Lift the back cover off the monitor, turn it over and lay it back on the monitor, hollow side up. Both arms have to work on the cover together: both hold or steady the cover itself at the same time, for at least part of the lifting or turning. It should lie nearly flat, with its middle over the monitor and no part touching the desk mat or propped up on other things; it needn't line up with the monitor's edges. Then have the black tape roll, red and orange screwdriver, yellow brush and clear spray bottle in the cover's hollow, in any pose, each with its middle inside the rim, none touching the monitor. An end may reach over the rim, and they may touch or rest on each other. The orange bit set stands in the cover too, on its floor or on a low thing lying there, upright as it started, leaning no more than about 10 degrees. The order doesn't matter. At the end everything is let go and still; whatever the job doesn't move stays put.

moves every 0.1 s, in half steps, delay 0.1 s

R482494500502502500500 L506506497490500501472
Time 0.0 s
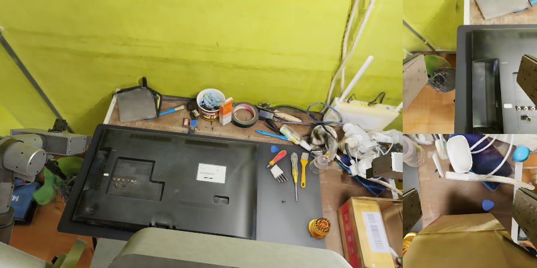C558 R622685332505596526599499486078e617677250 L403680364508582557599502485078e381675253

R466492501504504499500 L511514492480500503472
R436482503508506501500 L520522487466500505490
R411474502512508500500 L528530484454498506500
R395470502511508521472 L534532483446498507500
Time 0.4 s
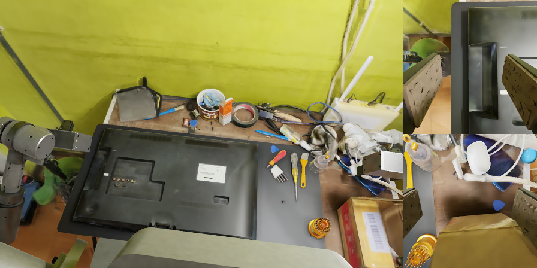C558 R612681333506595531598499482078e611677251 L405685361504592539599502485051e382677269

R383466504510508541472 L538534483443500508500
R396468504509508551490 L542534484442500506500
R409474502506504558500 L540536482440500506500
R421478501504504562500 L540536481443500508500
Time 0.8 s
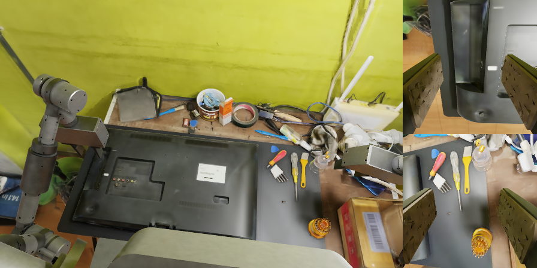C558 R589674334480590539593531478053e594678252 L412693356498600495599501485051e392676295

R426478502502502562500 L538536483445500507500
R430480501502504560500 L530538484454500506500
R430480501502504560500e445488465 L523538489464498505500
R434480501502502556500e464490460 L515542492478498503500
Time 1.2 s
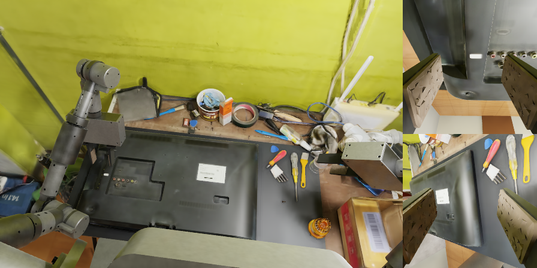C558 R574668335443570542569569477052e577676250 L419702353493590458599501486051e400673307

R447484499502502548500 L510546497492500501500e490500499
R462490499501502534500 L503544496e483502492
R474494500499502522500e502500469 L499538496
R488498500499500510500e517504474 L499520496
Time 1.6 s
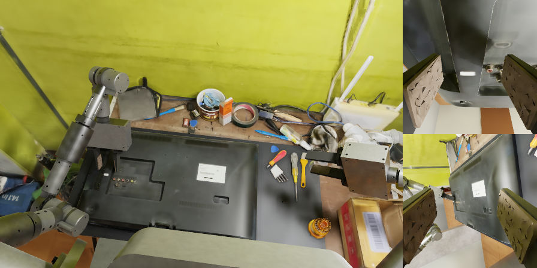C558 R564665335425549544543587477052e569674243 L420711352493587451599500486051e400673308

R500504498 L500506498
hold
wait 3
L502504498
L502504498
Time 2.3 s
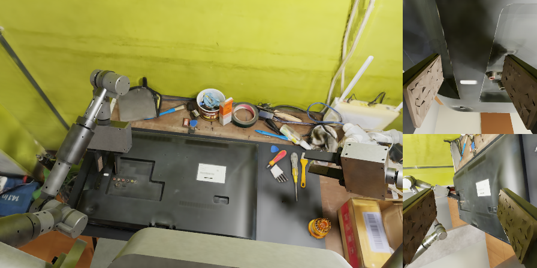C558 R563665335423547544541588477052e571674241 L420713352493587451599500486051e399673307

L500504500
hold
L500504500
L500504500
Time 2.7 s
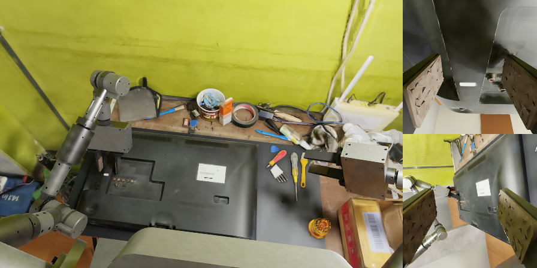C558 R563665335423547544541588477052e571674241 L420713352493587451599500486051e399673307

L500504500
hold
L500504500e486498504
L500500500
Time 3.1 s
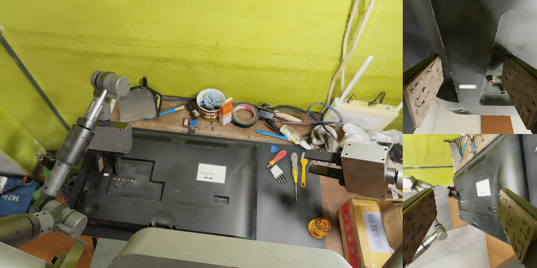C558 R563665335423547544541588477052e571674241 L420714352493587451599500486051e399673307

L500500500
hold
L500498500
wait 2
L500498500500500500495
L500496500498500500495
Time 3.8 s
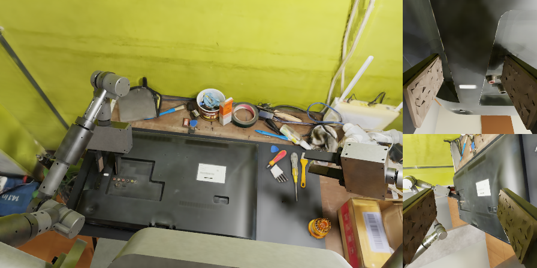C558 R563665335423547544541588477052e572674241 L420714352493587451599500486049e398673307

Re522506483 L500496500498500500460
Re522506483 L500498500500500500460
L500498500500500500473
L502500498500500498473
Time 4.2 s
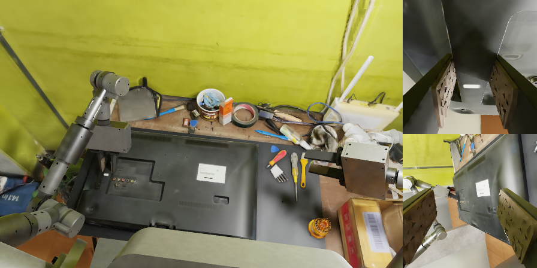C558 R563665335424547544541588477052e574675240 L419713352492587451599501486028e397673307

L502500500500500498473
R494498501493500505500 L502490500
R490496501485500508500 L502480498
R486494502477500511500e536510515 L502472498
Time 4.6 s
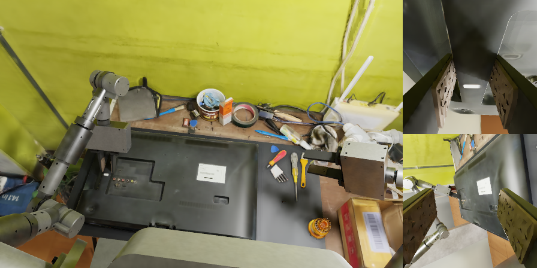C558 R562665335422547542539588474052e575675241 L419713352493587451599501487028e398673307

R482492502472500516500e543512518 L502466500502502500490
R484492502472498516500 L501442504508504499490
R484492502472498516500 L499418506512504496490e492492519
R482490502472500516500 L494404533531510490490e475486528
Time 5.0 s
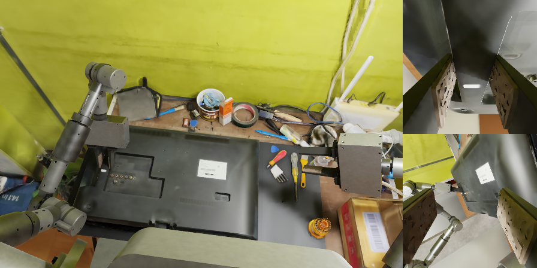C558 R558663335417545532529585455052e580677246 L420702352493589454599502487028e398672309

R480490503472500516500e519504522 L486394560547514488490
R480492503472500516500e522504517 L485394571553518487490
R484494502472500516500 L488398574557518486490
R484492502472498516500 L492412572558516484490
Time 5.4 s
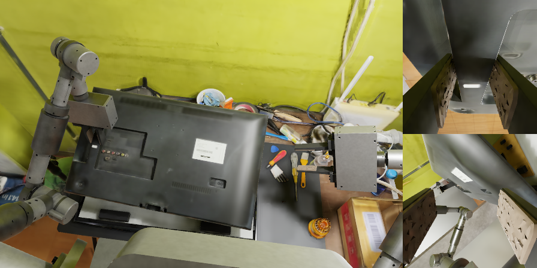C558 R555662335411541523518575437052e581677252 L417680364498599487597499477028e391669315

R482490502472498516500 L495424567556514482490e437490500
R482490502472500516500 L498434563556514480490e437498478
R482490502470500518500e509500509 L500442561556514478490
R482492502470500518500e513502506 L504452558554514479490
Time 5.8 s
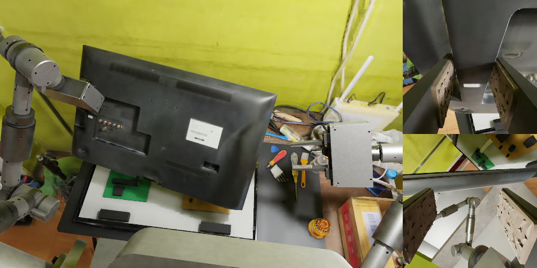C558 R551659336407533514510561422052e580676257 L417664379514594530593498463028e380668313

R484494502472500516500 L506454558553512477490
R482492502472498516500 L502460548547510477490
R482490502470498516500 L502468542541508478490
R482490504470500516500 L502478528528504484490
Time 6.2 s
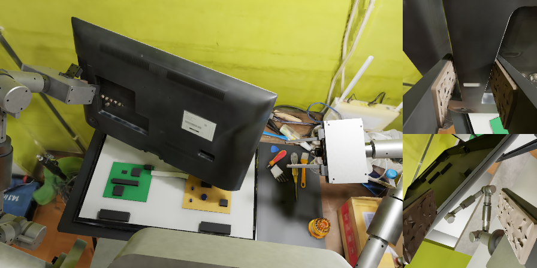C558 R547658336403523507504543410052e579675259 L419654391533572561588501452028e375673297

R482490504472500516500e505502495 L500488516515502488490
R482492502472500516500e509504493 L501494510507502493490
R484494502472500516500
R484492502470500516500
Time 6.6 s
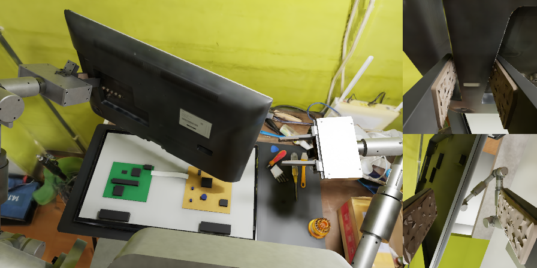C558 R543656337401512502500522402052e578675260 L419652395539562568586502449028e375675288

R484492502470500516500
R484490504472500518500e502502488
R484490504472500518500e508504483
R486494502476500513500
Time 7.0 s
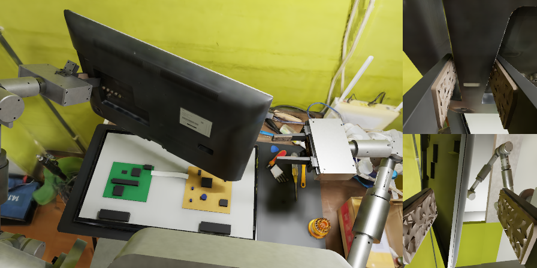C558 R539653338400499501499500400052e575674259 L419652395539562568586501450028e375675288

R490496501481500509500
R496498501491500505500
Re513504492
Re515506494
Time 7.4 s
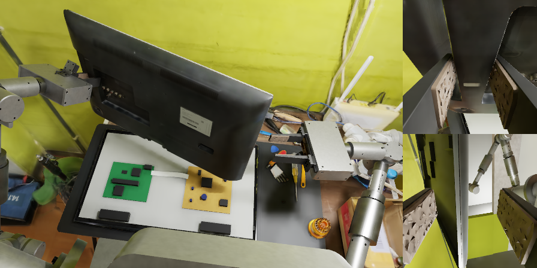C558 R537652338400493501500489401052e574674258 L419652395539562568586501450028e375675288

hold
hold
hold
R478500503498500500488
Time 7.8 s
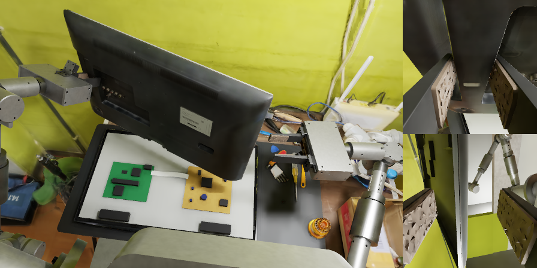C558 R537652338400493501500489401052e575675257 L419652395539562568587501450028e375675288

R458498506498500500488
R444494506
R438494502e499502478
R436494501e507506475
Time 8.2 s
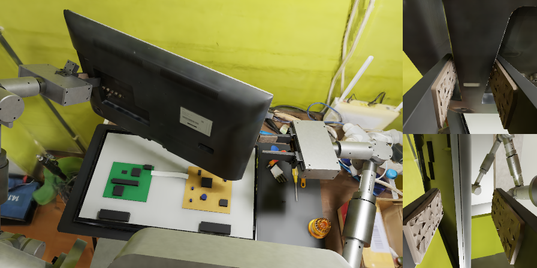C558 R528652339400493501500488401041e572674255 L419652395539562568587501450028e375675288

R439498500
R448498501
R458496500e510504487
R478498499498500500460e521508489
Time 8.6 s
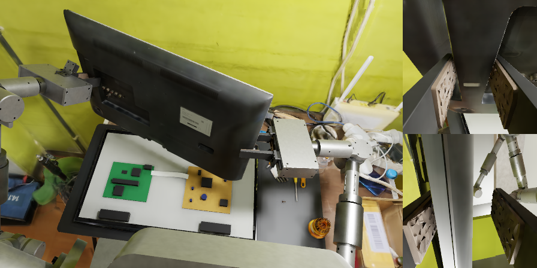C558 R516651339400493501500488401041e571674252 L419652395539562568587501450028e375675288

R494500499498500500460
R500502500500500500479
R500500500500500500491
R500500500500500500491
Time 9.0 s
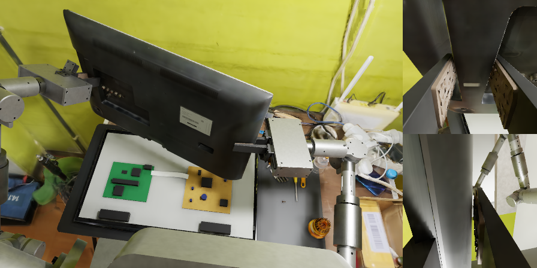C558 R514650340400492502499488401010e573675252 L419652395539562568587501450028e376675286

R500500500500500500491
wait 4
R503504506508498497491 L497502496506496497490
R508508511515496492491 L497502494513494494490
R508510517519494489491 L495508491519492489490
R509510519523492489491e557508545 L492512489522492487490
R511510519521490489491e559506547 L492516487520490487490
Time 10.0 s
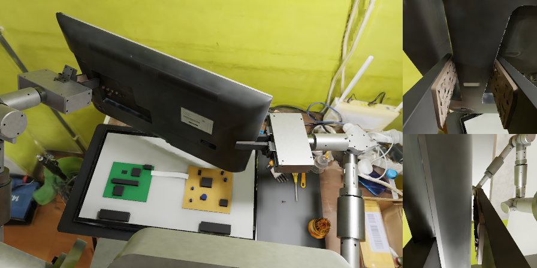C558 R516652342400498498502500400010e578676257 L418652394539551577589502454028e381677272

R513510520520490487491 L492514487521490489490
R511508521522492487491 L494514487522490487490
R509506521523492489491 L494516489522490487490
R507506519519492489491 L495516491517492490490e499472415
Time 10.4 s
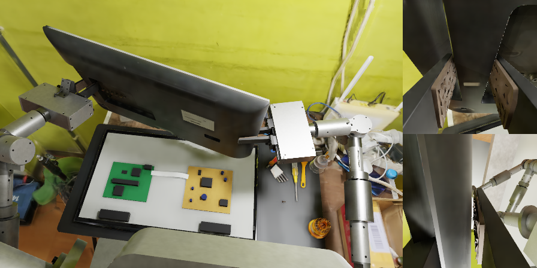C558 R518654347401508492509518402010e587676267 L417654392537532587592502460028e392676249

R506502515515494492491 L495514491513494492490e473474437
R503502508508498497491 L497510492508498497519
L499506496500500500519
L500500500501500504511
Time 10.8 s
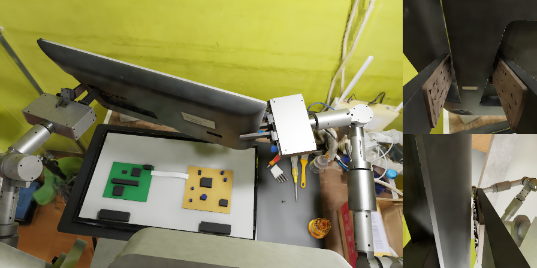C558 R519656349401514490513523404010e590675272 L417656391536523590593498463041e391672237

hold
R500496500
hold
hold
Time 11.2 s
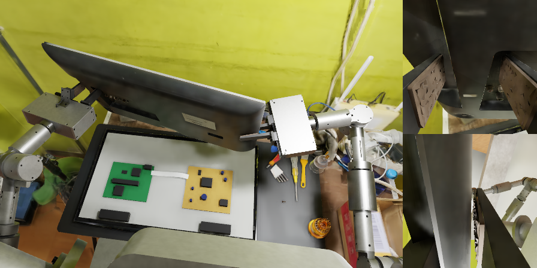C558 R519656349402514490513522403010e590675272 L417655391536523591593499463046e392672237

hold
hold
hold
L494512485
R500500500500502500491 L488522471
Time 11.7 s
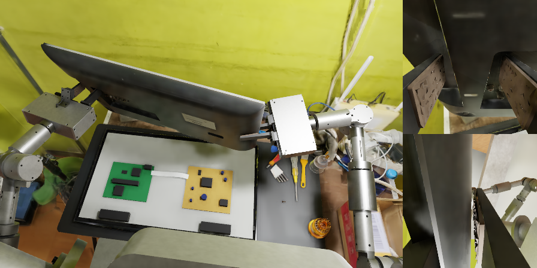C558 R519656349402514490513523404010e590675272 L417655390536522591593500463046e390671235

R500500500500504500491 L467538452498500500500e444452429
R500500500500506500491 L451550436496500501500e420430412
L409538466487500506500
R500500500 L375514503481500507500
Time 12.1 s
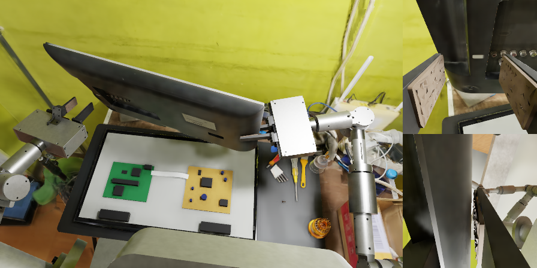C558 R519656349401514492512524403010e590675270 L408663381536525590593499463046e379662224

R502510500508500499491 L369496520483500508500
R506520497518496496491 L370496522483500510500
R509538495529492492491 L384496520485500508500
R513552492537488489491 L399496516487500508500
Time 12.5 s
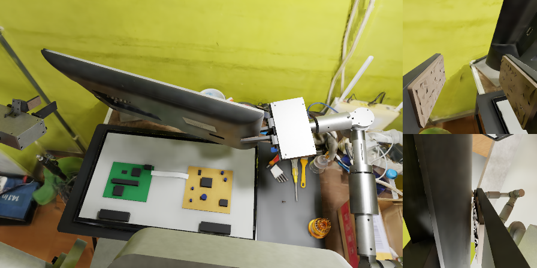C558 R520659348402517491515533407010e592675270 L381663384534538586593499463046e355654229

R515556490541488486491 L429498510491502505500
R515556490543488486491 L454498506494502503500
R514558486543488486491 L478500503
R514560484543490486491 L494498503
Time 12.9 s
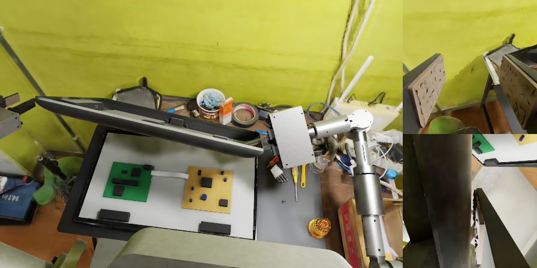C558 R523672346405530488528559424010e598676269 L367663386533544583593500463046e343648234

R512562482543492488491
R511562480543494490491
R511562474543496490491
R508564471543496490491e500510425
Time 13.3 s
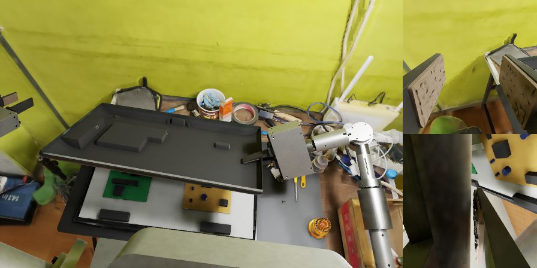C558 R525685342409541494538578451010e602678260 L367662386533545583593500463046e342648234

R506566469543498490491e495506418
R506564469541500492491
R506558471533500493491
R505550477527500494491
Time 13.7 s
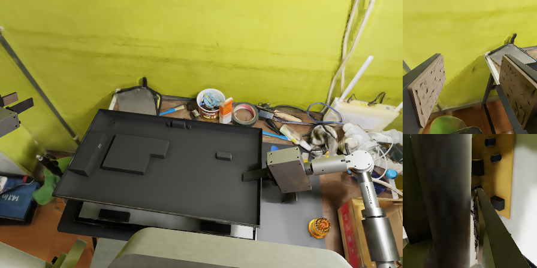C558 R527699336412547506545587482010e603679244 L367662386533545583593500463046e342648234

R502538486517500494491
R501530490507502493491
R501526496501502494491
R502526498497502492491
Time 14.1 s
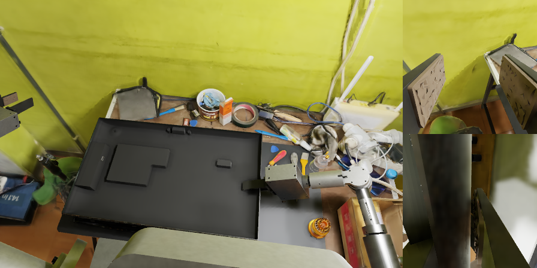C558 R528707334414550512550586494010e603679235 L367662386533545583593500463046e342648234

R500522500497502492491
R498522500497502492491
R500514500
R502506500
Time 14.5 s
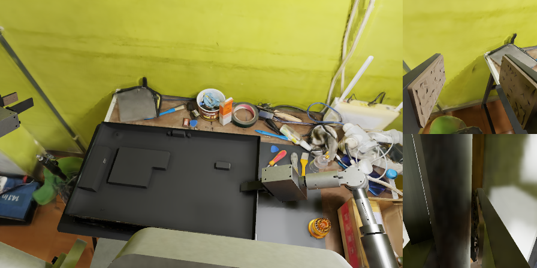C558 R526710334416553511552585491010e603679236 L367662386533545583593500463046e342648234

R502504500502500498517
R502504500502500498517
R502502500498502500507
hold
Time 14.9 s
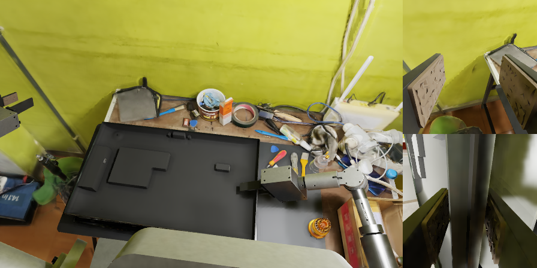C558 R527711334417555511554584493026e603679236 L367662386533545583593500463046e342648234

hold
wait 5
R516490498
R532480496
R552468493
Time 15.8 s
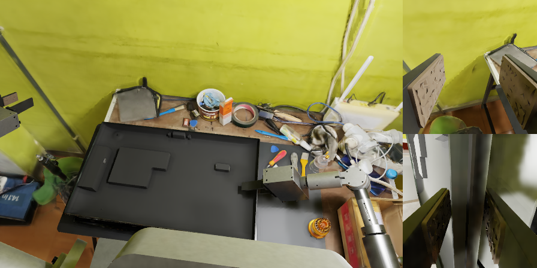C558 R529709334417554512554584493026e605678235 L367662386533545583593500463046e342648234

R565458491
R576464496500504488500
R581472501500506474500
R580492511504508457500
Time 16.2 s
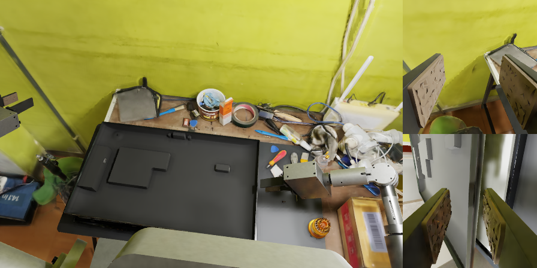C558 R543701332420559513558581492026e612677235 L367662386533545583593500463046e342648234

R577506520507512445500
R574512522506512441500e530496540
R574514522506510441500e523498549
R572514523506512441500
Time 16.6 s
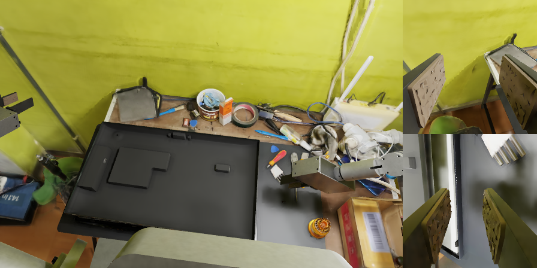C558 R560703336452585521585551488026e620676241 L367662386533545583593500463046e342648234

R574516524506512441500
R565516521505510447500
R557514519504510453500
R540510513504506467500
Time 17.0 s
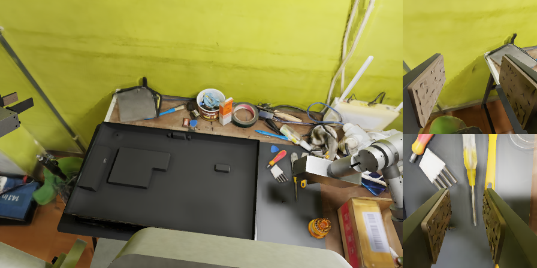C558 R575706340492596527597513481026e625675252 L367662386533545583593500463046e342648234

R525506509503504479500
R513502504501502490500
hold
hold
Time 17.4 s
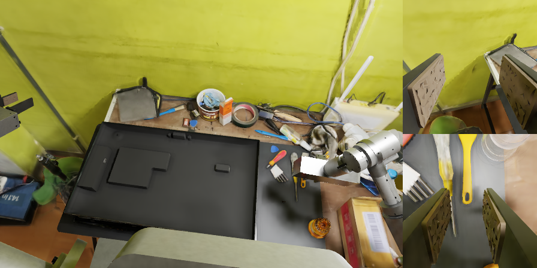C558 R579707342506596528598500478026e625675257 L367662386533545583593500463046e342648234

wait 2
R503518504496500501500
R505536505494500501500
R505546505494500501500
R505550507
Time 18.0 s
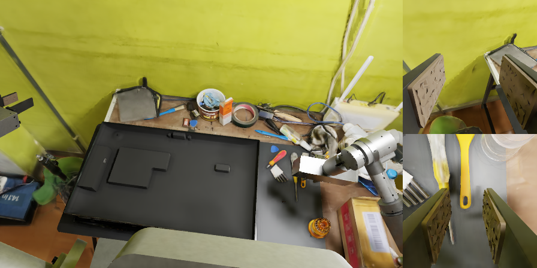C558 R580712343506596526597500478026e625675257 L367662386533545583593500463046e342648234

R503544506
R501536504
R500518502
hold
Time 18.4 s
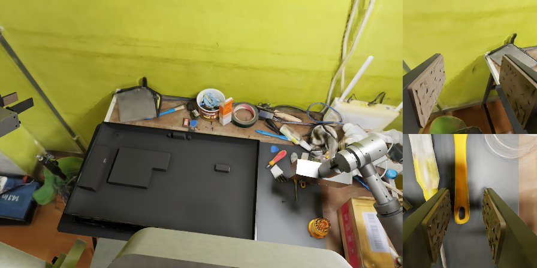C558 R581720344506597525597500478026e626675255 L367662386533545583593500463046e342648234

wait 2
R500502500
R500504500
R500504500
R500504500
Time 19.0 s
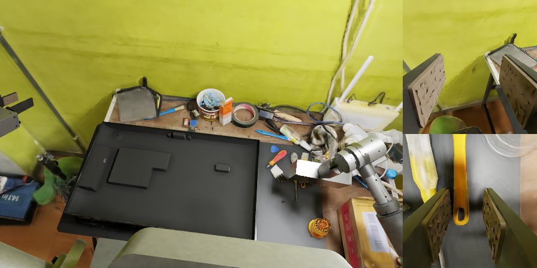C558 R581721344506597525598500478026e626675255 L367662386533545583593500463046e342648234

R500504500
R500504500
R500504500
R500504500
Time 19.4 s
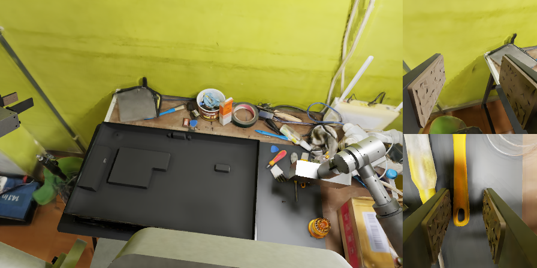C558 R581722344506597525598500478026e626675254 L367662386533545583593500463046e342648234

R500504500
R500504500
R502504500
R500504500
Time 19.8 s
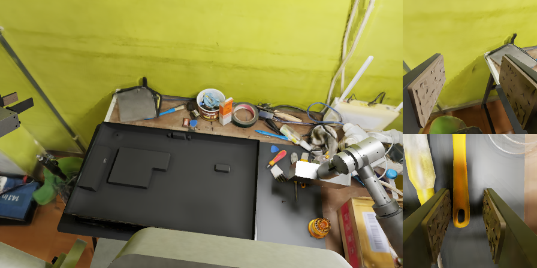C558 R581723344506597525598500478026e626675254 L367662386533545583593500463046e342648234

R500500500
R500500500
R500500498
R500498500
R500498500
hold
R502500500
R502498502
R500498502498500500474
R500500502498500500474
R500500502500500500486
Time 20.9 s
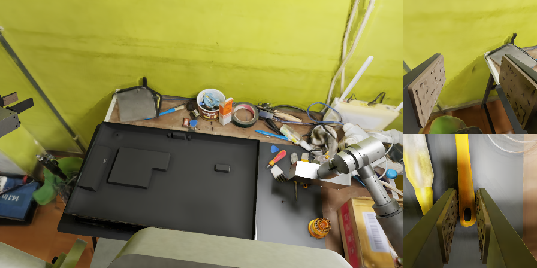C558 R581723344506597524598500478015e626675254 L367662386533545583593500463046e342648234

R500500500500500500486
R500500500500500500486
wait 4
R500480500502500500490
R500462500506500499490
R500430500512500500490
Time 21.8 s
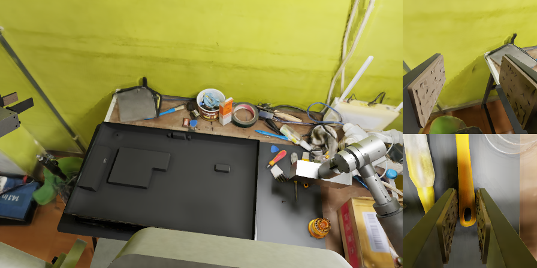C558 R581720344506597525598500478015e626675255 L367662386533545583593500463046e342648234

R500404500514502500490
R468400488511508509490
R436402476511514519490
R403440467505518525490
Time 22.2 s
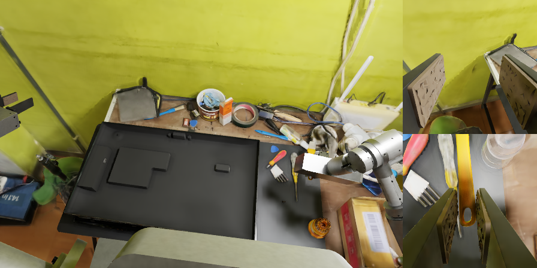C558 R577700342503594533596506474015e623675257 L367662386533545583593500463046e342648234

R382476463498520529490
R370492477494516517490e388516511
R368502494492512503490e380506538
R366506508489510491490
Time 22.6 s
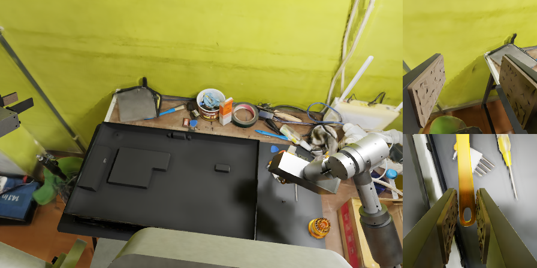C558 R552695336494595532590519461015e604678259 L367662386533545583593500463046e342648234

R369508518488506483490
R382514520489504481490
R396518520491504481490
R431538511494502489490
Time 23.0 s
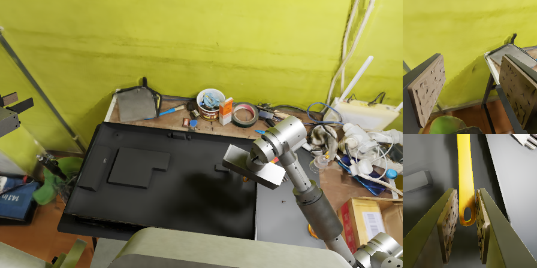C558 R526699340507597523589505454014e581674272 L367662386533545583593500463046e342648234

R461556507497500494490
R486552504
R498540500e518506502
R502530498e521504505
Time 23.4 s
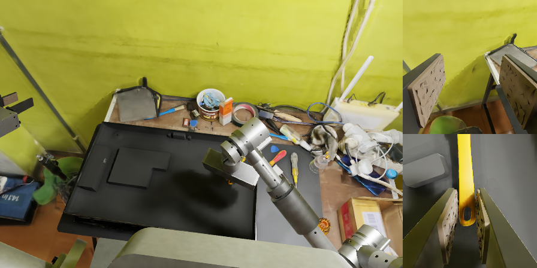C558 R518709341511597521589500454014e575672275 L367662386533545583593500463046e342648234

R502522500
R500510500500500500523
R500502500500500500523
R500500500500500500511
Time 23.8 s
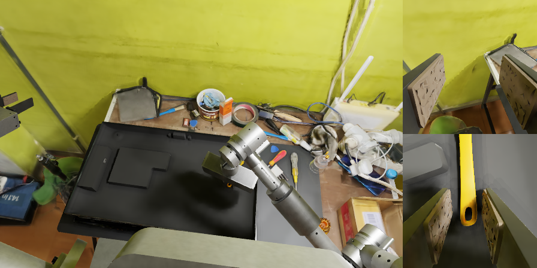C558 R518712341511597522589500454031e577673275 L367662386533545583593500463046e342648234

hold
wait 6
R500482500
R500462500
R516438512502504500508
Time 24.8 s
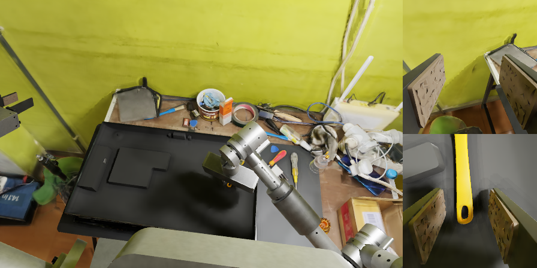C558 R519710341512597521588499453036e577672276 L367662386533545583593500463046e342648234

R535422521504510499508
R570454541506520497500
R603492559505528495500e550500526
R615506563505530493500e555502521
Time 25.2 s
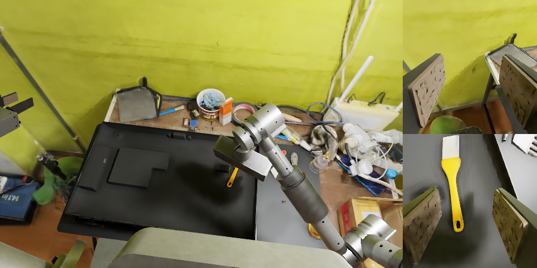C558 R529699347515596523583500444044e579670281 L367662386533545583593500463046e342648234

R618506565507530493500
R603506557505526495500
R592506550506524497500
R563504536504518497500
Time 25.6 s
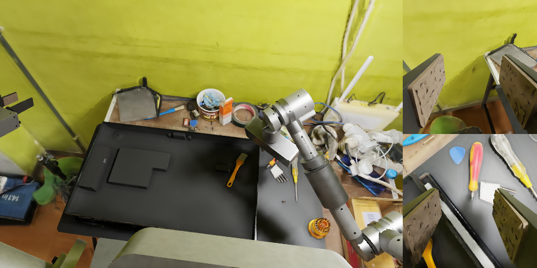C558 R552700360523595523569500428044e589670285 L367662386533545583593500463046e342648234

R541502521502510498500
R517500510
R504500503
hold
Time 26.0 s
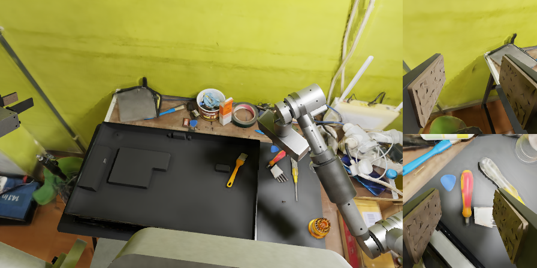C558 R560700364526594522564500423044e592670286 L367662386533545583593500463046e342648234

hold
R504518503498500502490
R507534507495500507490
R512556511491500509500
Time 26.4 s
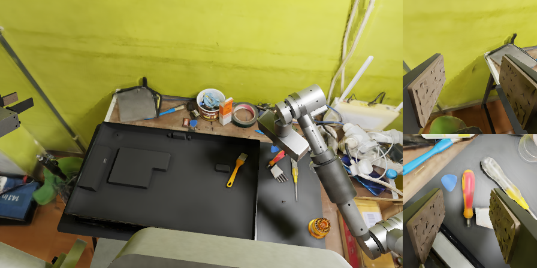C558 R560703365524595521564501423037e593670285 L367662386533545583593500463046e342648234

R516574514489500512500
R513570508493500507500
R509560505
R504544503
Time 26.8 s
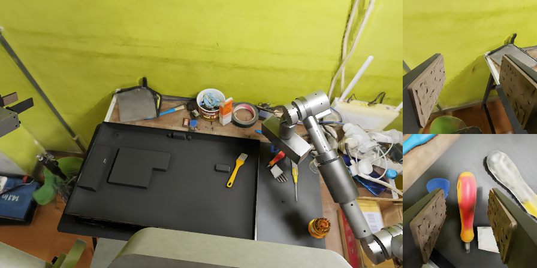C558 R563716368519597516564500423035e595672283 L367662386533545583593500463046e342648234

R502530502
R502514500500500500465
R500502500500500500465
R500500500500500500481
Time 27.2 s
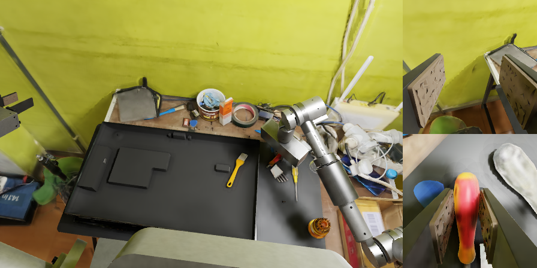C558 R564722368519597516564500423020e595672281 L367662386533545583593500463046e342648234

R500500500500500500481
R500500500500500500481
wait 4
R500480500
R500460500
R498424498
R496396499
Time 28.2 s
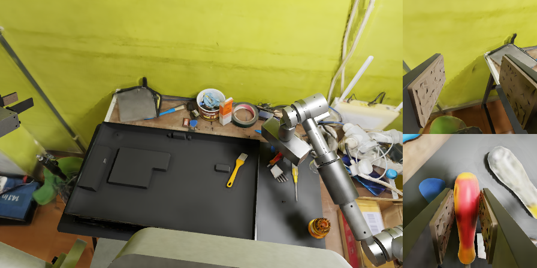C558 R564716367519597515564500423020e595672283 L367662386533545583593500463046e342648234

R462408471500488502490
R428426443500476502490
R405462424500468500490
R398492417500466500490
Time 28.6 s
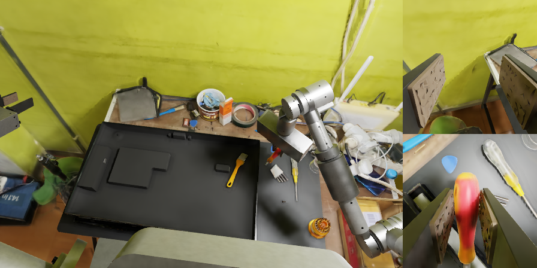C558 R554698359517597518573500431020e591670285 L367662386533545583593500463046e342648234

R395500413500466500490
R395500411500466500490
R400504417500468500490e456508461
R407506422500470500490e459506465
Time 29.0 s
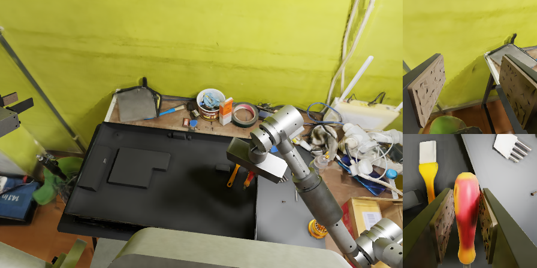C558 R531698341512597522588500452020e584673279 L367662386533545583593500463046e342648234

R434528444500478500490
R459552467500486500490
R484552484
R497544494
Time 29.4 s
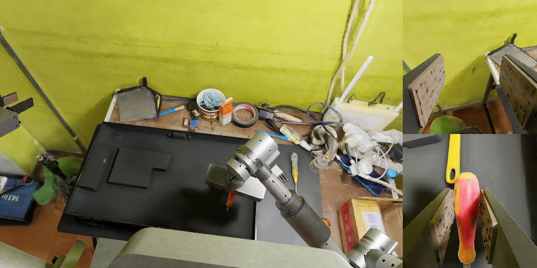C558 R518705330508597523594500466020e580674272 L367662386533545583593500463046e342648234

R502532500
R502522500
R500512500500500500517
R500504500500500500517e507498509
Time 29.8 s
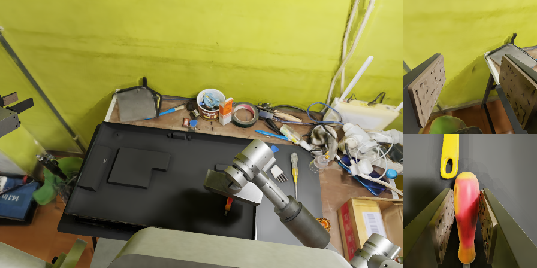C558 R518711330508597523594500466024e582675270 L367662386533545583593500463046e342648234

R500500500500500500509e507498509
hold
hold
hold
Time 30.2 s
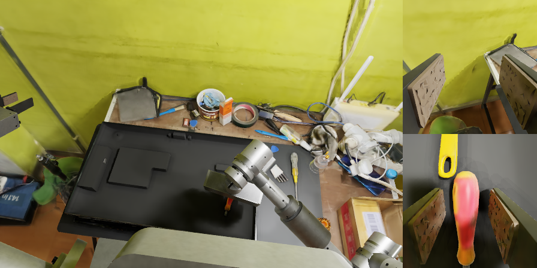C558 R518711330508597523594500466037e582675271 L367662386533545583593500463046e342648234

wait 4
R500480500
R500460500
R519442520498490500516
R539430537496478501516
R569458565496464499500
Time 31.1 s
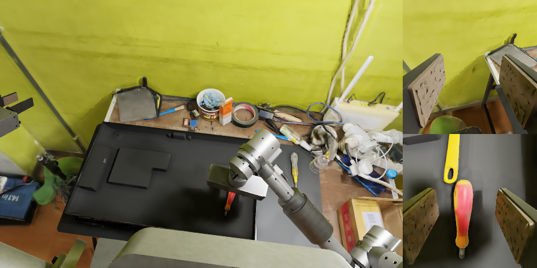C558 R521702332507597522596500471050e584674275 L367662386533545583593500463046e342648234

R593492588494452499500
R602504595494450499500
R603504593494450499500
R605504593494450497500
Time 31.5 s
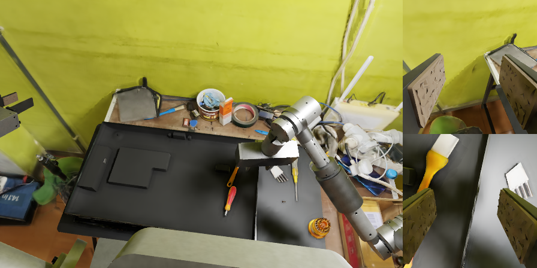C558 R540699350500598519600498508052e600670287 L367662386533545583593500463046e342648234

R601502593494450497500
R601502593492450499500
R601502593492450499500
R592502584494456499500e544458539
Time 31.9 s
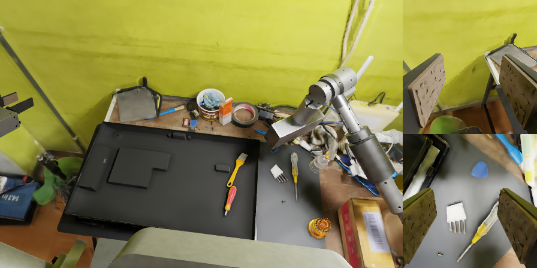C558 R561700370495599512588499548052e617662297 L367662386533545583593500463046e342648234

R581500574496462499500e531460536
R555500551496472499500
R537500535498482500500
R521500517500492500500
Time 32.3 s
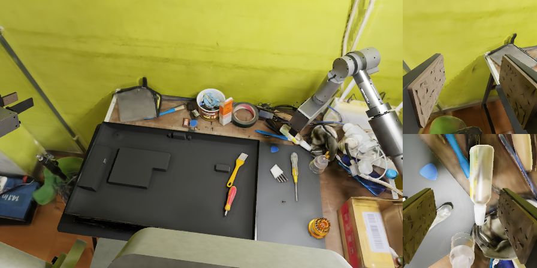C558 R576701383494600507572500569052e624654304 L367662386533545583593500463046e342648234

R504498503
hold
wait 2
R503518504
R503534506
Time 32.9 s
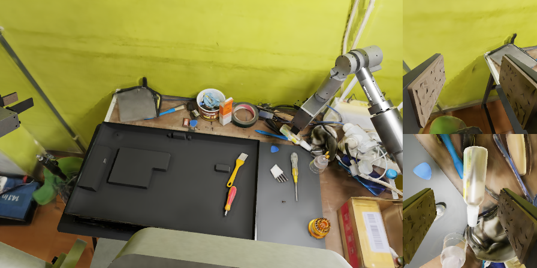C558 R577701385493600507571500571052e624653304 L367662386533545583593500463046e342648234

R505552507500502500500
R505570509
R503566508500502500500
R500556502
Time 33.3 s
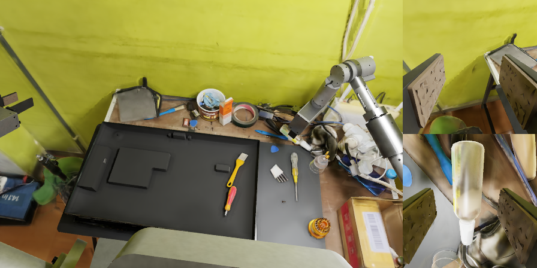C558 R578712387493600507572500570052e624655303 L367662386533545583593500463046e342648234

R498540500
R498528500
R500514500500500500460
R500502500500500500460
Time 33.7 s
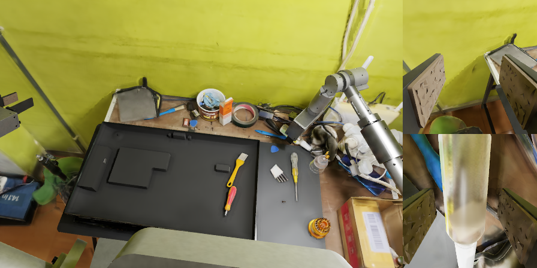C558 R578721387493600507572500569043e622657301 L367662386533545583593500463046e342648234

R500500500500500500467
R500500500500500500469
R500500500500500500469
R500500500500500500469
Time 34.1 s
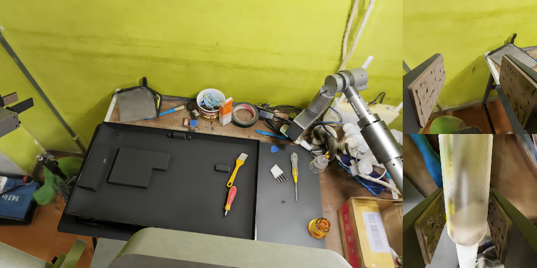C558 R578721387493600507572500569032e622657301 L367662386533545583593500463046e342648234

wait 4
R500480500
R500462500
R498432500
R498404500
R463404493500492500490
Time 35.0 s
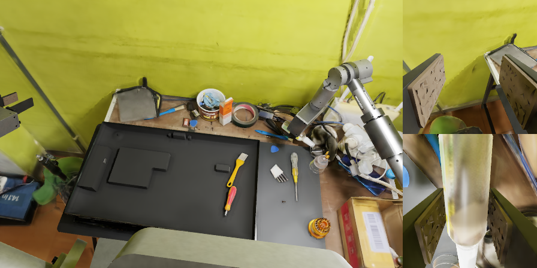C558 R578710387494600506572500570032e622655303 L367662386533545583593500463046e342648234

R427416484500486500490
R396452474500480500490
R381486468500476500490
R374498467500474500490e420512507
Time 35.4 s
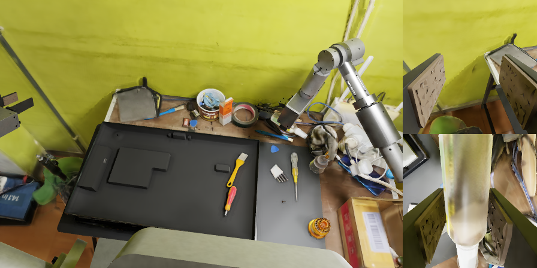C558 R561696383493600506563500577032e616652309 L367662386533545583593500463046e342648234

R372498467500474500490e414510506
R372500465500476500490
R372500463500476502490
R374498465500476502490
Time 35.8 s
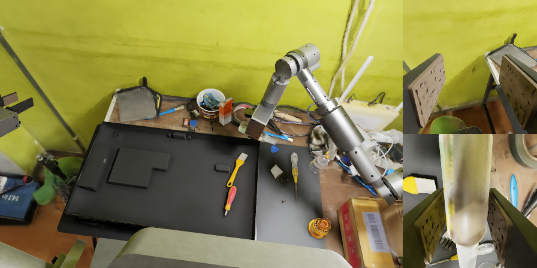C558 R534696375492600504548500588032e599652311 L367662386533545583593500463046e342648234

R374498467500476500490
R385504469500476500490e408492492
R397510471500480500490e413494483
R433536481500488500490
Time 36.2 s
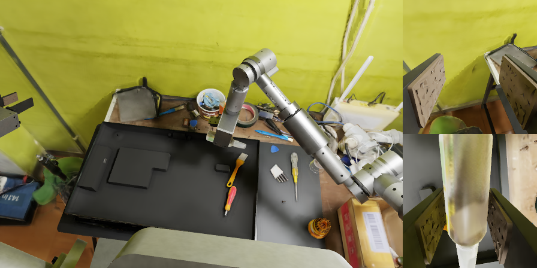C558 R509697369491600503532500595032e583651311 L367662386533545583593500463046e342648234

R466558490500492500490
R489552495
R497540496e487518476
R500530498e485516476
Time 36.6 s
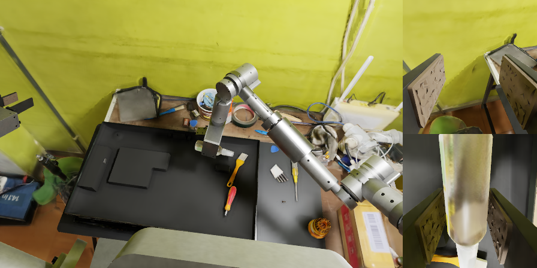C558 R502707367491600503528500596032e576652308 L367662386533545583593500463046e342648234

R498520498
R498510500500500500517
R500502500500500500517
R500500500500500500510
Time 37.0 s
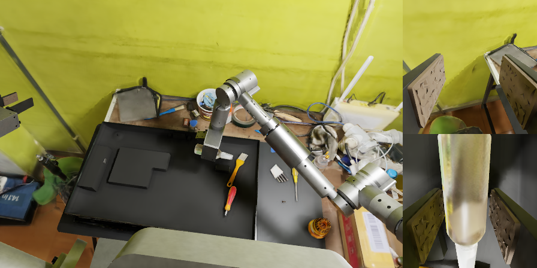C558 R502711367491600503528500596043e575654305 L367662386533545583593500463046e342648234

hold
hold
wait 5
R500482500
R500464500
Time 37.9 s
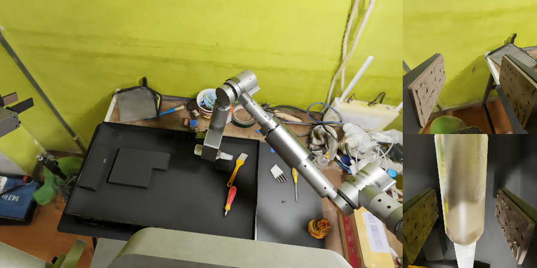C558 R502710367491600502528500596049e575654305 L367662386533545583593500463046e342648234

R516446516501500504490
R532434530501500508490
R564462558504498514500e537506505
R585496579506496517500e554514499
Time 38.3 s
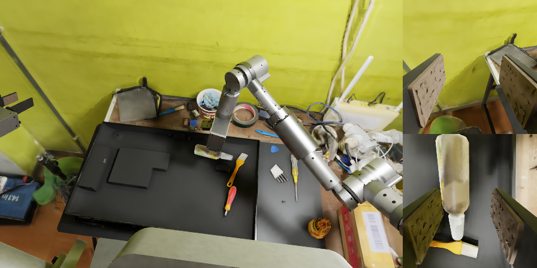C558 R507699371486599503526500597040e578652308 L367662386533545583593500463046e342648234

R596510584504498518500
R596508584505498520500
R585506575504498518500
R575506565504498514500
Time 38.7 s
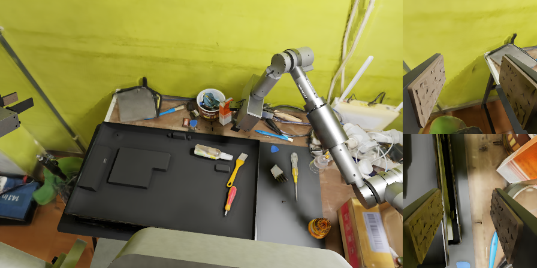C558 R526699389473596507523499597040e590653309 L367662386533545583593500463046e342648234

R553502547501498510500
R534502530501500506500
R516500514e500500500
R504500503e494502497
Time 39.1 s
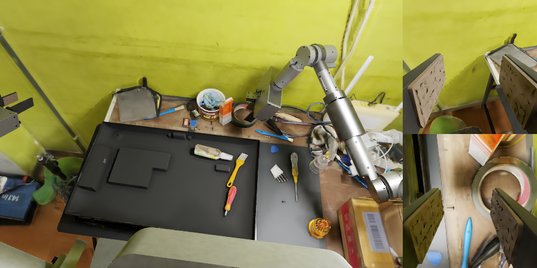C558 R536700398467594508522499598040e597652311 L367662386533545583593500463046e342648234

hold
hold
hold
R499516504
R495532507
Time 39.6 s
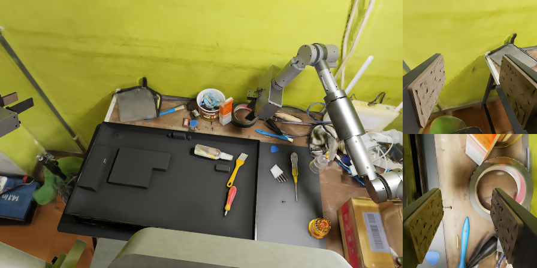C558 R536700399466594508522499598040e596652311 L367662386533545583593500463046e342648234

R491554509
R489570512
R491566507
R490556503
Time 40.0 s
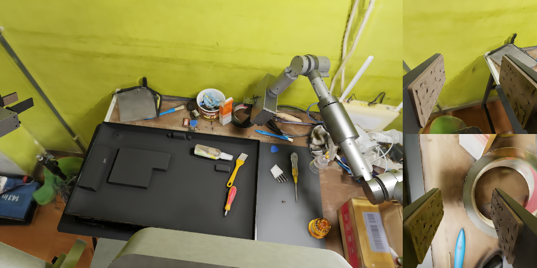C558 R535713401466594508522500597040e594652311 L367662386533545583593500463046e342648234

R492542501
R494528501
R496512501500500500460
R498502500500500500460
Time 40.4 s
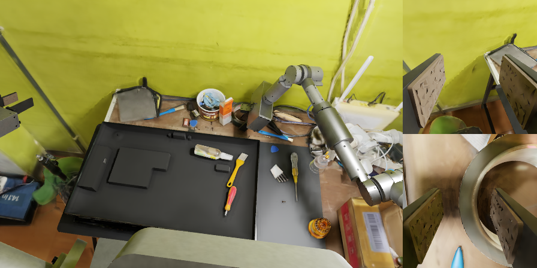C558 R533721401466594508522500597030e592652310 L367662386533545583593500463046e342648234

R500500500500500500481
R500500500500500500485
R500500500500500500485
R500500500500500500485
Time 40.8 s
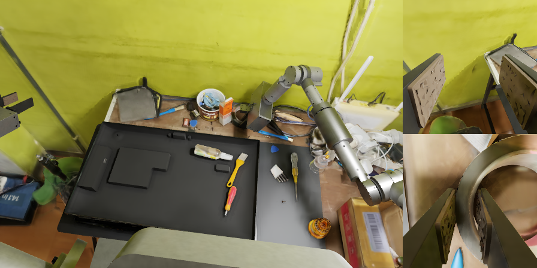C558 R533721401466594508522500598016e592652310 L367662386533545583593500463046e342648234

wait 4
R502480500
R504460497
R511438490
R518422481
R509420446500502500490
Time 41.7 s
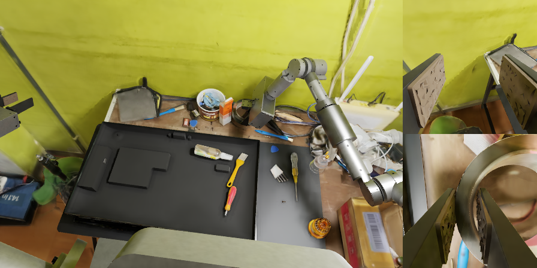C558 R534711399466594508522500598016e594654309 L367662386533545583593500463046e342648234

R495422418500504500490
R474456395500506500490
R452488381500508500490
R432500384500508500490e462550424
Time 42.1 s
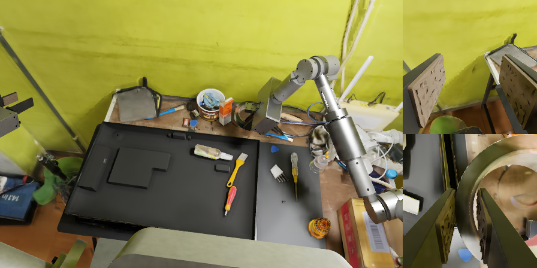C558 R531697381467594510526499596016e596661300 L367662386533545583593500463046e342648234

R417498394500508500490e448538432
R401498406498506500490
R388498418500506500490
R387498424500506502490
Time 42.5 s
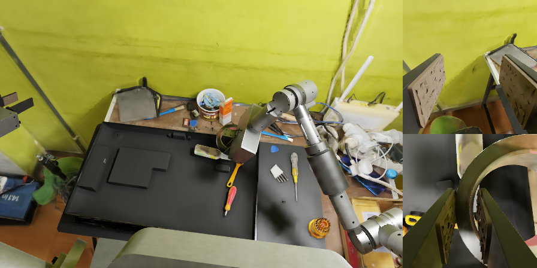C558 R513698359468594511532500595016e586669287 L367662386533545583593500463046e342648234

R385500427500504502490
R390502430500506500490
R392502430500506500490
R420522448
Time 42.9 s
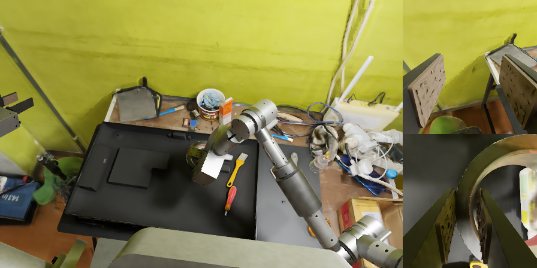C558 R489698343468594513537500593016e573669280 L367662386533545583593500463046e342648234

R447542467500502500490e499502496
R478548485e521504509
R497544496
R502532500
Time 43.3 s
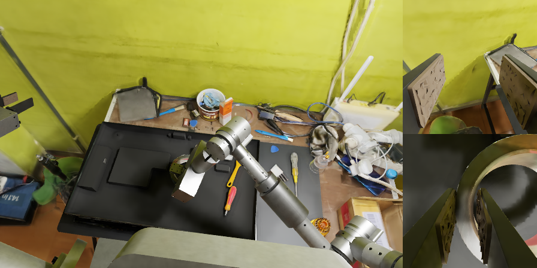C558 R478705337468594513539500592016e571669279 L367662386533545583593500463046e342648234

R500524500
R500512500500500500515e513500510
R500502500500500500515e512500513
R500500502502498500507
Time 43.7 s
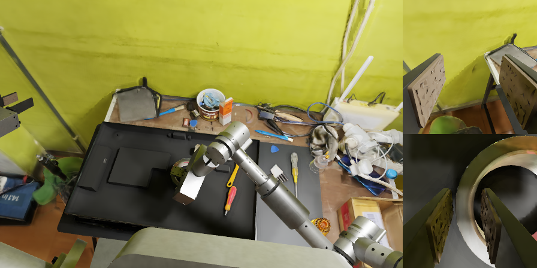C558 R479710337468594513539500592027e573670278 L367662386533545583593500463046e342648234

R500500500
hold
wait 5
R500480500
R500458500
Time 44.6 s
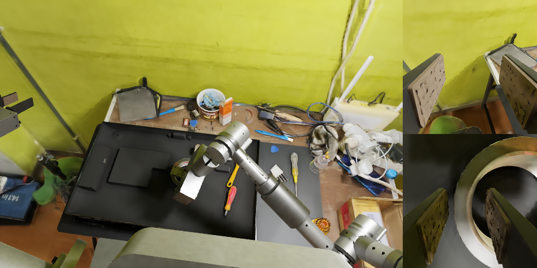C558 R479709337468594513538500592031e574670279 L367662386533545583593500463046e342648234

R525440489500500502534
R549430477503500506534e541510505
R586458462505502509515e583532469
R616488450506500511500
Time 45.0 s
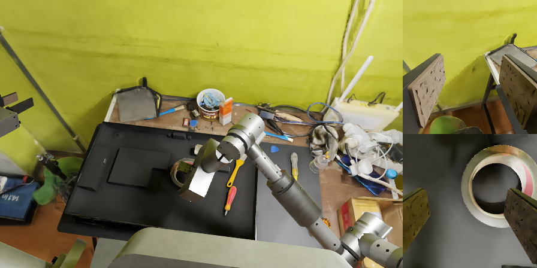C558 R486696334465592515538499592064e579671279 L367662386533545583593500463046e342648234

R625498443504500512500
R626502445503500510500
R629502450504496503500
R631504454502492498500
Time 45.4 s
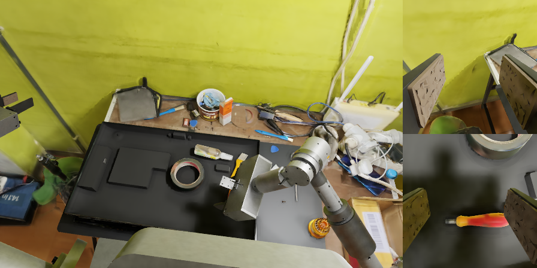C558 R512695322458589518537499593064e603678263 L367662386533545583593500463046e342648234

R634506458499486492500
R634508462498482486500
R635508468497480478500
R635508472497476474500
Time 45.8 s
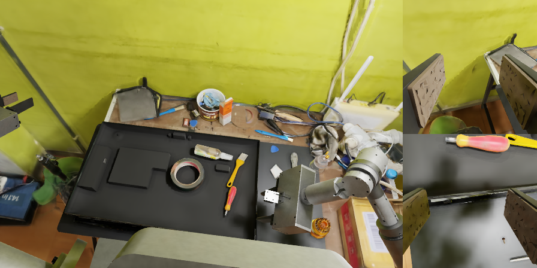C558 R540696313462592513525496597064e625675253 L367662386533545583593500463046e342648234

R638508475496474472500
R638510477496472468500e577462500
R625508481496474470500e566464499
R611506483495478475500
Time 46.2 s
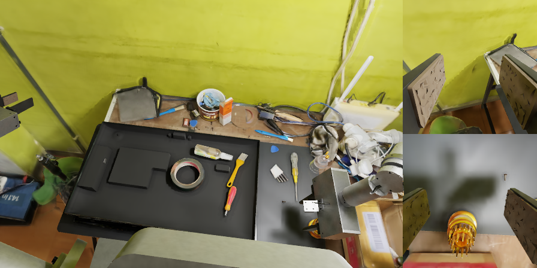C558 R569697308481598505504496600064e642668253 L367662386533545583593500463046e342648234

R579506487498484482500
R549504491498490488500
R524502497499496494500
R506500499
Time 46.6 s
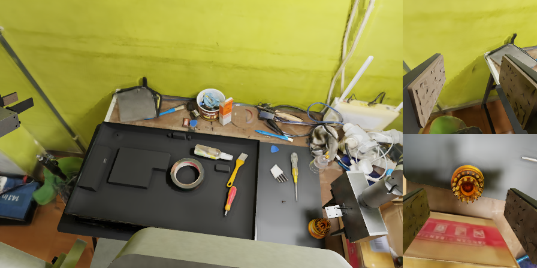C558 R584698306493600501493498600064e651662252 L367662386533545583593500463046e342648234

hold
hold
R498520502
R499540504498500500500
R498556500
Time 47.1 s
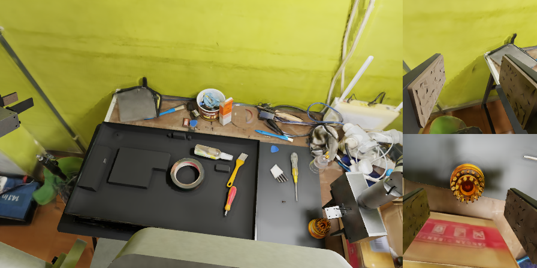C558 R584701306493600501492498600064e651662251 L367662386533545583593500463046e342648234

R494568499
R496564499
R496556499
R498544498
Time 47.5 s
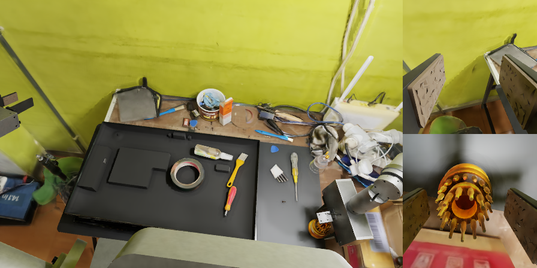C558 R583714306493600501492499600064e652662246 L367662386533545583593500463046e342648234

R498534498
R498518498498500500460
R500504498498500500460
R500500500500500500460
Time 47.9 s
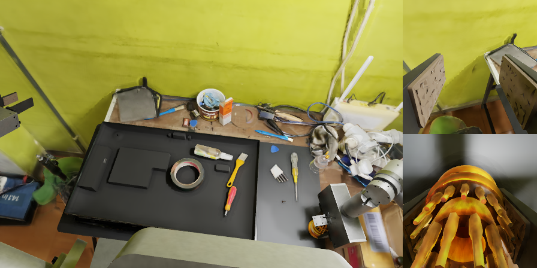C558 R583720306493600500492499600045e651663243 L367662386533545583593500463046e342648234

R500500500500500500460
R500500500500500500460
R500500500500500500460
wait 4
R500480500
R500460500
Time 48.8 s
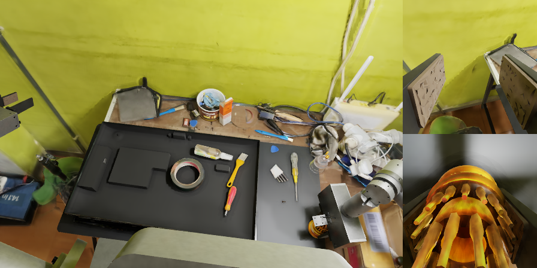C558 R583720306493600500492500600044e651663244 L367662386533545583593500463046e342648234

R498426502
R498400502
R464404521
R433412539498500498490
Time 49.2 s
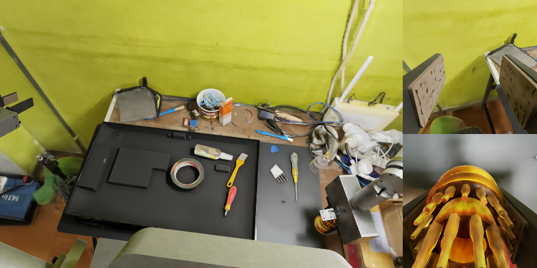C558 R582703306493600499493500600044e648664253 L367662386533545583593500463046e342648234

R399448546
R375484547500498498490
R366496538
R365498532
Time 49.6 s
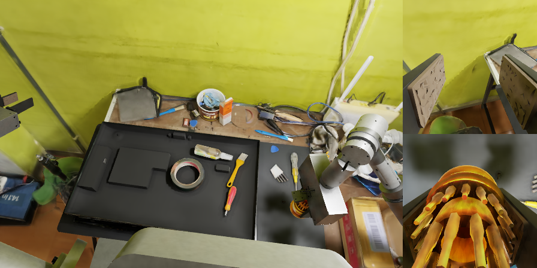C558 R560694315495600498493502600044e628668277 L367662386533545583593500463046e342648234

R367500528502498502490
R366500526
R366500526
R364502526503498504490e389486531
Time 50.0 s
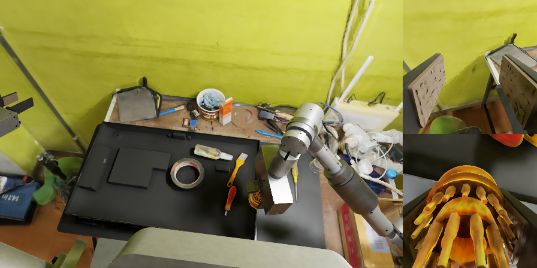C558 R532695322495600498493501600044e605668290 L367662386533545583593500463046e342648234

R372504523e398484520
R382506520
R419530515
R453552508
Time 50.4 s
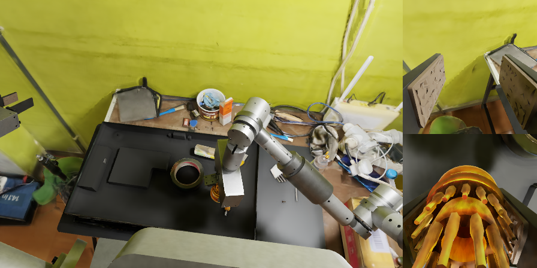C558 R506697327492600499492500600044e585665295 L367662386533545583593500463046e342648234

R480550503
R496542499
R500532500e501514480
R500522500e500510482
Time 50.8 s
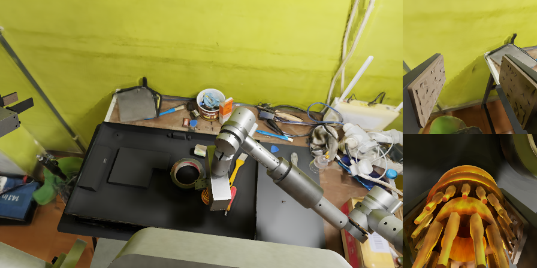C558 R502707328493600500492500600044e583665293 L367662386533545583593500463046e342648234

R500510498
hold
R500500500500500500521
R500500500500500500521
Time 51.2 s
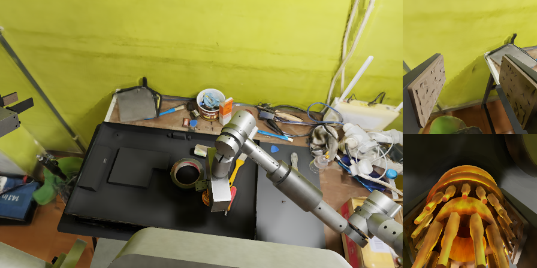C558 R502709328493600499492500600047e583667292 L367662386533545583593500463046e342648234

R500500500500500500514
hold
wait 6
R500486500
R500470500
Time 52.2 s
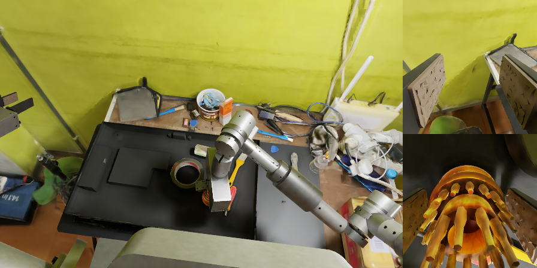C558 R502708328493600499492500600064e583666292 L367662386533545583593500463046e342648234

R502444502
R504424501
R514406500
R524396501
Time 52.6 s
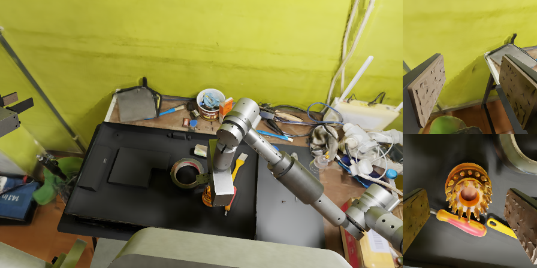C558 R503695327493600499492500600064e581664295 L367662386533545583593500463046e342648234

R542424500e499494508
R559452500e517508494
R548472498
R532486500
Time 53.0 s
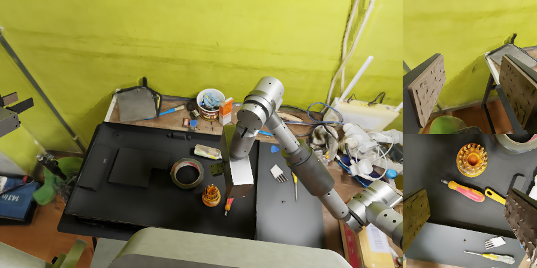C558 R512680327493600499492500600064e581662298 L367662386533545583593500463046e342648234

R516494500
R504498499
hold
hold
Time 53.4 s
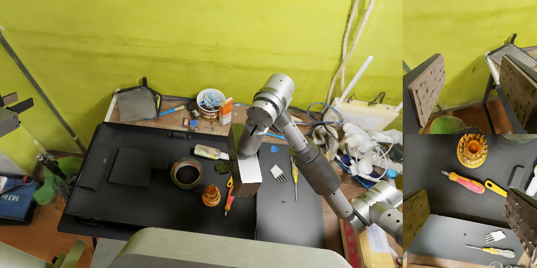C558 R515679327493600500492500600064e583662298 L367662386533545583593500463046e342648234

hold
hold
hold
hold
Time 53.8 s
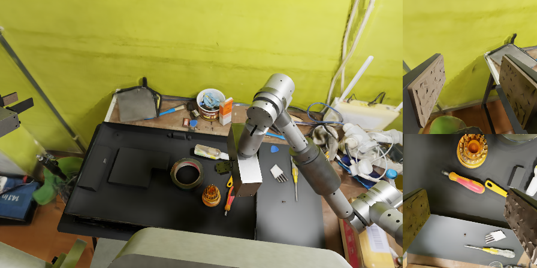C558 R515679327493600500492500600064e583662298 L367662386533545583593500463046e342648234

hold
hold
hold
hold
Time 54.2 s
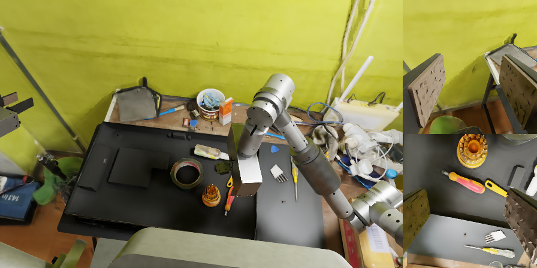C558 R515679327493600500492500600064e583662298 L367662386533545583593500463046e342648234

hold
hold
hold
hold
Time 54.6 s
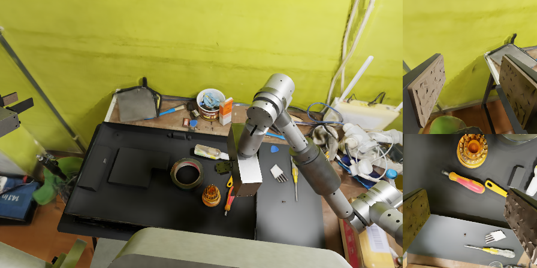C558 R515679327493600500492500600064e583662298 L367662386533545583593500463046e342648234

done
